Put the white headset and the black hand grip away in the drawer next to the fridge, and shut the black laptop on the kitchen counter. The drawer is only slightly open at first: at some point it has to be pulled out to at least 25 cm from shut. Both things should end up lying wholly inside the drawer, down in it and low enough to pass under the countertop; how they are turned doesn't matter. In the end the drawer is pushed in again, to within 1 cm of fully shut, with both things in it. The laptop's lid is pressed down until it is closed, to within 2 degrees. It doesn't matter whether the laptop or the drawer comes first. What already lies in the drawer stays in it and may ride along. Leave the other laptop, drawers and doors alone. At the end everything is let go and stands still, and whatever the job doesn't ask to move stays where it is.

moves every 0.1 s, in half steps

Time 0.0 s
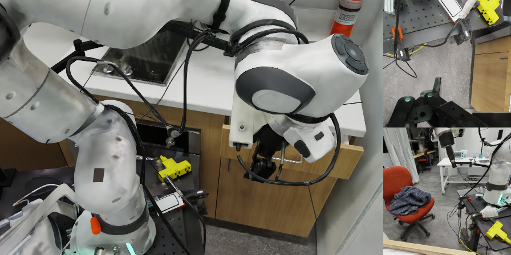C545 R534646368474594523514480597087e436549352

R515522515508502495492
R530544530515506491492
R541564543523506488494
R530558536520504493500
R533562538520504493492
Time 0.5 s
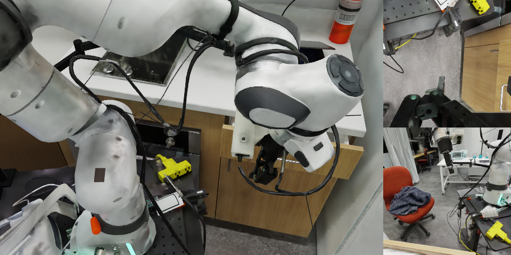C545 R539653373479592532516471594077e441548352

R539562542521506491492
R545568549525508486495
R532554536519506491500
R534558536521506491492
R539560540523506488492
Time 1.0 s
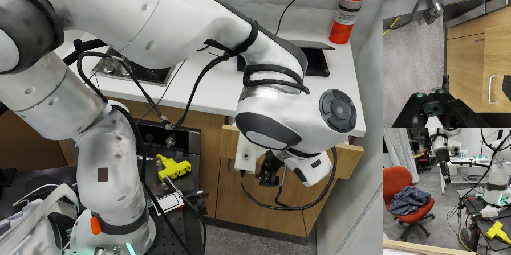C545 R546663381487588545518458589066e450546351

R545568545525506486494
R534558532517504491500
R536562532517504491493
R541564537519506489493
R549570543523508486494
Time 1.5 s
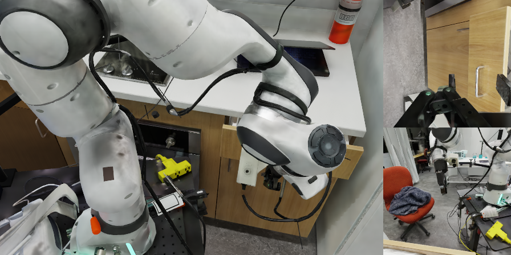C545 R553674389495582557518444581055e463545352

R538558530517506489500
R542562529515504489492
R550564533517506487492
R559568540521506487493
R548560527515504489500
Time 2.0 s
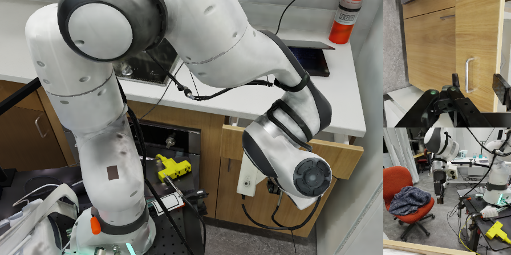C545 R559684396504573568517433572047e479547357

R548566529515504489492
R552566535519504489492
R555566542523506488494
R546558535517504491500
R542556531515502491492
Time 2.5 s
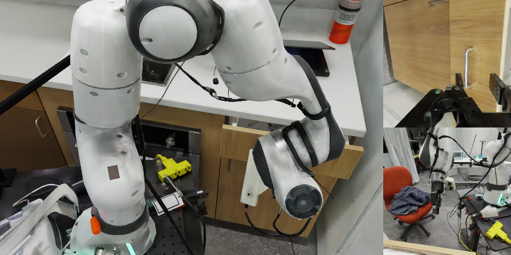C545 R566695402511565575516424564038e495553364

R538546530515502491492
R536538530515502491495
R532532524514502493500
R527528518512502493500
R523522515510502493500
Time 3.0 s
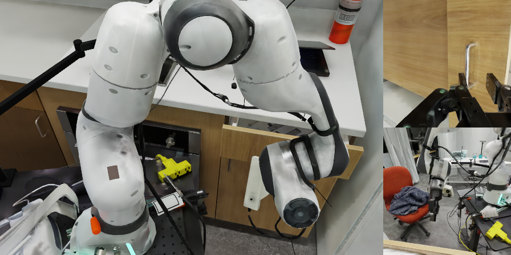C545 R570702407514560579514420558031e505558367

R521518513510504493500
R519514511510504495500
R517512511510502495500
R517512511510502495500
R515510507508502495500
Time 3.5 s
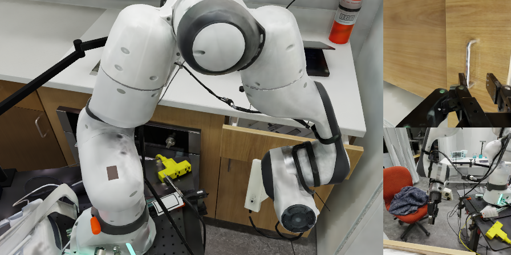C545 R572704408516557581513418555031e509561368

R512506505506502496500
R508504503
R508500503
R506498502
R506496502
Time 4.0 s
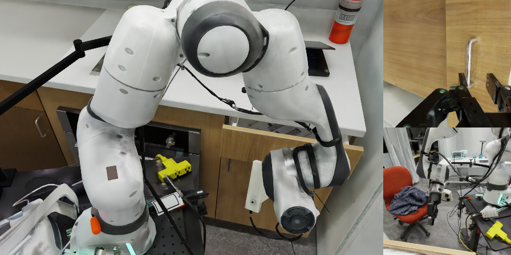C545 R573705409518556581512417554031e511562369

R504498500
hold
hold
hold
hold
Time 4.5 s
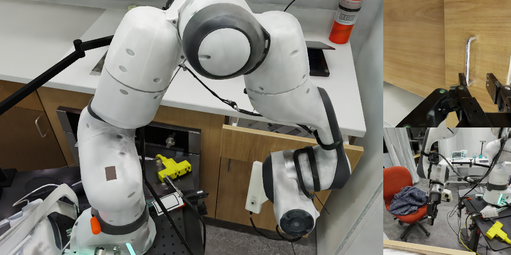C545 R574705409518554582512416553031e511563368

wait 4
R512514525
R523526549
R526534556
R526548566
R524554565
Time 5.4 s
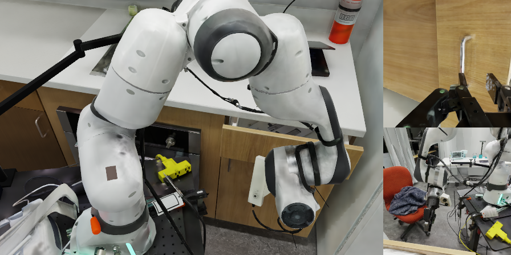C545 R577707416519552583512415551031e514566371

R524554561494500502500
R517544541492500503500
R514540531492500501500
R512534525492500501500
R512530523494500500500
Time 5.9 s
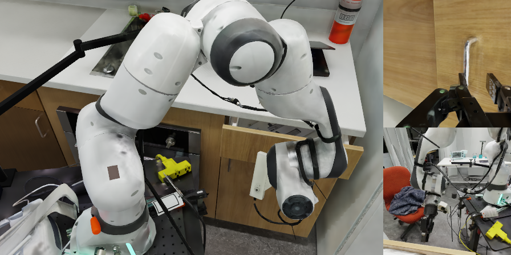C545 R580714426518552583512415551031e519572376

R509530521494500500500
R507528520492500501500
R505526516492500501500
R503524516492500501500
R503522514492500501500
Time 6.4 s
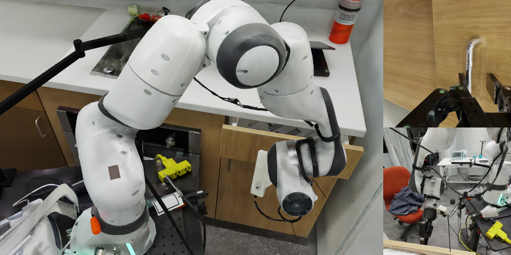C545 R582716430519552583513414550031e521574378

R503522514492500501500
R501520510492500501500
R500518504492500501500
R500514500492500499500
R500512498492500499500
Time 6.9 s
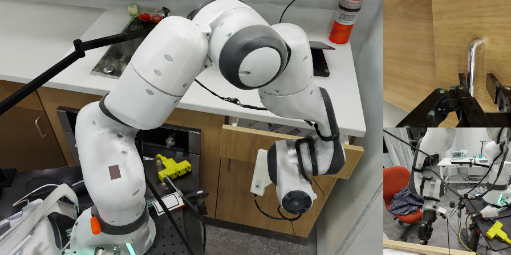C545 R582718432519552583513415551031e522575379

R498510498492500501500
R498510498492500501500
R498508500
R498504500
hold
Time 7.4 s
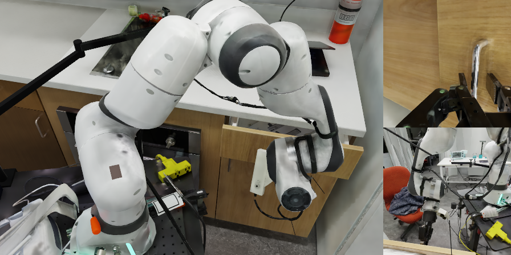C545 R582719432519555582512416553031e521575380

hold
hold
hold
hold
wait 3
R500498500502500500468
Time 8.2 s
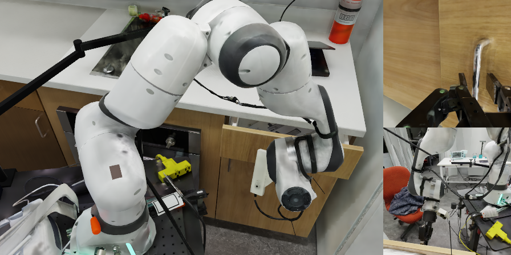C545 R582719431519555581512417554029e521576380

R500498502502500500468
R500498502502500500472
R500498502502500500481
R500496502502500500491
R500496502502500500491
R500496502502500500491
R500496502
R500496502
R500496502
R500496502
R494496474
R486494445
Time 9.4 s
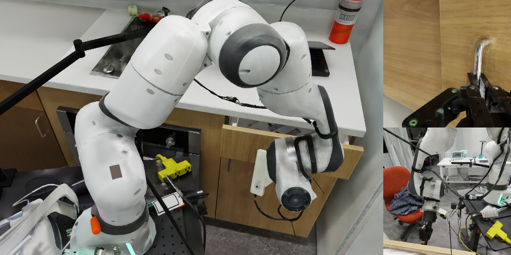C545 R582720431519555581512417554009e521575379

R480494415
R475494389
R472494376
R469494370
R469494370
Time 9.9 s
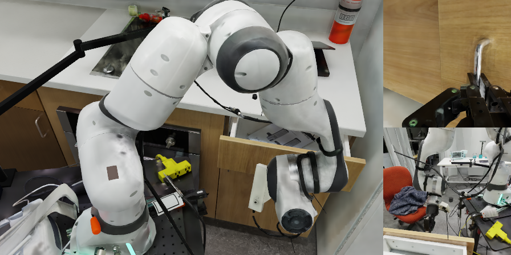C545 R578720416518554582513416553009e522574374

R470494374
R478494403
R478494407
R478494405
R475494397
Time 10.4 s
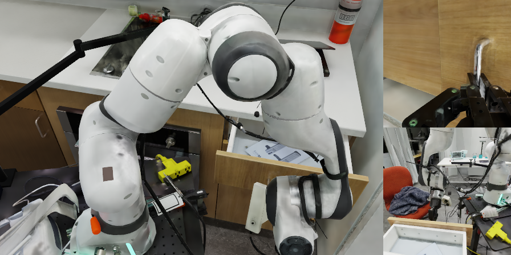C545 R575720402518554582513416552009e523573368

R478494413
R478494405
R475494399
R473494392
R478494411
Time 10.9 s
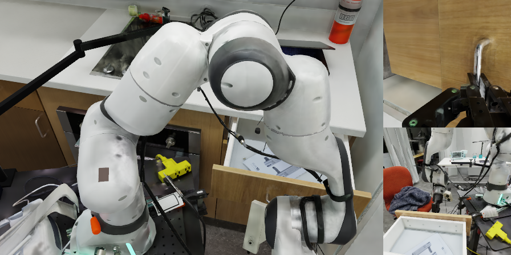C545 R571720386518555582514416553009e523573361

R478494407
R476494405
R476494403
R478494417
R481494421
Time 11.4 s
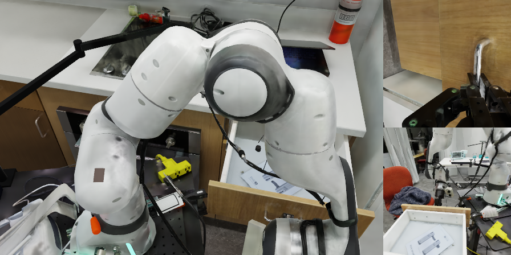C545 R568720372519556581514417554009e523574355

R482494433
R484494441
R487494449
R487494455
R489494461
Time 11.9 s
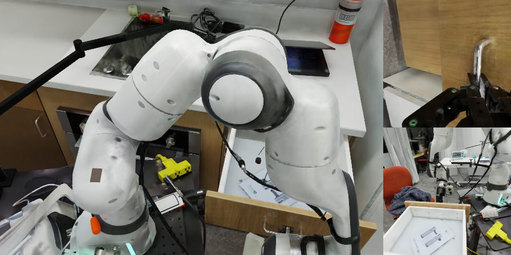C545 R566720364520556581514417554009e524574352

R489494463
R490494465
R490494465
R490494465
R490494469
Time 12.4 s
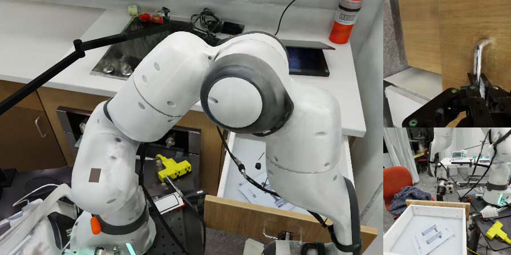C545 R565720360520556581514417554009e524575350

R492494474
R493494480
R493494484
R495494484
R495494486
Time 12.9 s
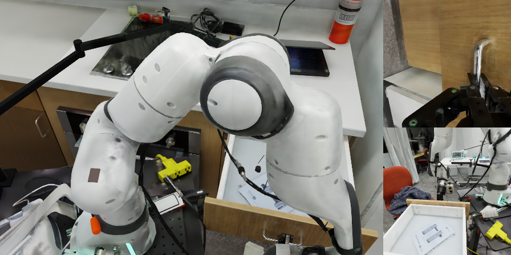C545 R565720358519555581514417554009e524575349

R495494488
R496494494
R498494500
R498494506
R501494510
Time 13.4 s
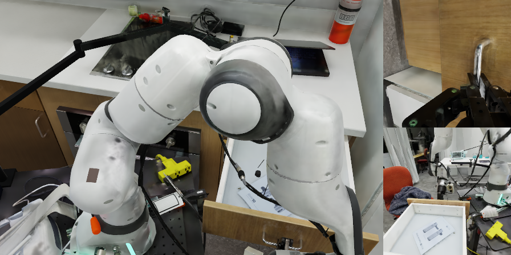C545 R564720356519555581513417554009e524575348

R501494510
R501494510502498500523
R501494510502500500523
R501494510502500500522
R500502504498500502513
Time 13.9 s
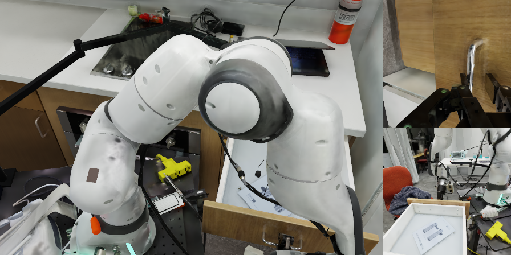C545 R565718357519553583511415552030e524575348

R498508500
R498510500
R498510498
R498510498
R500510498
R500508500
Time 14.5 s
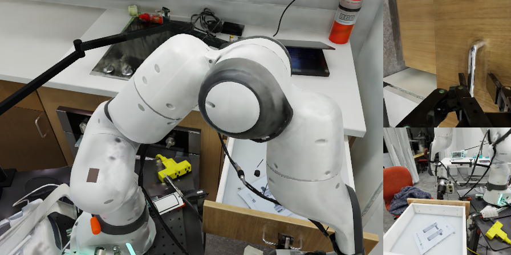C545 R564718357518554582512416553032e524575348

R502506500
hold
R492472468498502500500
R480440435494500500500
R460400437482498499500
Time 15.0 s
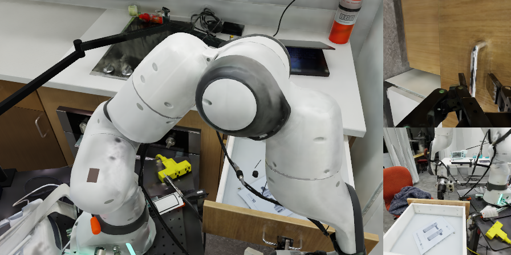C545 R562717353516557581513418555032e520572348

R447366453472496498500
R437350494462494499500
R432342531458490499500
R449378545472494498500
R458398565476492498500
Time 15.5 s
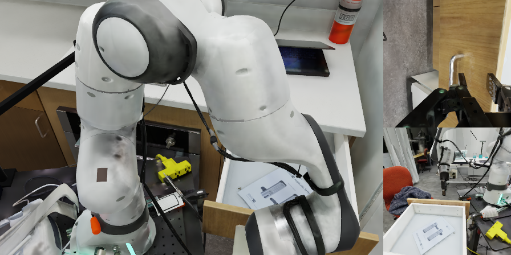C545 R553697350510575565511434574032e493552350

R458420569474490504500
R462448555476492506500
R466464568477490510500
R467476578475490516500
R470486568477490516500
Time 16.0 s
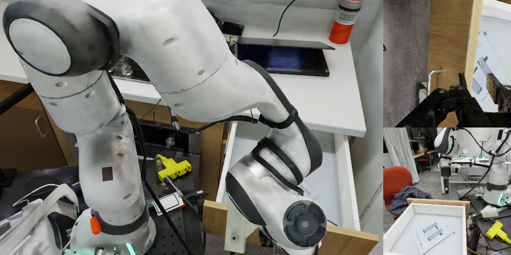C545 R547689362500585552510448585032e470546349

R471492572475488518500
R469494576473488522500
R472496564477490520500
R470496568475490520500
R467496570473488522500
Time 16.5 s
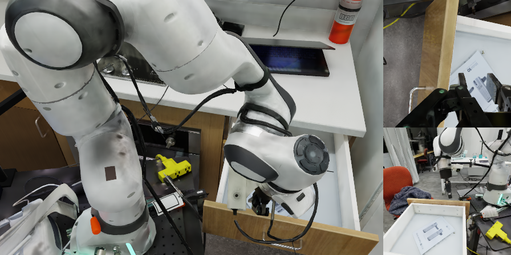C545 R543688375488592538508462592032e466545352

R468498562475488520500
R462496569475488520500
R459494573475488520500
R455492575473486522500
R447492576473486520500
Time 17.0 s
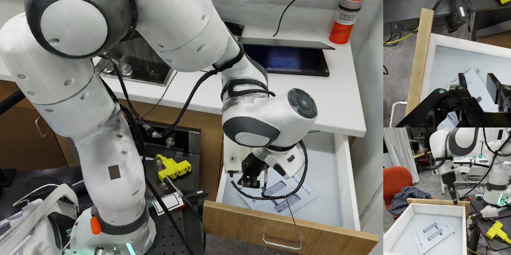C545 R536688390478596519503481598032e466545356

R441492576473486516500
R437494572473486516500
R449494549479490513500
R447494546479492511500
R443494546478492507500
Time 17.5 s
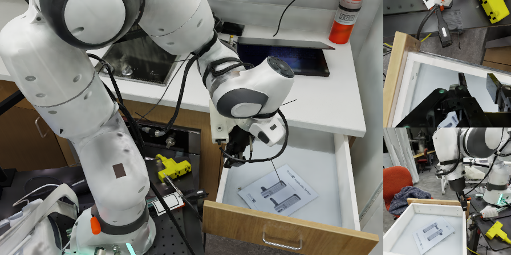C545 R527688403475597504497495600032e464545360

R431494555476490506500
R443494542480490505500
R437492540480490503500
R432490539480490501500
R423490543478490497500
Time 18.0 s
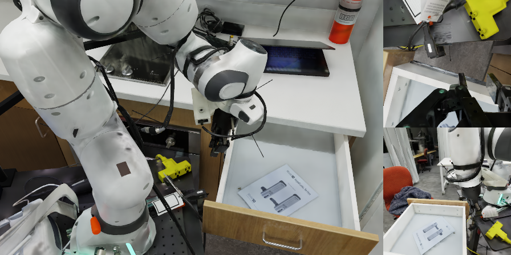C545 R517688413478597493492506600032e462545362

R436490532482492499500
R430490529482492497500
R428492527480490493500
R418492530479490489500
R431492521482492493500
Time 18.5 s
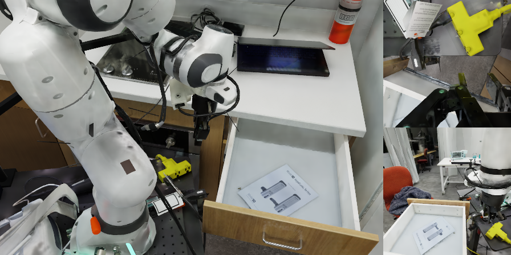C545 R505688423486598484488515598032e458545363

R429492521481490491500
R429492519481490489500
R420492525479490487500
R435492518481492491500
R431492519481492491500
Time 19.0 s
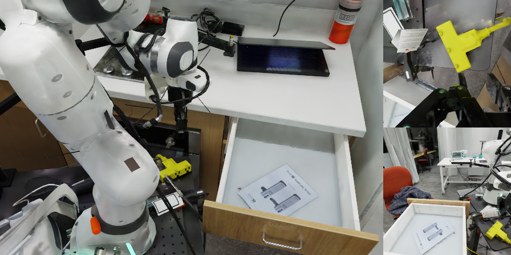C545 R492688429498597477484522596032e454545364

R429492519481490491500
R417492524479490489500
R431494517482492493500
R425496513482492495507
R420500507482492495507
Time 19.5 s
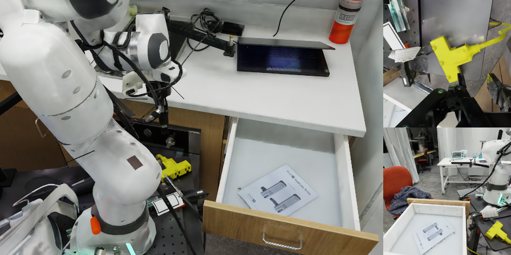C545 R480688434508596472482529594036e451546365

R408502506480490495500
R424500503482492497500
R420500495484492499507
R417502487484492499507
R408502480484490499500
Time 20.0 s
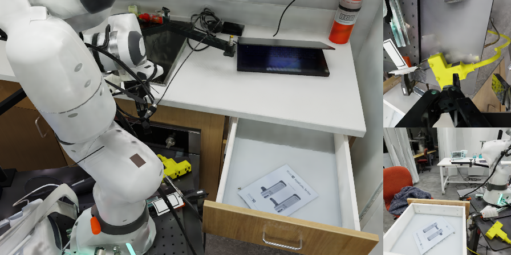C545 R466689434515594469479533592045e450546366

R425500481484492501500
R420500475486492501508
R418500467486494503508
R405502458486494505506
R421500463486496505500
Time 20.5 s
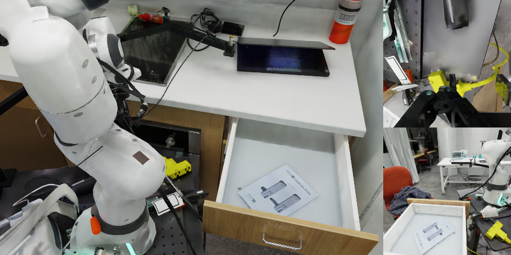C545 R453690431519593468475536590054e448546365

R421502457488496505509
R421502451488494505509
R414502448488494505506
R429500453490494503500
R437498458490496503508
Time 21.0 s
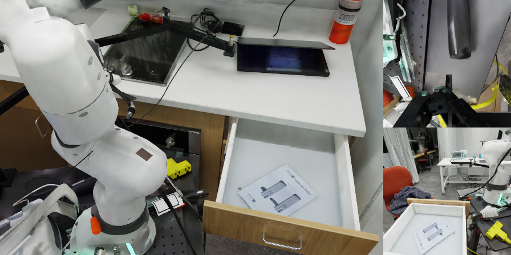C545 R439692425520593468471537588063e446546363

R445496462490496503509
R450494465490496503508
R454494469490496503500
R458494471490498503500
R464492472490498503500
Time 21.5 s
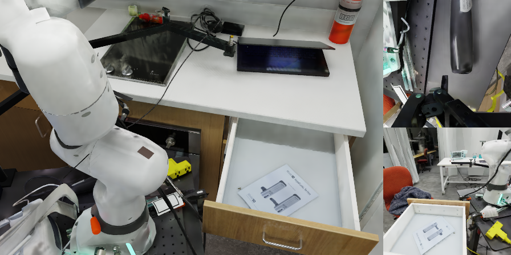C545 R433693421521592468469537588071e445547362

R466492474490498503500
R468492476490498505500
R468492476490500505500
R468494476490500503500
R472492478490500503500
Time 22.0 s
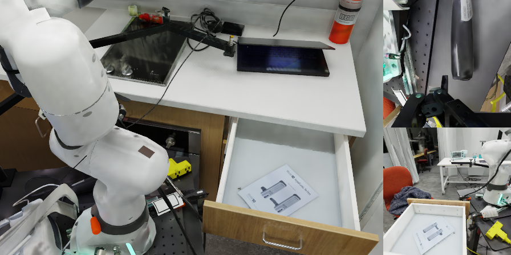C545 R430693420521592468469537587071e444547361

R477492482490498503500
R481492483490500505500
R483492485490500505500
R483492485490500505500
R485492485490500505500
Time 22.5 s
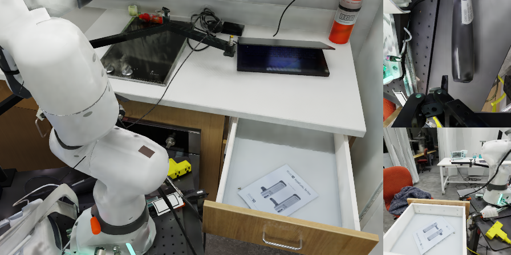C545 R429693419521592468469538587071e444547361

R485492487490498503500
R487492493492498503500
R490494499494498504500
R492496501
hold
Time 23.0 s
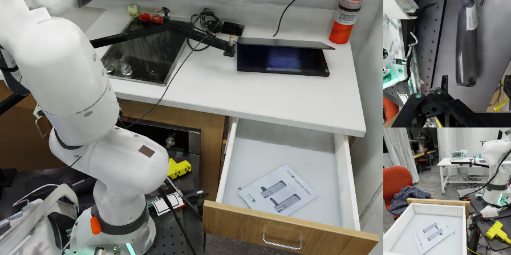C545 R427692417520591465468540586071e444547361

hold
hold
R504502502
R504500502
R504500502
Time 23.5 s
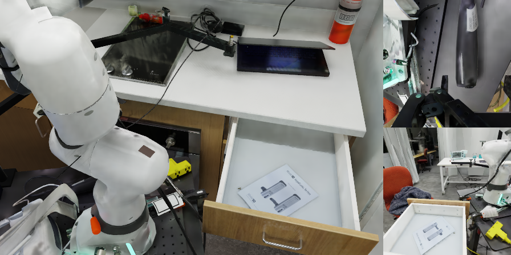C545 R427692417519591464468541585071e445547362

R504500502
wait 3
R503528492502498498500
R507558482
R509572477
R508590469
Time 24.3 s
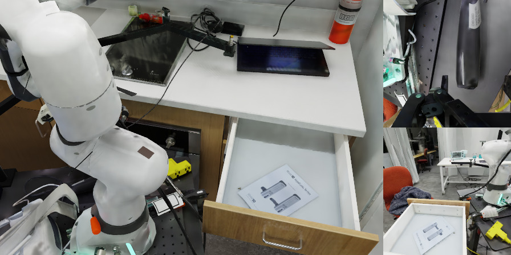C545 R429697416522591465467541585071e447547368

R502592468
R496590468
R486568473500504504500
R484560475500506506500
R485552481502504504500
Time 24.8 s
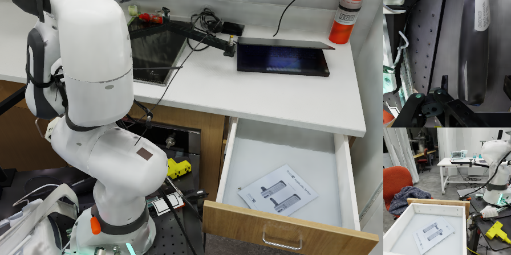C545 R432709411522590464467542585071e458550386

R489546483504502504500
R487542483
R487536483
R489532485
R489530485506502502500
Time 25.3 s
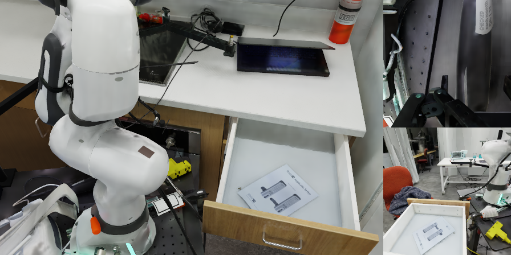C545 R433715410521590463467542584071e462553394

R489528487506502502500
R489528485
R489524487
R487518487
R485514489
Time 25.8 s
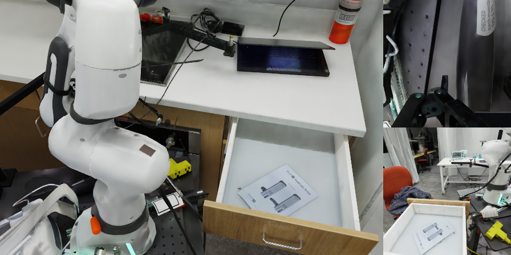C545 R433718409521590463468542585071e463555397

R485510491
R485508493506500502500
R485508493506500502500
R489508493
R493504492
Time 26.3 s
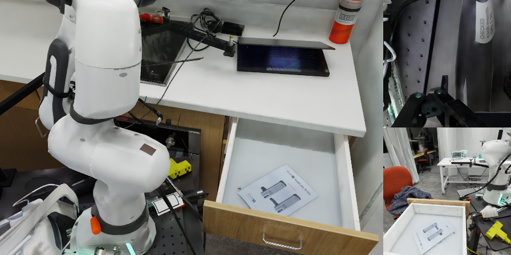C545 R431719408521591465467540586071e463555398

R498502496
hold
hold
hold
R502500502500500498460
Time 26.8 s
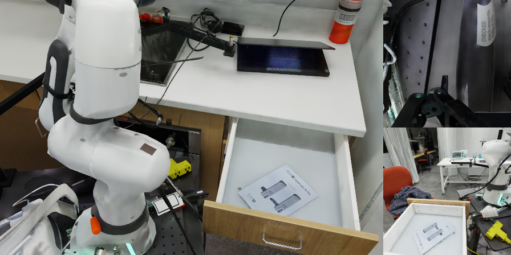C545 R431719407520591465468540586069e463556398

R502500502500500498460
R502500502500500500460
R500498502500500500460
R500498502500500500460
R500498502500500500460
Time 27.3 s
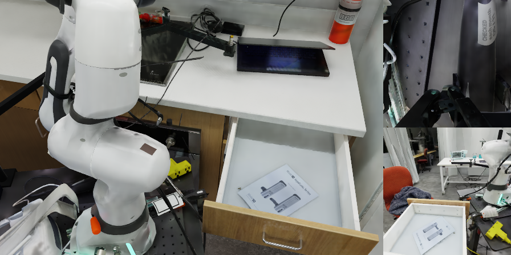C545 R431719407521591465468540586046e463556398

R500498502500500500460
R500498502500500500460
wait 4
R484470537
R471440572
R483406599500492502490
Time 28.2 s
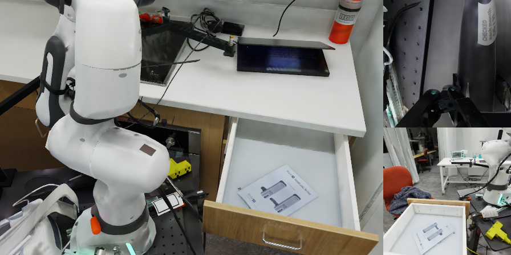C545 R428716412519592465468540586046e462554396

R503382610502486502490
R535370602502480502490
R556364592502476502490
R554398559502480498490
R540434529502486496490
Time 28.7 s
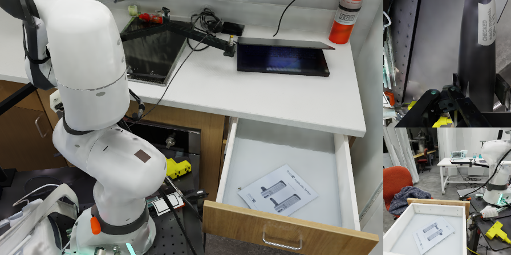C545 R431696431518593468459536584046e455548379

R522466503500492494490
R511484491498496496490
R509492487
R509494489
R510494493
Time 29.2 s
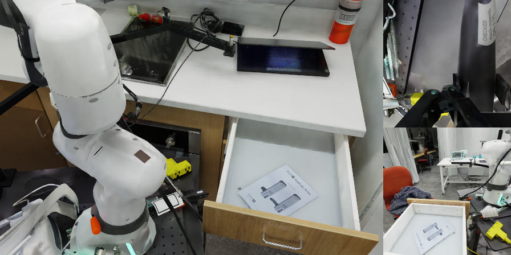C545 R432694431520593469458537583046e452547374

R506494498
R504496500
hold
hold
hold
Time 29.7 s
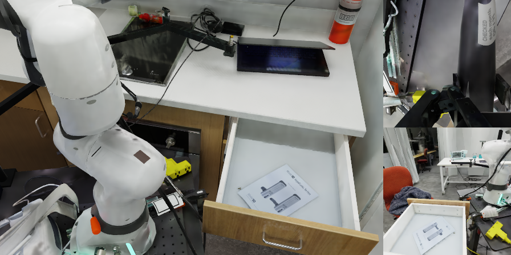C545 R433693431521593469458537583046e451547373

hold
hold
R526492504496492504490
R555482510493484509490
R579472515491478511490
R573474515493480509490
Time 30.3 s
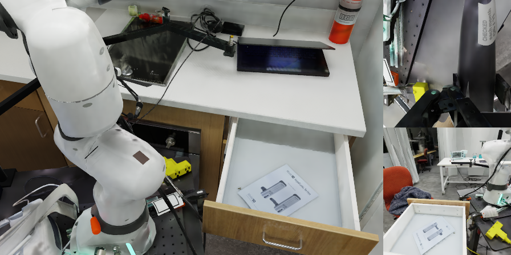C545 R440691432519592467450539578046e450547371

R577472515493480509490
R579472513493476511490
R587470512491474511490
R573474509493480509490
R575476507493478511490
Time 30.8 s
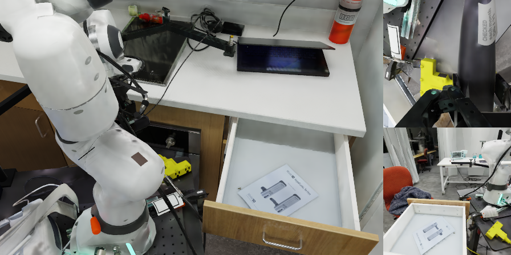C545 R454686434518592464438538568046e449546367

R581478507493476513490
R591478508493472515490
R581482507495478512490
R584486502495478512490
R590490498497476514490
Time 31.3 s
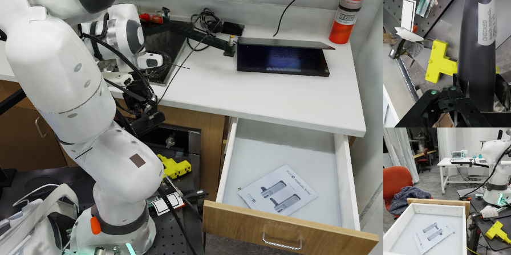C545 R468683435513592464425533557046e450546366

R600490495497472516490
R582494495497478512490
R584498490499478514490
R585502488499476516490
R597504487501472518490
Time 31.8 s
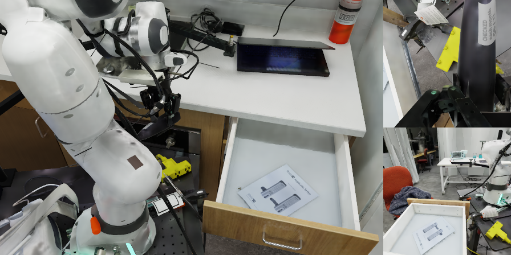C545 R482681434507593464414523545046e453546366

R580506491501480512490
R584508492503480512490
R586512496505476514490
R596512498505472516490
R584514498505478512490
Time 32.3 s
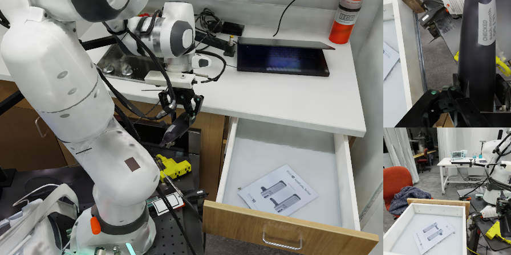C545 R497680431501594467407513533046e456545366

R588518500505478510490
R590522504507474510490
R601524505507470510490
R586524504505476508490
R591526506506476506490
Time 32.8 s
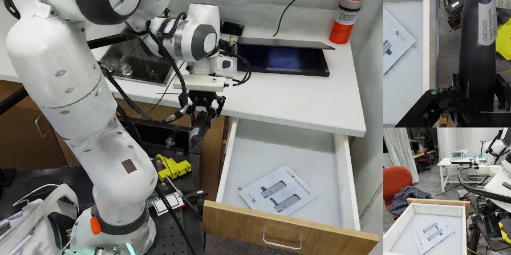C545 R511680430500596471402506519046e461545367

R595528508508474503490
R605528507510470501490
R588528504508476501490
R590530504510476499490
R595532506512472497490
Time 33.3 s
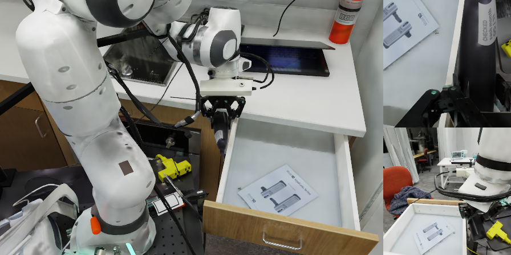C545 R526681430503598478400504504046e466546369

R603532507516468495490
R580530505510478495490
R582532505512478495490
R587532508514474493490
R599534507516470493490
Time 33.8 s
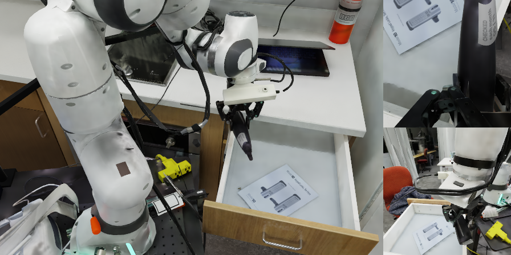C545 R541683431509599488401507488046e471546369

R607536505518468493490
R610538503518468493490
R611540505518468493490
R609542507518468493490
R607544509518468495490
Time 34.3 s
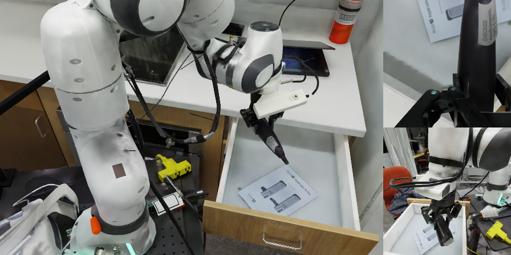C545 R560684430515599502406515469046e480548370

R603546511518468495490
R593566510516472495490
R583588509516474495490
R573606509514476497490
R551594511510482499490
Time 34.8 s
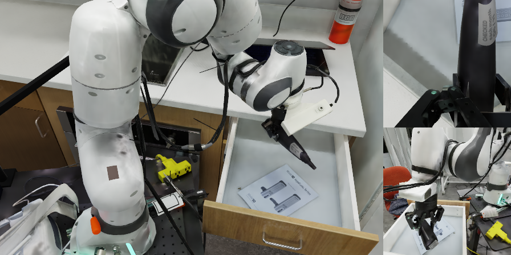C545 R574691430517597514413522455046e492552373

R533602514506488500490
R519608515506492500490
R509616515504494500490
R507608510
R506604506
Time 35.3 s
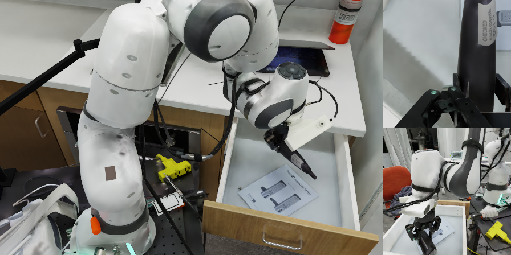C545 R577705431516597518416523452046e504559376

R508594503
R506586502500496498490
R504578504
R502572502
R500564502
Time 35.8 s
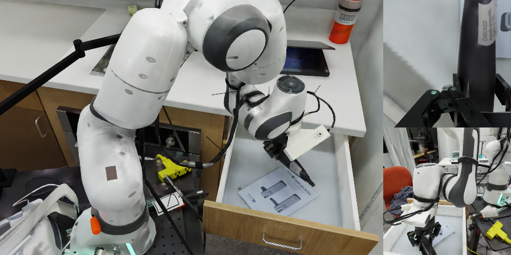C545 R578714432516597519416523451046e511565378

R500560502
R498556500
R498554500
R498556498
R496552498
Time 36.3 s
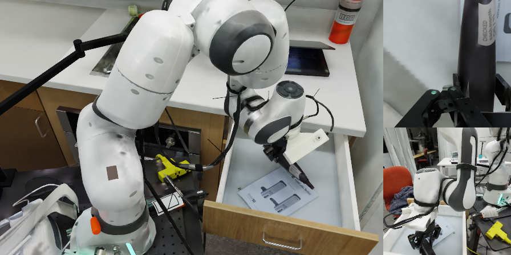C545 R578718432516597519416524451046e514568379

R496546498
R496540498
R496536498
R496534498
R494536496
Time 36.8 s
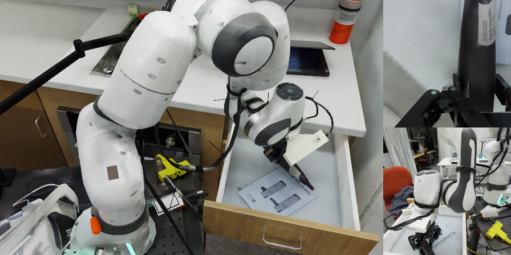C545 R578720432516597519417524450046e515569380

R494534498
R496524500
R498512502
hold
R502496500
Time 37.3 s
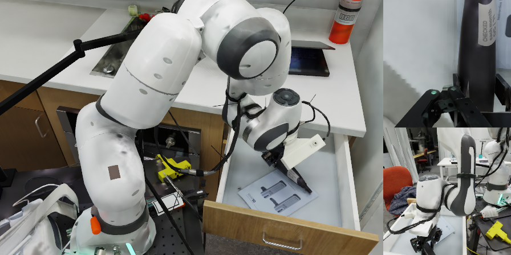C545 R578724432517597518417524450046e517572382

R500496498
R498496498
R498498498
R498498498
R498498498
R498498498
R498498498
R498498498
R498498498
R498498498
R498498498
R498498498
R498498498
R498498498
R498498498
R498498498500500500516
R498498498500500500516
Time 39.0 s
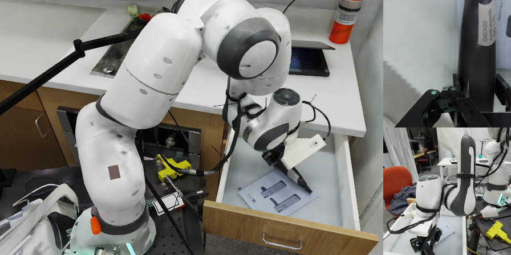C545 R578724432517597518417524450049e517572382

R498498498500500500516
R498498498500500500510
R496500498
R494502496
R494502496
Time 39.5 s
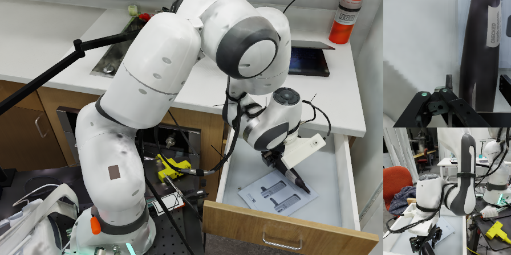C545 R578723432517597518417524450062e517571382

R496502498
hold
hold
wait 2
R502452500
R502406500
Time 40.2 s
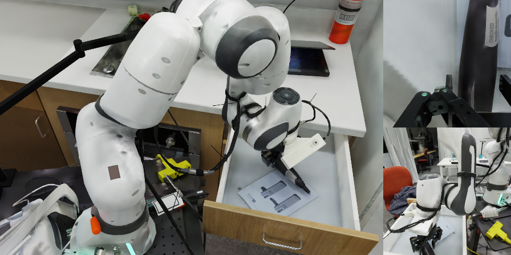C545 R578721432517597519417524450062e515569381

R500362500498496500500
R496336496496494500500
R469334490488490503500
R445344488484486503500
R417388487478484507500
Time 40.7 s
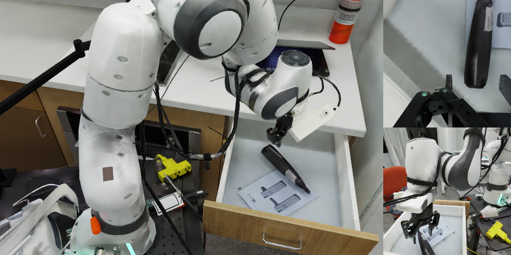C545 R576695432515598514418521446062e499556373

R399430489478482507500
R393462489477482510500
R420484495484486507500
R422490499484488507500
R422490499482488507500
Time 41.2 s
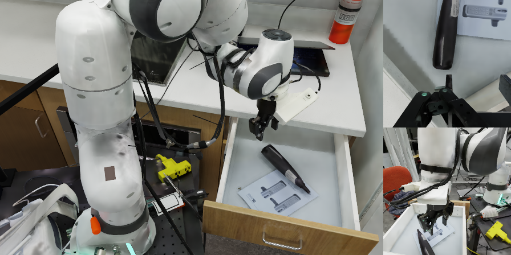C545 R560688429509600502423508436062e484549371

R410490502479488509500
R428488507484490507500
R426484507484490505500
R422484505482488505500
R412484504480486507500
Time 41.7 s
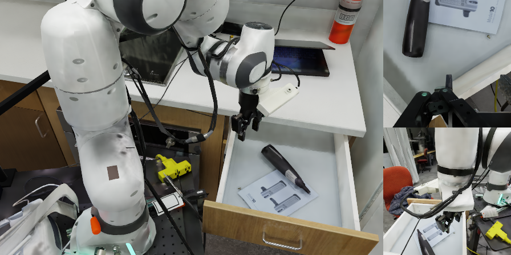C545 R545688428503599489428495431062e477547371

R430486509484488505500
R426486509484488505500
R422486507484488507500
R410486508481486509500
R429486511486488507500
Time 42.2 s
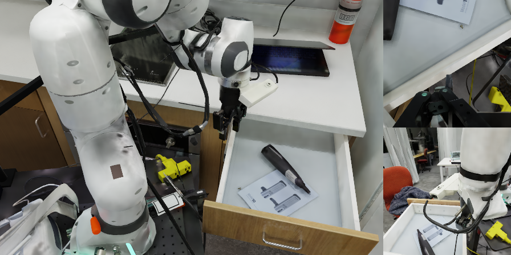C545 R530686426500597476434482427062e471547371

R425486513486488507500
R421486511486488507500
R407486512483488509500
R423488517488490507500
R419486519490490507500
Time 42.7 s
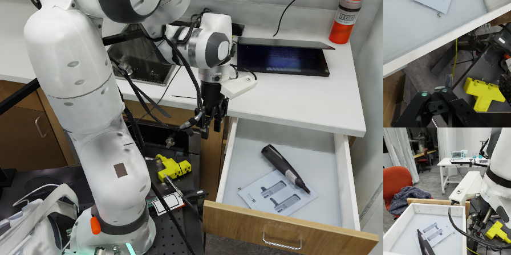C545 R516685425499593464440471425062e467546372

R413486518491488509500
R401486515489486511500
R419488517493490509500
R415490518492488507500
R411490516492488507500
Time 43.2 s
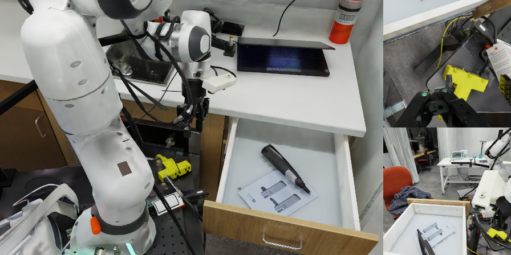C545 R502684424499589455447462424062e463546372

R397490517492486507500
R415490518496490506500
R413490518498488504500
R409488516498488504500
R397490515496486504500
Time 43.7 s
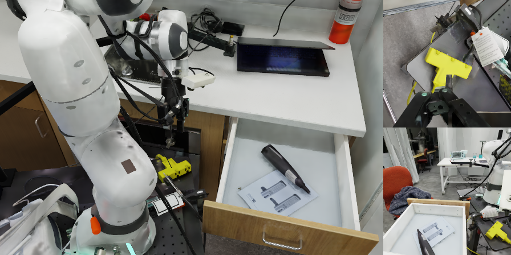C545 R488684423502586449453456423062e459546372

R413490516498488502500
R411490516500488502500
R407490514502486502500
R395490513502484502500
R411490514502488502500
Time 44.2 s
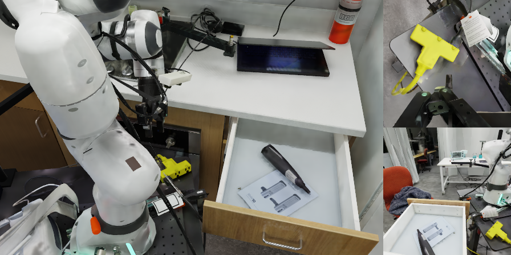C545 R473683423508584447459454421062e455546370

R409490514504486500500
R405492514504486500500
R393492513506484498500
R409492512506486500500
R404492510506486500500
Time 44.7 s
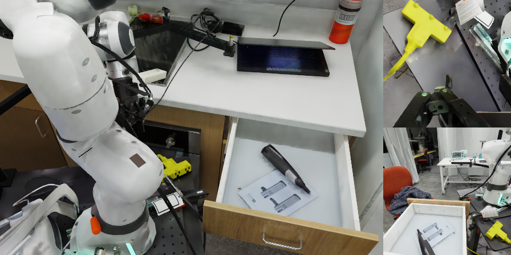C545 R459683422517584448465456418062e450546368

R400492511506484500500
R388492509506484500500
R404492510506486502500
R400490507506486504494
R396488503506486506494
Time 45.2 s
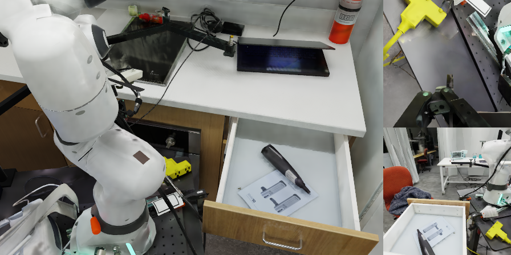C545 R447684420525583451470459414058e447546366

R384488498508484505500
R400488501506486506500
R399488491509486507490
R398488481509484511490
R392490471509484513493
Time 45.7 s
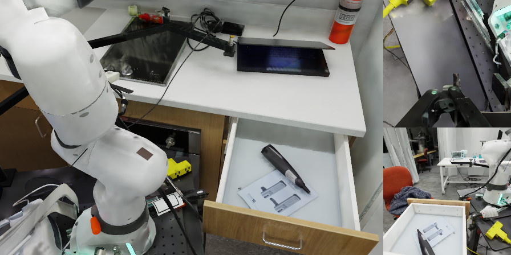C545 R433684416529585455478461411045e444547361

R412490478509484511500
R418492467509484513486
R419492457509484517486
R414494448509482521489
R429494463509482517500
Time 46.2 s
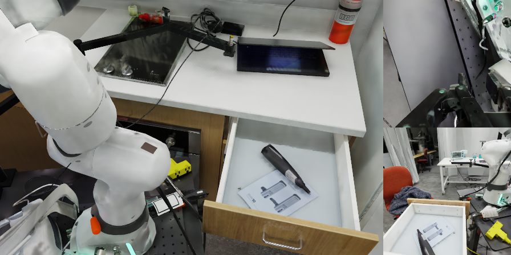C545 R421684405529586459485462409031e441548350

R433494460511482519484
R431494455512482523484
R424496445512482525487
R433494458512482523500
R439494464512482523484
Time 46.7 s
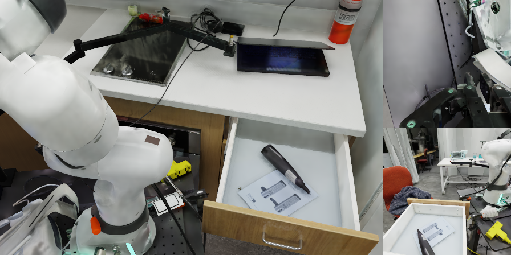C545 R413684394527589464493464407013e441550336

R442494472512484523484
R444494476510486523487
R447494480507488522500
R449494483505488520500
R449494487505490520500
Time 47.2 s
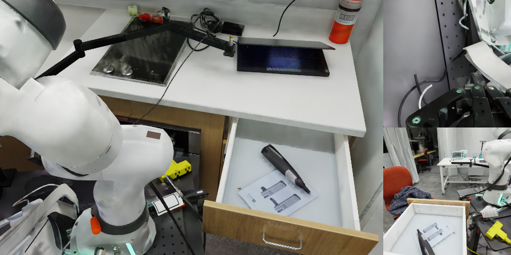C545 R410684388525591468499467406000e444553326

R451494489503490518500
R451494489503490518500
R451494489503490518500
R451494489503490518500
R453494493503490518500
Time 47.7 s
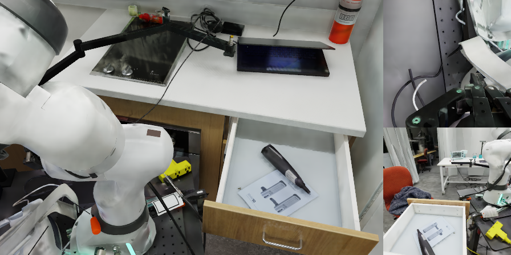C545 R408684385523592469501468405000e446554324

R458494499503492516500e507508480
R460494501503492516500e503508484
R462494503503492516500
R462494503501492514500
R462494503501492514500
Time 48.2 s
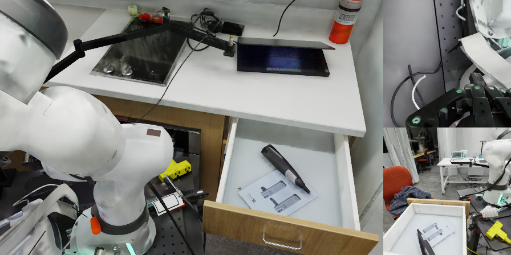C545 R406684385521593470503468405000e447555322

R468494502503494510500
R474496502503496508500
R482496501
R492498501
hold
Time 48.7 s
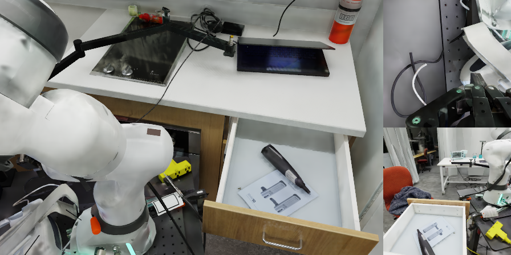C545 R402683385517594471507470405000e447555321

hold
hold
R508502493492486503514
R513502487486474507511
R519504481483464509519
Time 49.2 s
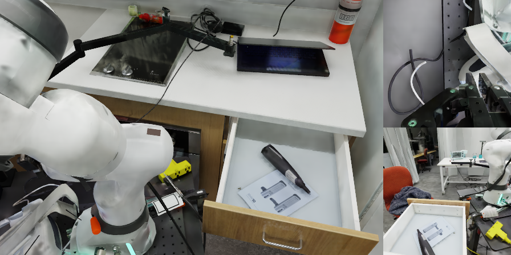C545 R403683385517594471515469406012e447555321

R524504474479458509510
R530504470475456510520
R532502468474454508511
R534502468472454508521
R534502470472454508512
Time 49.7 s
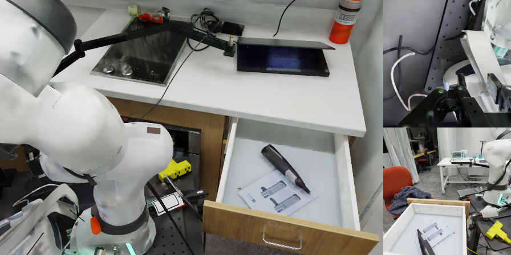C545 R405684381519592466543461418037e449553324

R534502470472454508522
R536502468474454508513
R536520464478464503514
R536534462484476501506
R534542464488484499500
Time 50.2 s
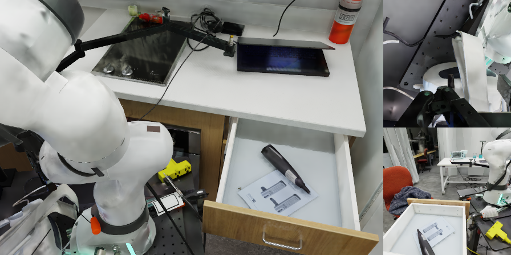C545 R409686377522589461561456434058e450551327

R526538474492490499500
R521536479494494498500
R515534481
R513532481
R511530481e487494523
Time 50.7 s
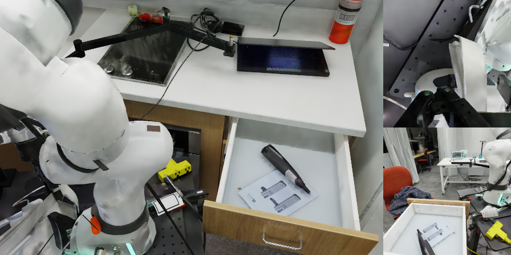C545 R412692374524589460564455438057e449550332

R511528481e487496519
R511526483
R511524487
R511522489
R509516491
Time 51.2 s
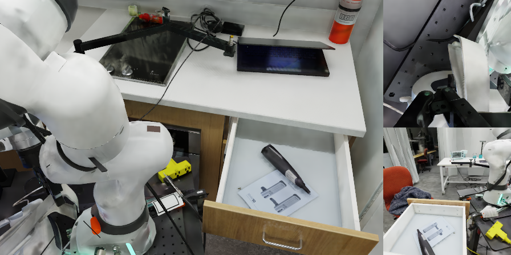C545 R413695372525589461564455438057e448550333

R508512493
R506510496
R506508496
R506508496
R506506496
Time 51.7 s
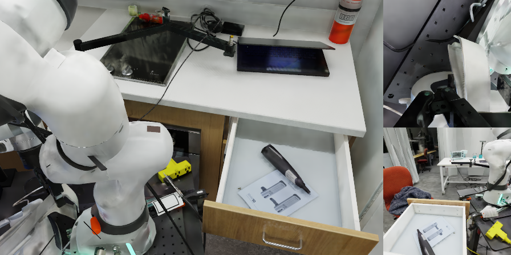C545 R413696371525588460564454438057e448549334

R504506496
R502504496
hold
hold
hold
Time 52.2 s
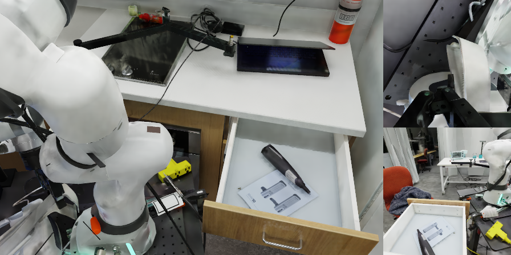C545 R414697371524588459564453438057e447549336

hold
hold
R500498502500500500460
R500498502500500500460
R500498502500500500460
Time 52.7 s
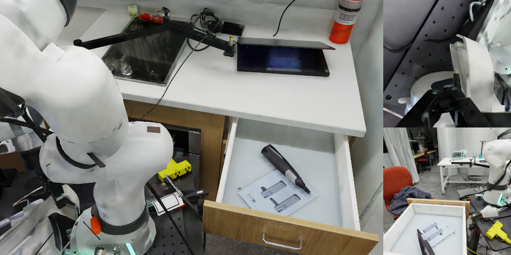C545 R414697371524588459564454438039e447549336

R500498500500500500460
R502498500500500500465
R500498500500500500472
R500500502500500500473
R500500502500500500473
R500500502500500500473
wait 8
R504500528500506500490
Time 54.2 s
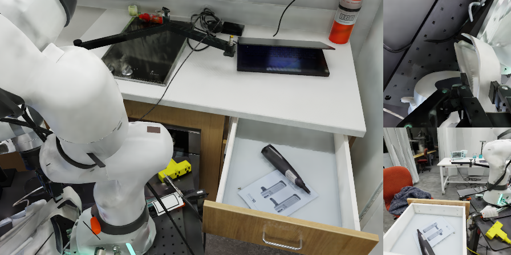C545 R414697371524588458563453438026e447549336

R509500551502512500490
R507500552502512500490
R512498557500520502475
R512498553500526502476
R513498551500528502477
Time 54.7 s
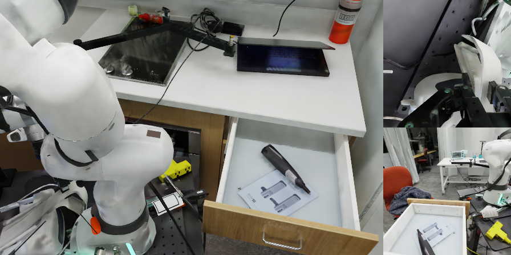C545 R417696379519588456556453431022e445548340

R515500545500532500478
R514500535500532500490
R514500527502530498490
R511500519502526498490
R511502515502526496490
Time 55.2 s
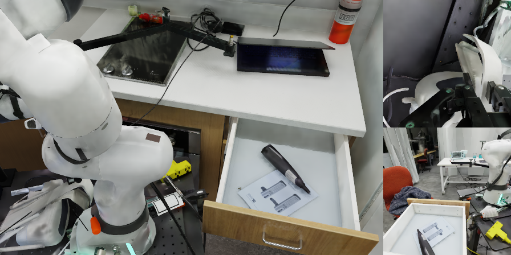C545 R420696385510587453544453423019e444548345

R511502513502528496490
R511502513502530498490e496502494
R513502513502532498490e495502492
R511500511504526498490
R507500508504518498490
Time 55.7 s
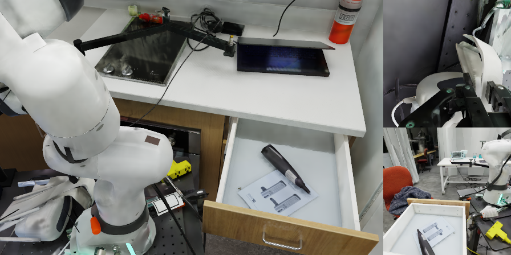C545 R421696387504587451534452419018e444548346

R504498506504510496490
R502498506506508496490
R502498506506506496490
R502498506506506496490
R502498506506506496490
R502498504506506498490
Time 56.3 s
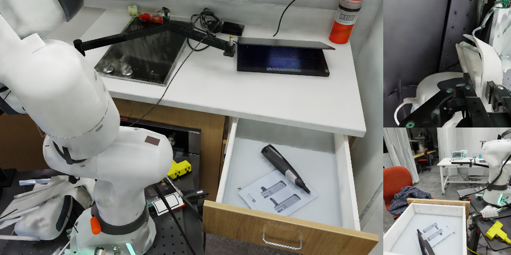C545 R421696387503587451531452418018e444548346

R502498504504504498490
hold
hold
hold
hold
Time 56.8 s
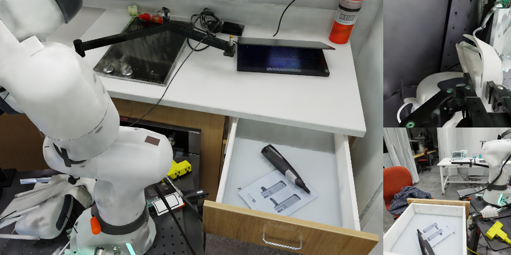C545 R422696388503588452530453417018e443548345

hold
hold
hold
hold
hold
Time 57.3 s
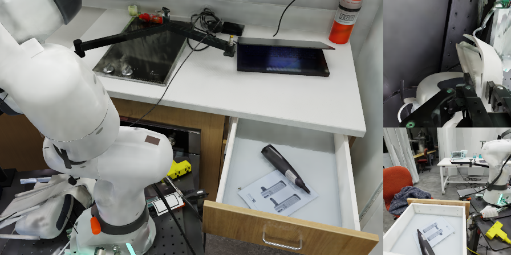C545 R421696388503588453529454416018e443548344

hold
hold
hold
R502502498500500500540
R502502498500500500540
R502502498500500500540
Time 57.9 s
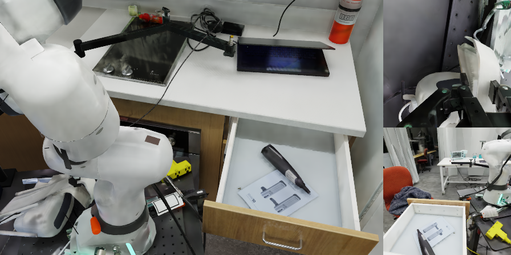C545 R422696388503588453529454416031e443548344

R500500496498500500533
R498498496498500500523
R496498498498500500514
R496498498498500500505
R496498498
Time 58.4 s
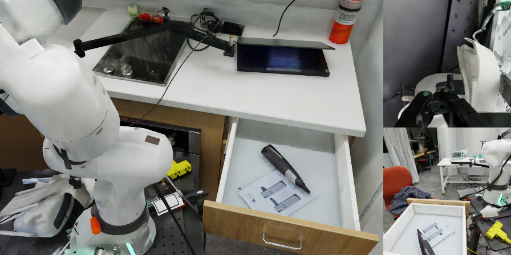C545 R422696388503588453529454416059e444548343

R496498498
R496498498
R496498498
R496498498
R496498498
R496498498
R495472512
R496446526
R485430543504500504493
R480424553511500507493
R457450547519500515487
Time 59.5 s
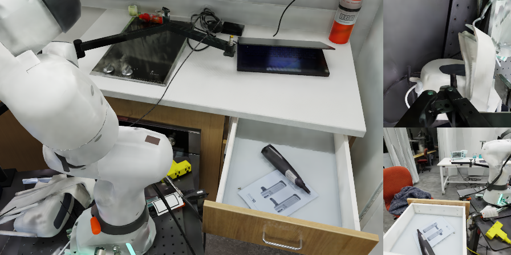C545 R418689392500588452529454416052e444549340

R438476536523500520492
R445494520521500519494
R441508518524500522491
R443516522524500522491
R449520521524500522495
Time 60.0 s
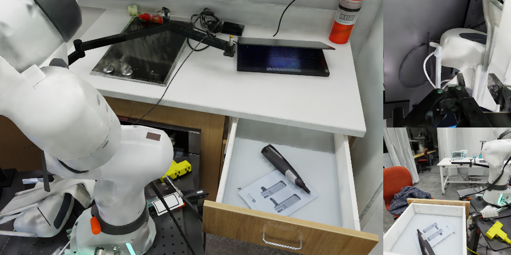C545 R403685396486592463533469411035e446550333

R471518516519500515500e499506484
R477520514517500513492
R481518515517500511492
R483518517517500511493
R487518515515500509500
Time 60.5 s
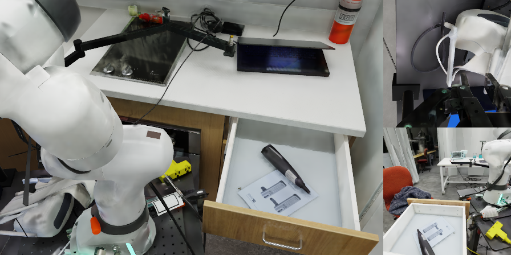C545 R396686398478593470534478408027e446550332

R491518513513500507500
R493518513512500505500
R493518511512500505500
R493518511510500505500
R497518510510498505500
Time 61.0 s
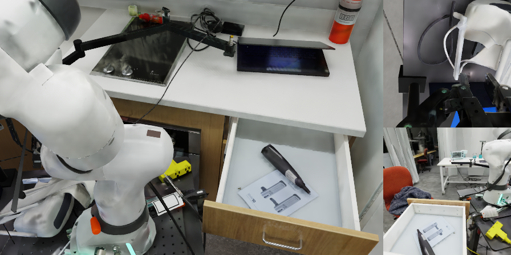C545 R392687399473593474534484407027e447550332

R503516510508498503500
R509516509506498502500e492500503
R511514507506500502500e492502501
R513514509506500500500
R515512511506500500500
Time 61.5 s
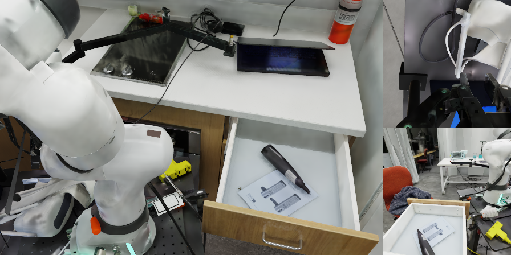C545 R391688399472593475535485407027e446550333

R515510511
R511508507
R504504506
hold
hold
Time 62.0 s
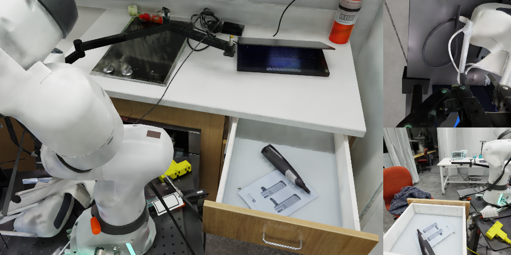C545 R393689400472593477535487407027e446550334

hold
hold
R492528501494504498500
R486556503486510499500
R482562501484512499500
R474564494482510501500
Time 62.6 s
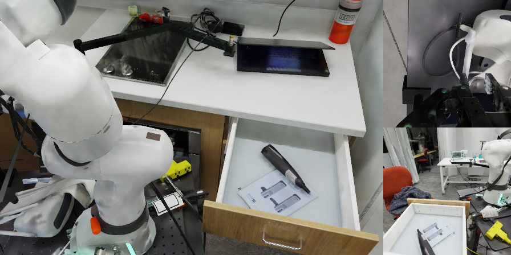C545 R394696400474594476531485406027e444548343

R465558488484508503500
R465552484488504503500
R471536486492502503500
R475530488494500502500
R479526491
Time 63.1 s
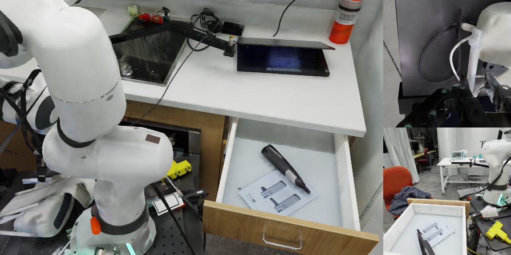C545 R390704398472592473528481406027e444547365

R484524493
R485522493
R485520493
R486520495
R485520493
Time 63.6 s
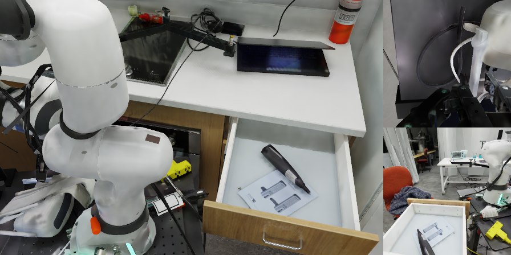C545 R389707397472592473528481406027e446548375

R488516495
R490510495
R492506497
R494502500
R496502502
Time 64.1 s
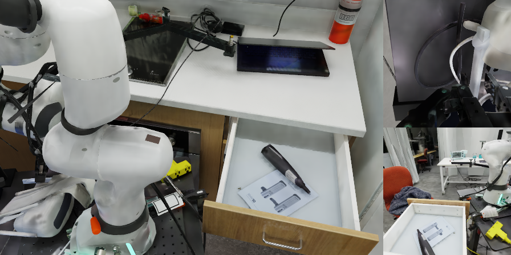C545 R388709396472592472528480406027e446549380

hold
hold
hold
hold
hold
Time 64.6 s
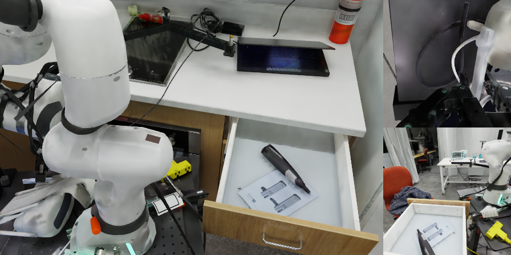C545 R388709397472592472530480407027e446550381

hold
hold
hold
hold
hold
hold
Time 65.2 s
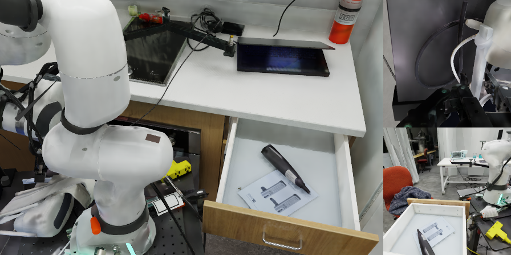C545 R387709397472592472529480406027e446550381

R502498500500500500472
R502498500500500500472
R502498500500500500476
R502498500500500500485
R502498500500500500486
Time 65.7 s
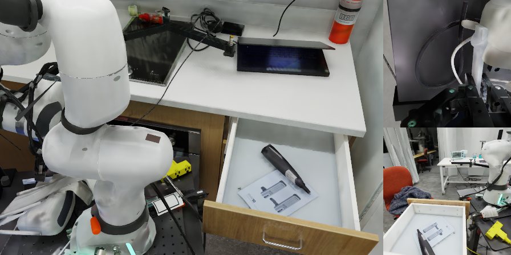C545 R387709397472592472529480406013e446550381

R502498500500500500486
R502498500500498500486
R502498500
R502498500
R502498500
R502498500
R514480527500492500490
R526462554498486500490
R540428565498476502490
R547398569498470502490
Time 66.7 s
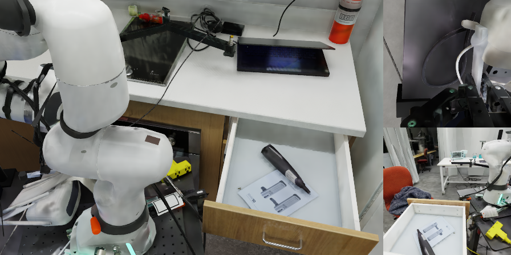C545 R391705402474591468537478410013e447548374

R552368553502460502490
R555348536504452502490
R541382519506464500490
R525424510508478499490
R510464501506488500490
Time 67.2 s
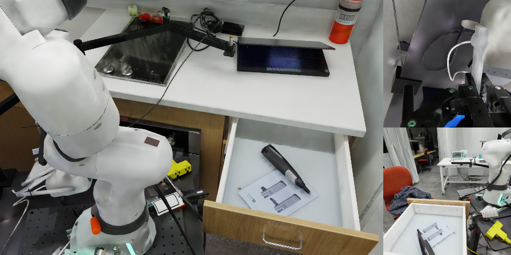C545 R399685408481591464555480419013e444547348

R502486496500494502490
R498496494
R498498498
R496498500
R494498500
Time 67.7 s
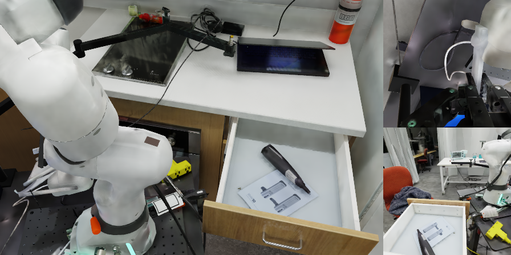C545 R400684408482592464557480420013e443548345

R494500500
R492500501
R492500501
R492498503
R492498503
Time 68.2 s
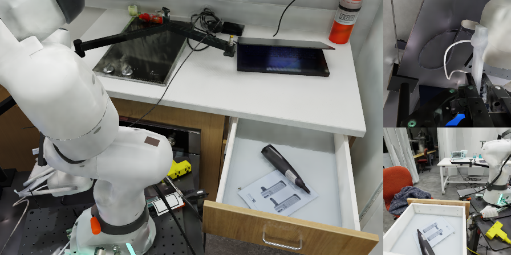C545 R399684407481591463557480420013e444548346

R494498502
R496498502
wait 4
R522502523504510496490
R541502545504520494490
R561502566505528490490
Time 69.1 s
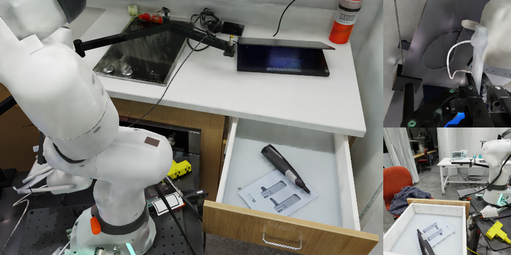C545 R401684410480591464553480418013e444547346

R560504562507524489490
R563506566507526489490
R563506568507528487490
R569506574507532485490
R556506562505526488490
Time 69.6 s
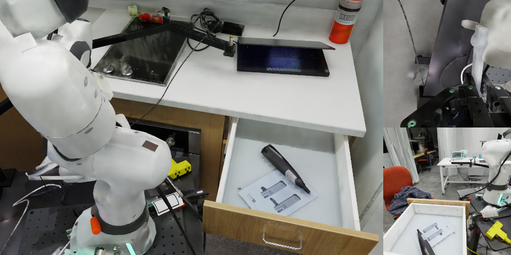C545 R412684422479593471538480410013e444547349

R556506564505528490490
R561506566505530490490
R569506574507532487490
R556506560505526490490
R562506558505526492490
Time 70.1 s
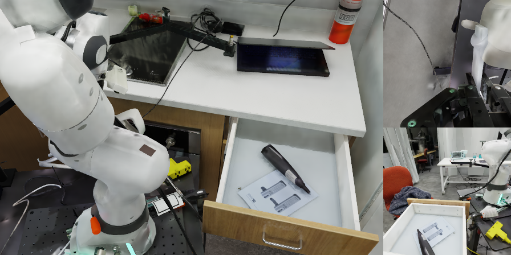C545 R423684433480595477521482404013e444547354

R568506556505530492490
R578506559507534489490
R561506544505526492490
R567506538505526492490
R573506535505530492490
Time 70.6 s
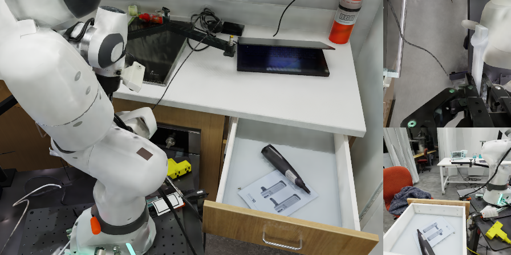C545 R434684441480597484503484401013e446546358

R587504536507534489490
R598506530507536491490
R606508521507536491490
R609510513505536492490
R582510505505526492490
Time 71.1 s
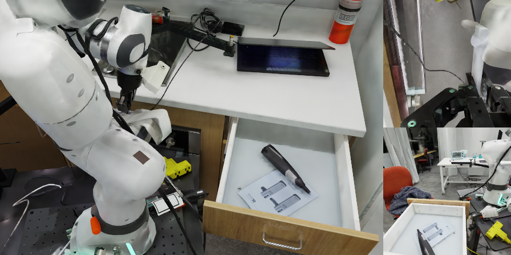C545 R450684446479597491481487403013e447546360

R582508497505526492490
R586508492505528492490
R597506487505532492490
R585504486505528492490
R589502484507528491490
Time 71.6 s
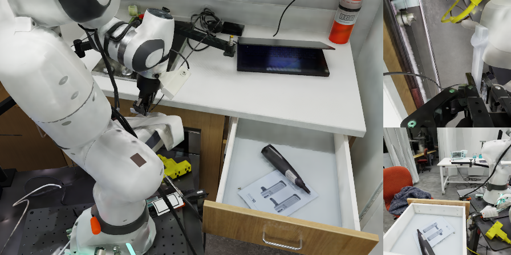C545 R464685446478598497465489407013e449546361

R593500482507528489490
R601500479507532489490
R585500480507528491490
R587500478505528492490
R591500476506530494490
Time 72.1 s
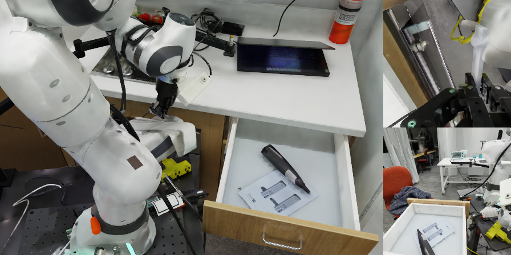C545 R479685444479598503449492414013e450546361

R601500475508532493490
R585500476506526494490
R585500476506528494490
R587502476506528494490
R596504474506530494490
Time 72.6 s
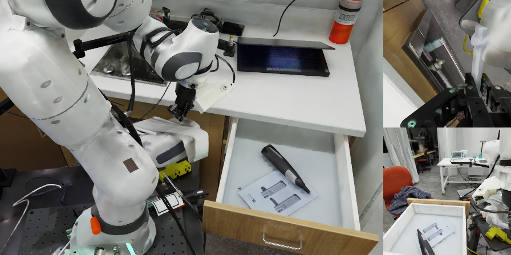C545 R495684441481598510435495424013e453545362

R581506477504526496490
R581508477504526498490
R585508476504526498490
R597506478504530498490
R583506484504524500490
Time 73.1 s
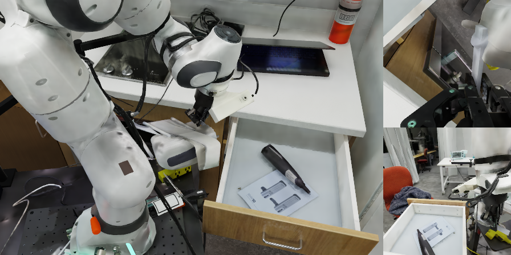C545 R510684437483597516422496437013e456545363

R585506484502526500490
R589508484502526500490
R597508480502530500490
R583508482502524500490
R585508478502526502490
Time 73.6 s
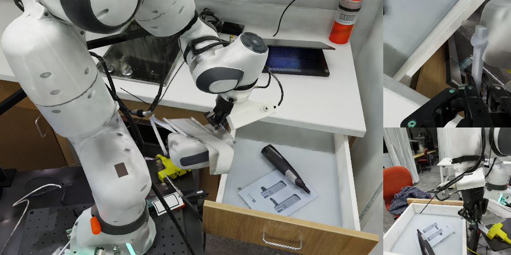C545 R524684433484596521413496451013e463545365

R587508478500528502490
R597508476500530502490
R581508481500526502490
R583508478500526504490
R585508476500528506490
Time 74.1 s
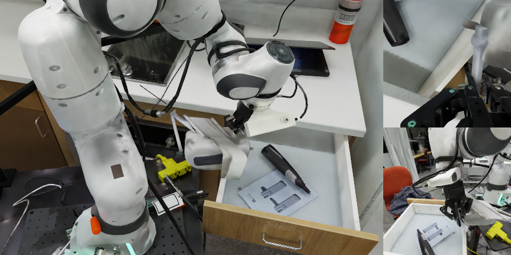C545 R539684429486596525406495466013e471546366

R590508474500530506490
R575506477500524506490
R575508477501524508490
R576506475501526510490
R584506474501530512490
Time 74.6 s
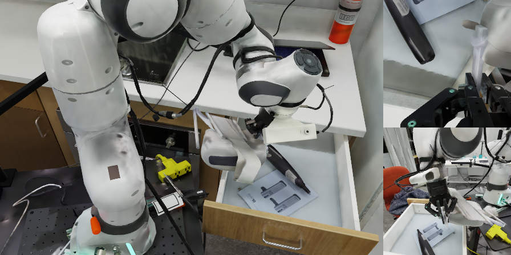C545 R554684424488595529402493482013e480548367

R569506477501524510490
R573506477501526510490
R575508477501528510490
R582506474503530512490
R569506479503524510490
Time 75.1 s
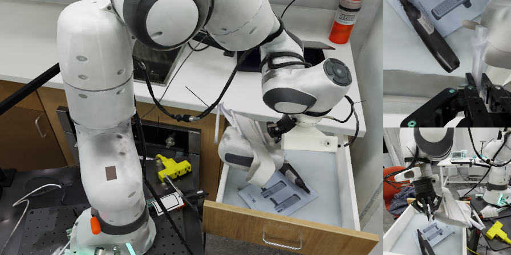C545 R569684419489594533401489499013e488550368

R573506479503526512490
R575508481503528512490
R583508480505530512490
R569508485505526510490
R561530486505522510490
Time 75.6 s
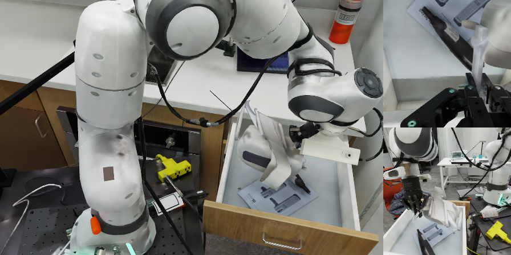C545 R582684414491593535402485513013e496553368

R555554486505520510490
R553570488505520510490
R540590491503516510490
R528602496502512506490
R518608501502506504490
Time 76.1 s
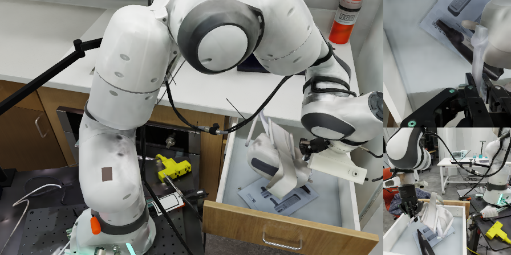C545 R591696411490592537405480522013e508560369

R512590503
R508580505
R509566507
R505556508
R503550508
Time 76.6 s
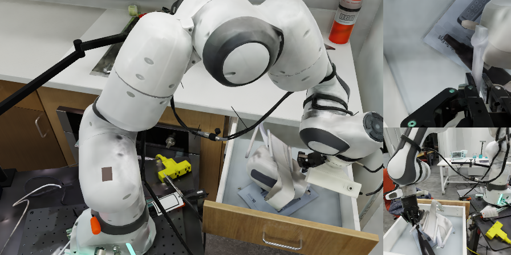C545 R592709410488592537405479523013e516567371

R501544508
R500538506
R500532506e519516487
R498530504e517514485
R498528504
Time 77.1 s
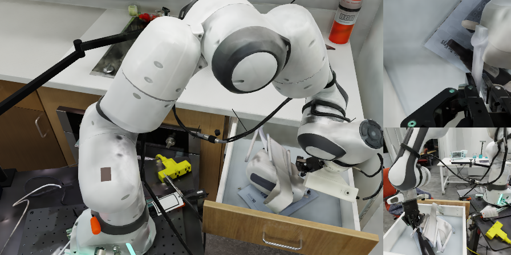C545 R592714411489592538405479523013e519570371

R498528502
R496524502
R496520502
R496514504
R496510504
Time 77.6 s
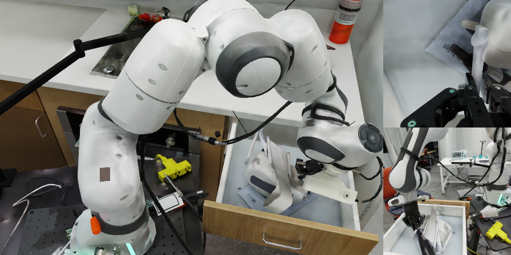C545 R593717411489592538405479523013e520572371

R496508504
R494508502
R494508500
R492508499
R492504499
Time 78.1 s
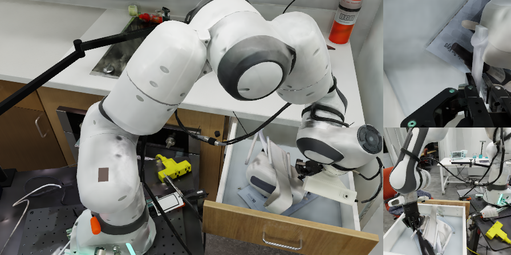C545 R593717411490592539405480523013e521572370

R492502499
R492504499
R492502499
R492502499
R492502499
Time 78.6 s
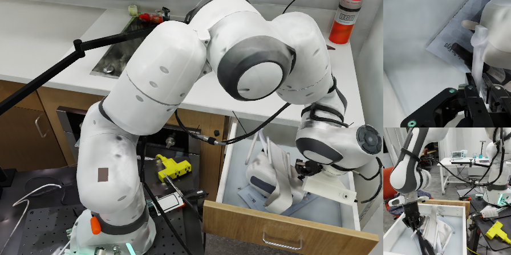C545 R593717411490592539405480523013e521572370

R492502499
R492502499
R492502499
R494504498
R494504498
R496504498
R496502498
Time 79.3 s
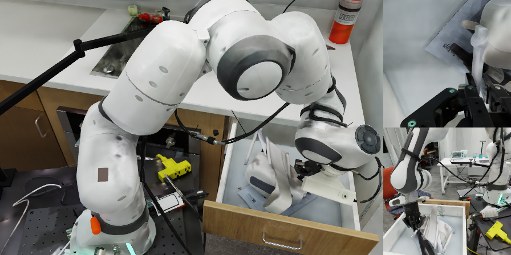C545 R592717411490592539405480523013e521572370

R496502498498500500516
R496502498498500500516
R498502500498500500516
R508498501500502498508
R518492503
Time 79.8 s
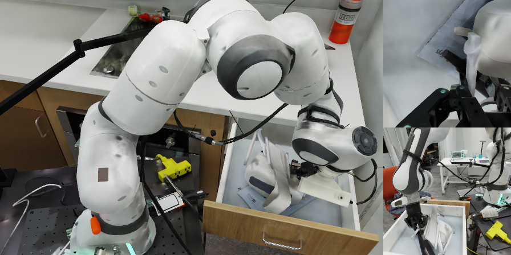C545 R590719411489592538405479523029e521572370

R518492503
R518492503
R514494503
R510496501
R506498502
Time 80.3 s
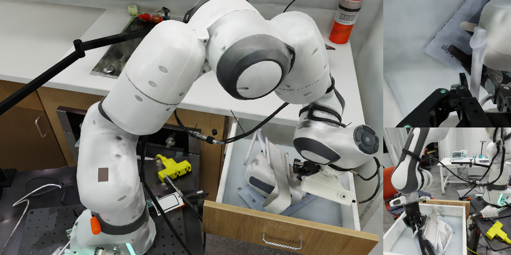C545 R592718411490592539405480523029e520571370

hold
R503476490
R505452478
R504418472
R498392468502500502500
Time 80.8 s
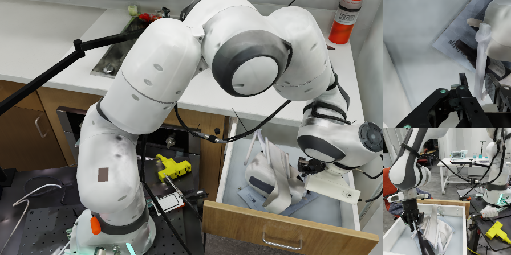C545 R595712409493592539405482524029e518569369

R485372459506500502500
R473364450510502501500
R453396429514504501494
R442432412518504499494
R435464404520504499495
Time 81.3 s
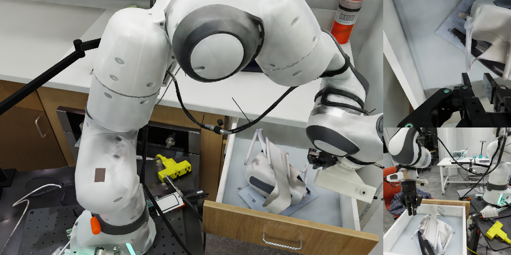C545 R595692399497589546405483527023e506559363

R435484402520502499495
R438490406522502497495
R442490410522502495495
R442486414524502494495
R444484414524502494495
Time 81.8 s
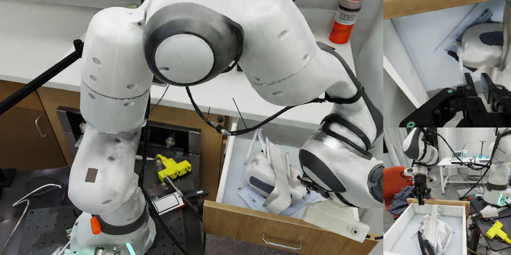C545 R587691381502583556406483529014e501555356

R446482415524502492500
R448480415524504492495
R448480415524504492495
R450480417523504490500
R450482417523504490495
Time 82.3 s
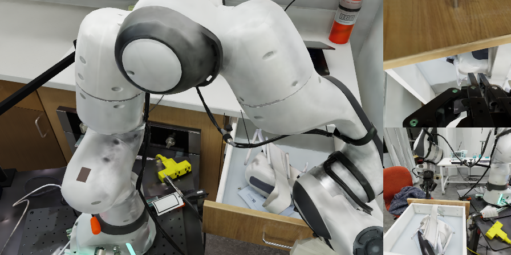C545 R579690363509575566407483532007e498554349

R452484417523504490495
R453486419525504490500
R456514435525504490500
R457544453527504490500
R462566468526502492500
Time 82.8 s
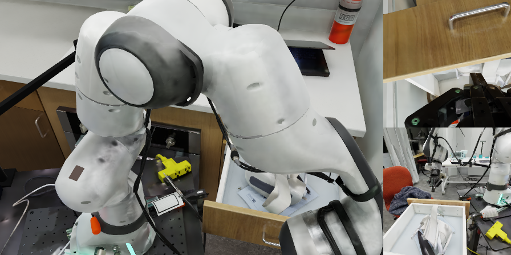C545 R572690349517565574408484535002e498555342

R470584496524500494490
R481588513520500497497
R491580523516498497498
R499566522514498495500
R508548524510498495500
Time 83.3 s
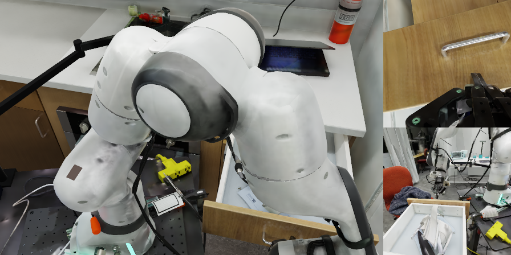C545 R567704351519558579408482535000e508562337

R512534523508498495500
R511524521506498496500
R511520519504498498500
R509520517
R507520516e511516481
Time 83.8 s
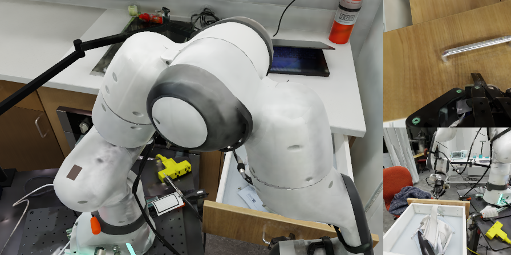C545 R569707355519556581408482535000e511565336

R507522516e511516481
R507524514
R505520508
R504516504
R504512500
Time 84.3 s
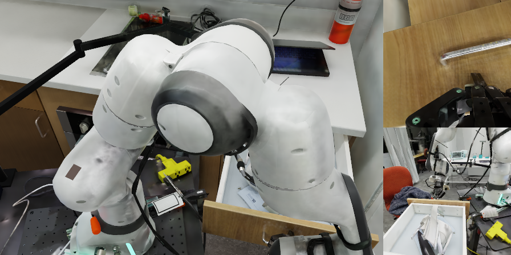C545 R569709358519556581408481534000e512566336

R504510498
R504510498
R504510498
R504510498
R502508498
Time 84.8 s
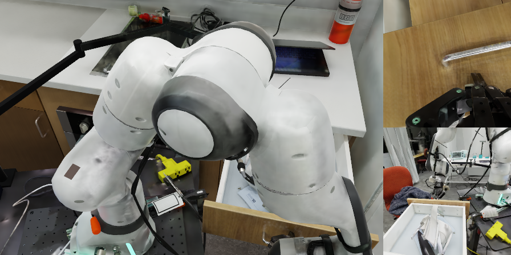C545 R569710357519556581408482534000e512567334

R502506498
R500502500
hold
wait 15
R503496516
R508496534
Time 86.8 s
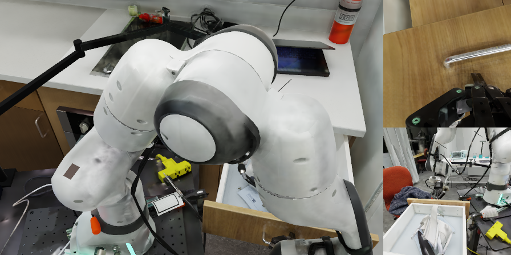C545 R570711358519555581407483533000e513567334

R514498561
R520498585
R525498603
R528498618
R528498624
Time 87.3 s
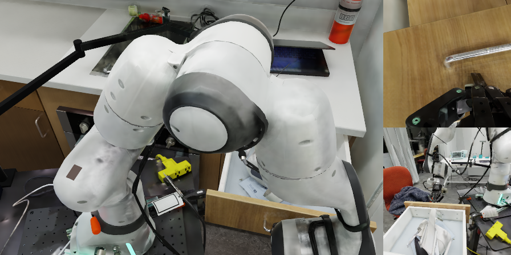C545 R573711369519556580407484533000e513567339

R528496624
R523496599
R520496595
R522498593504504502500
R525498599504504502500
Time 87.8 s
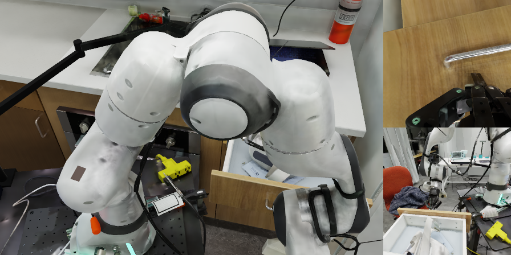C545 R577711386518557580407484532000e515567345

R522498585506504502500
R522498595506504502500
R527498600506504502500
R531500610504504502500
R528502596506502502500
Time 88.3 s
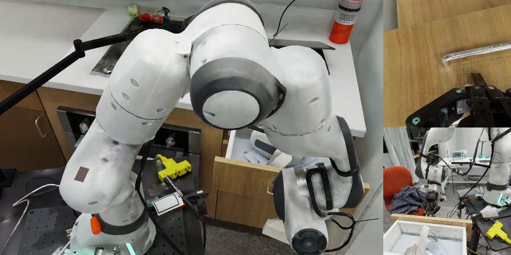C545 R579710399519557580407485533000e516567350

R529502604506502504500
R531504608508504503500
R536508614506504504500
R533508598508504503500
R533508602506504504500
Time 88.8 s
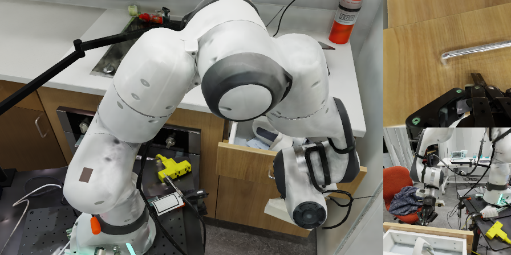C545 R582710414518557580406485532000e518568356

R535508606506504504500
R538510612506506504500
R533510598506506504500
R535510604508504503500
R535510608508504503500
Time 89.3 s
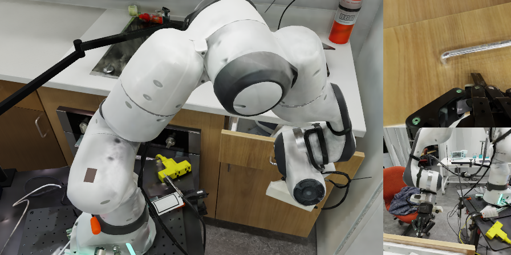C545 R585709429518557580406485532000e520570361

R537510610506506504500
R535510600506506504500
R532510592506506504500
R529510580506506506500
R529512570506506506500
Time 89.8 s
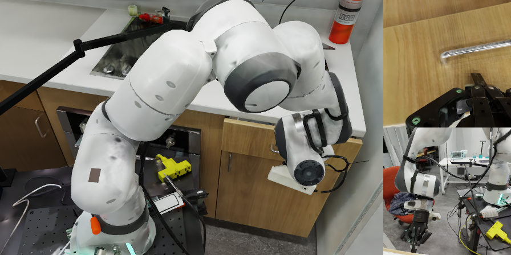C545 R588709441518557580406486531000e523573366

R526512560506506506500
R524512553506506504500
R523512545506508504500
R521512541506508504500
R521512539506506504500
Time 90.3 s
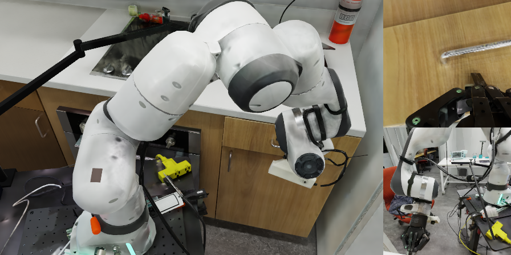C545 R590709448518557581406485531000e524575368

R521512539504506504500e516524523
R521512541504506504500e514524525
R521512539504506504500
R520512533504506504500
R518512527506506504500
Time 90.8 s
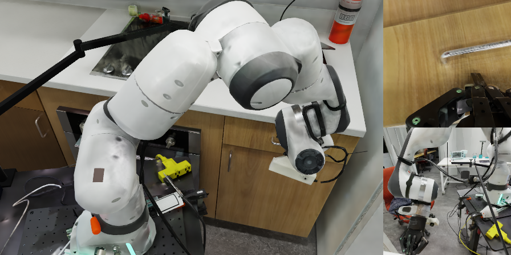C545 R591709451518557580406485531000e524576370

R518512523506508504500
R515512519506508504500
R515512519506506504500
R513512519504504504500
R509510515
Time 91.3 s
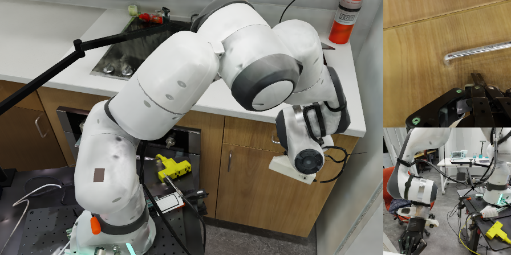C545 R592710452519556581407484533000e525577371

R507508512
R503504512
R501502514
R501500514
R499498514
R499498514
R493494484
R485490455
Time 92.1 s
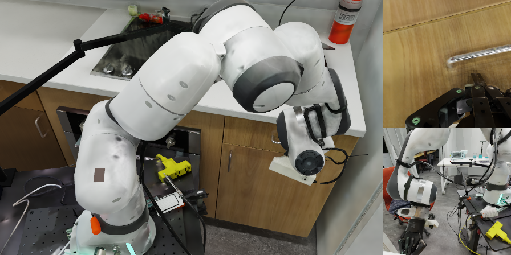C545 R593711451519556580407483534000e526578371

R482488443
R474480418
R465468400
R459458391
R458418405500490496500
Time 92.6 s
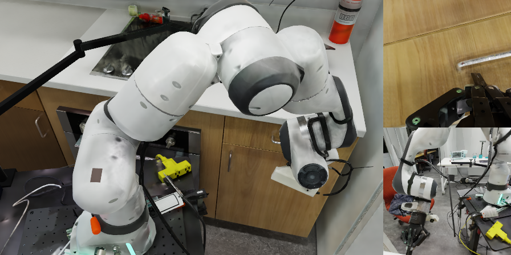C545 R593710440521555581408483535000e523574367

R459384423497486492500
R463352452495482490500
R464334474493480490500
R466332498493478490500
R467340514493478490500
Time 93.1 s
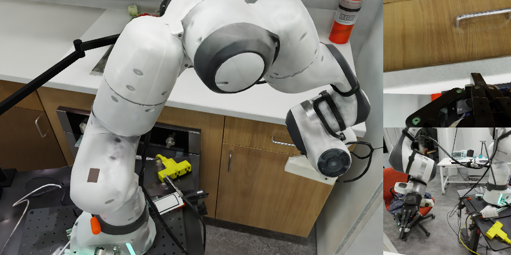C545 R595685437517554582404490526000e511562364

R472360538491480493500
R478378554491480493500
R487396571491480493500
R501406582491482493500
R512416585491484493500
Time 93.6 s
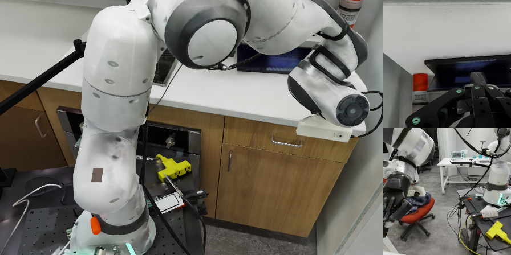C545 R595661452510555583401496514000e500555367

R522422587491484491500
R518450553491490493500
R513480519492496497500
R507506491492500499500
R505520478492500501500
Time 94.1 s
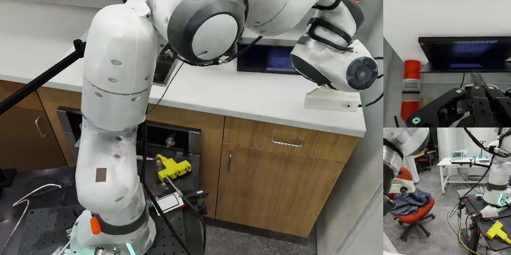C545 R597651464507556583400500509000e499555370

R504522476494500500500
R505518478494500500500
R503514480
R501506486
R498502494
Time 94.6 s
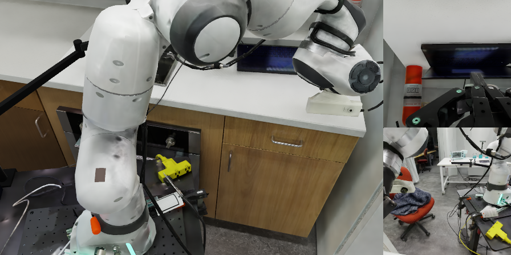C545 R598654461507558581400500509000e500556369

R494500498
R494498502
R494500500
R496500498
R496500496
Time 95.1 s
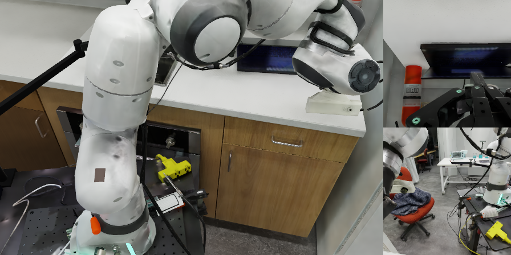C545 R598654462507558581400500509000e500556369

R496500496
R496500496
R498498498
R498496498
R498496500
R498496500
R498496500
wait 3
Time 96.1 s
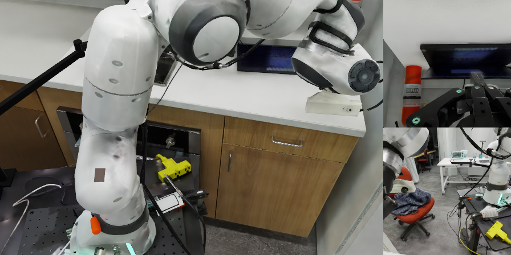C545 R597653461507558581400500509000e500555369

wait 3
R510502529
R518502557
R528502584500498500500
R529506576
R538510584
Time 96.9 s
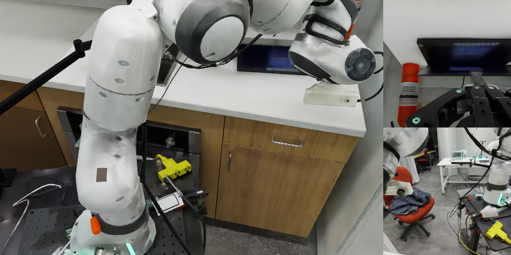C545 R597652469507558581400500508000e502557372

R546516587502498500500
R551516599
R545516581
R546518585502498502500
R548518589
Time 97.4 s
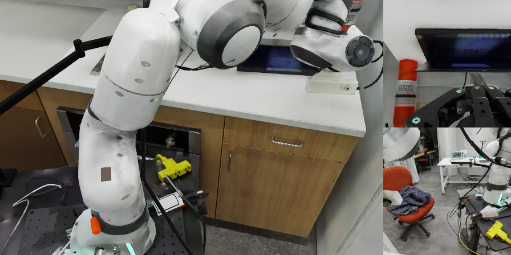C545 R601652482506558581400501507000e508562376

R553518599502498502500
R545518581
R546522585
R548524589500498500500
R553524599
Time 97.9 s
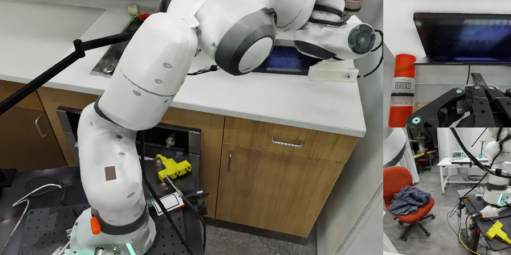C545 R605652496504558581400500505000e514569382

R545524579
R544526583
R544528587500498500500
R542528585
R539530598
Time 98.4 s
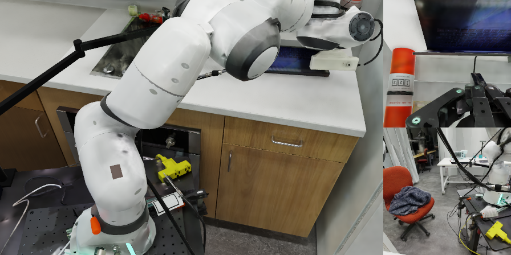C545 R610651510504558581400501504000e518578390

R535534604
R530534584
R525562569
R521590551
R522588535
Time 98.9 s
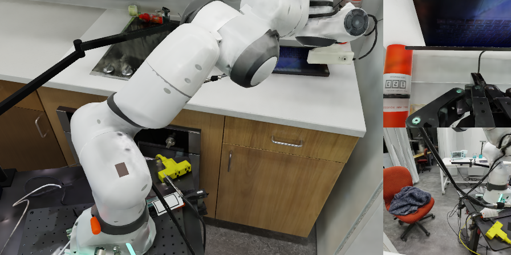C545 R611656522503558582400500504000e521588398

R521602519
R519606509
R514600505
R510596503
R508590503
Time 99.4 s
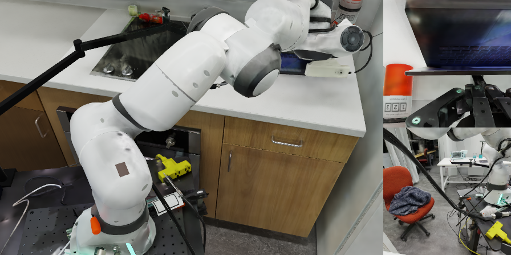C545 R613669522503559581400499504000e524595400

R506584506
R506574506
R506566506
R506560506
R506554506
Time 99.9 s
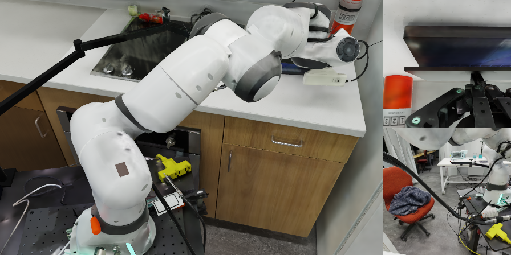C545 R613677521503559580400499504000e525599401

R506552506
R506552506
R506552506
R506550504
R506544506
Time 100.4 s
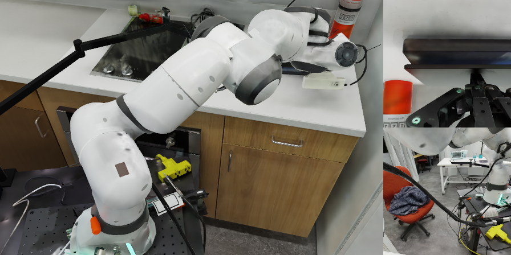C545 R613680521503559580400499504000e526601401

R506540506
R506534506
R506532506
R506532506
R506532506
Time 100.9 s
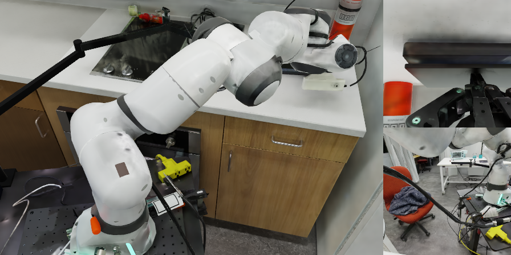C545 R613682521503559581400500504000e526602401

R504530506
R504524504
R500522502
R498522500
R498522498
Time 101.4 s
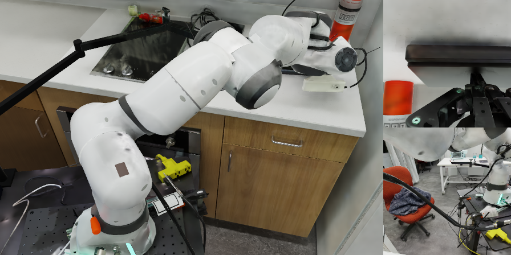C545 R614682522503557582400500504000e526604402

R496522496
R495476486498500500514
R492432476
R491420451498500502540
R485410425498500502531
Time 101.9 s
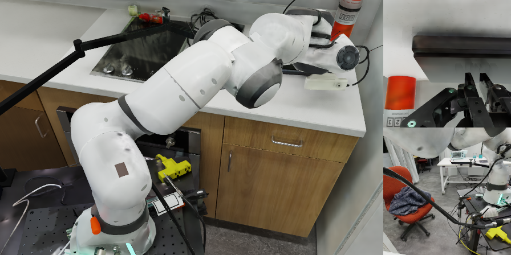C545 R615680522504557582400501505014e526603401

R476414407496498502529
R466432416496496502521
R457446423496496504540
R451456431496494506540
R452462437496494506540
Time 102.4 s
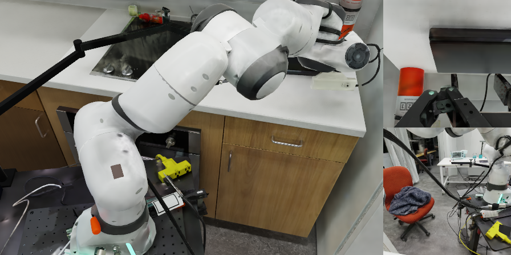C545 R616671510506557582400502507054e525590393

R456462443496494504537
R458462449496494504528
R461462455498494504519
R461464458498494504509
R463464462498494504500
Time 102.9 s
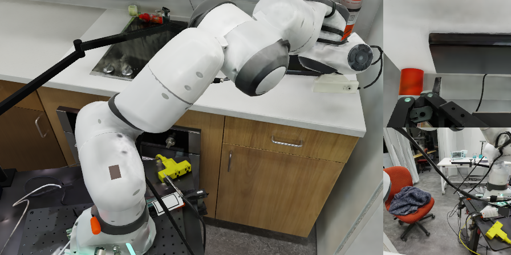C545 R615669504506557582400502506087e524585390

R465466462498494504500
R466464464500496504500
R468466468
R468468474
R469470480500494504500
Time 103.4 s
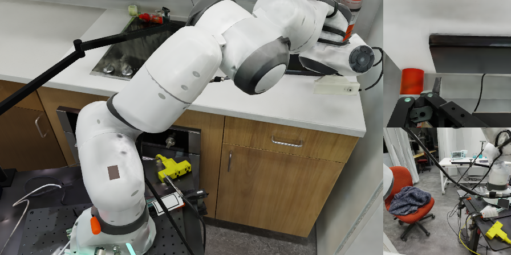C545 R614668501506557582400501506087e523583388

R469470484498494504500
R473472486
R481478487
R487488491
R494496494
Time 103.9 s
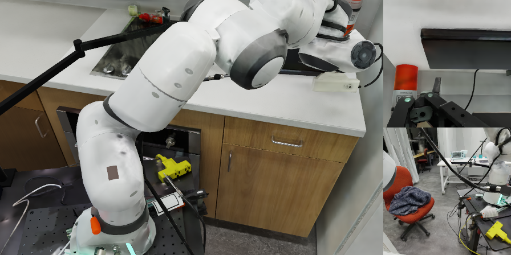C545 R610664499503558582400500503087e521578386

R500504498
R504506502
R506506502
R506504504
R506502506
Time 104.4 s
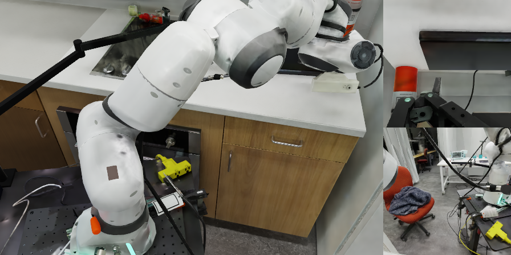C545 R610664498503558581400499504087e521578386

R506502506
R504502506
R504502506
R504502506
R506502506
R506502506
R506502504
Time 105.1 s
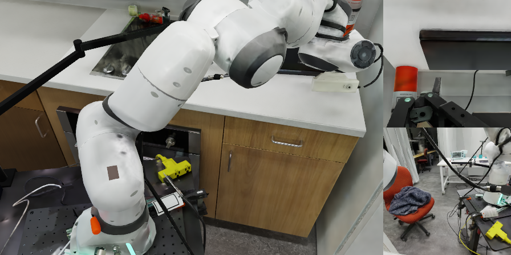C545 R610664499503558581400500504087e521578386

R504502502
hold
hold
hold
hold
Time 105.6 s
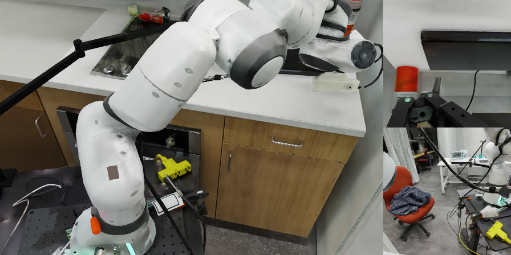C545 R611665499503558581400500504087e521579386

hold
hold
hold
hold
hold
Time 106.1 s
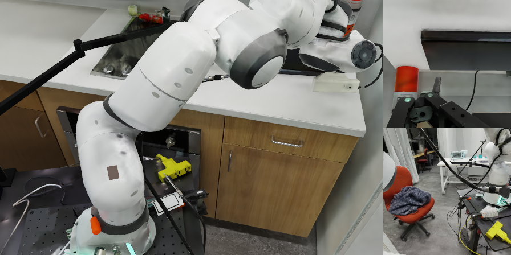C545 R611665499503558581400500504087e521579386

hold
hold
hold
hold
hold
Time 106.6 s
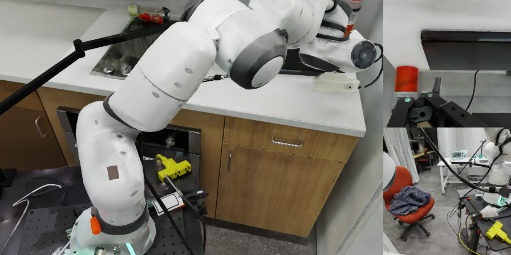C545 R611665499503558581400500504087e521579386

done
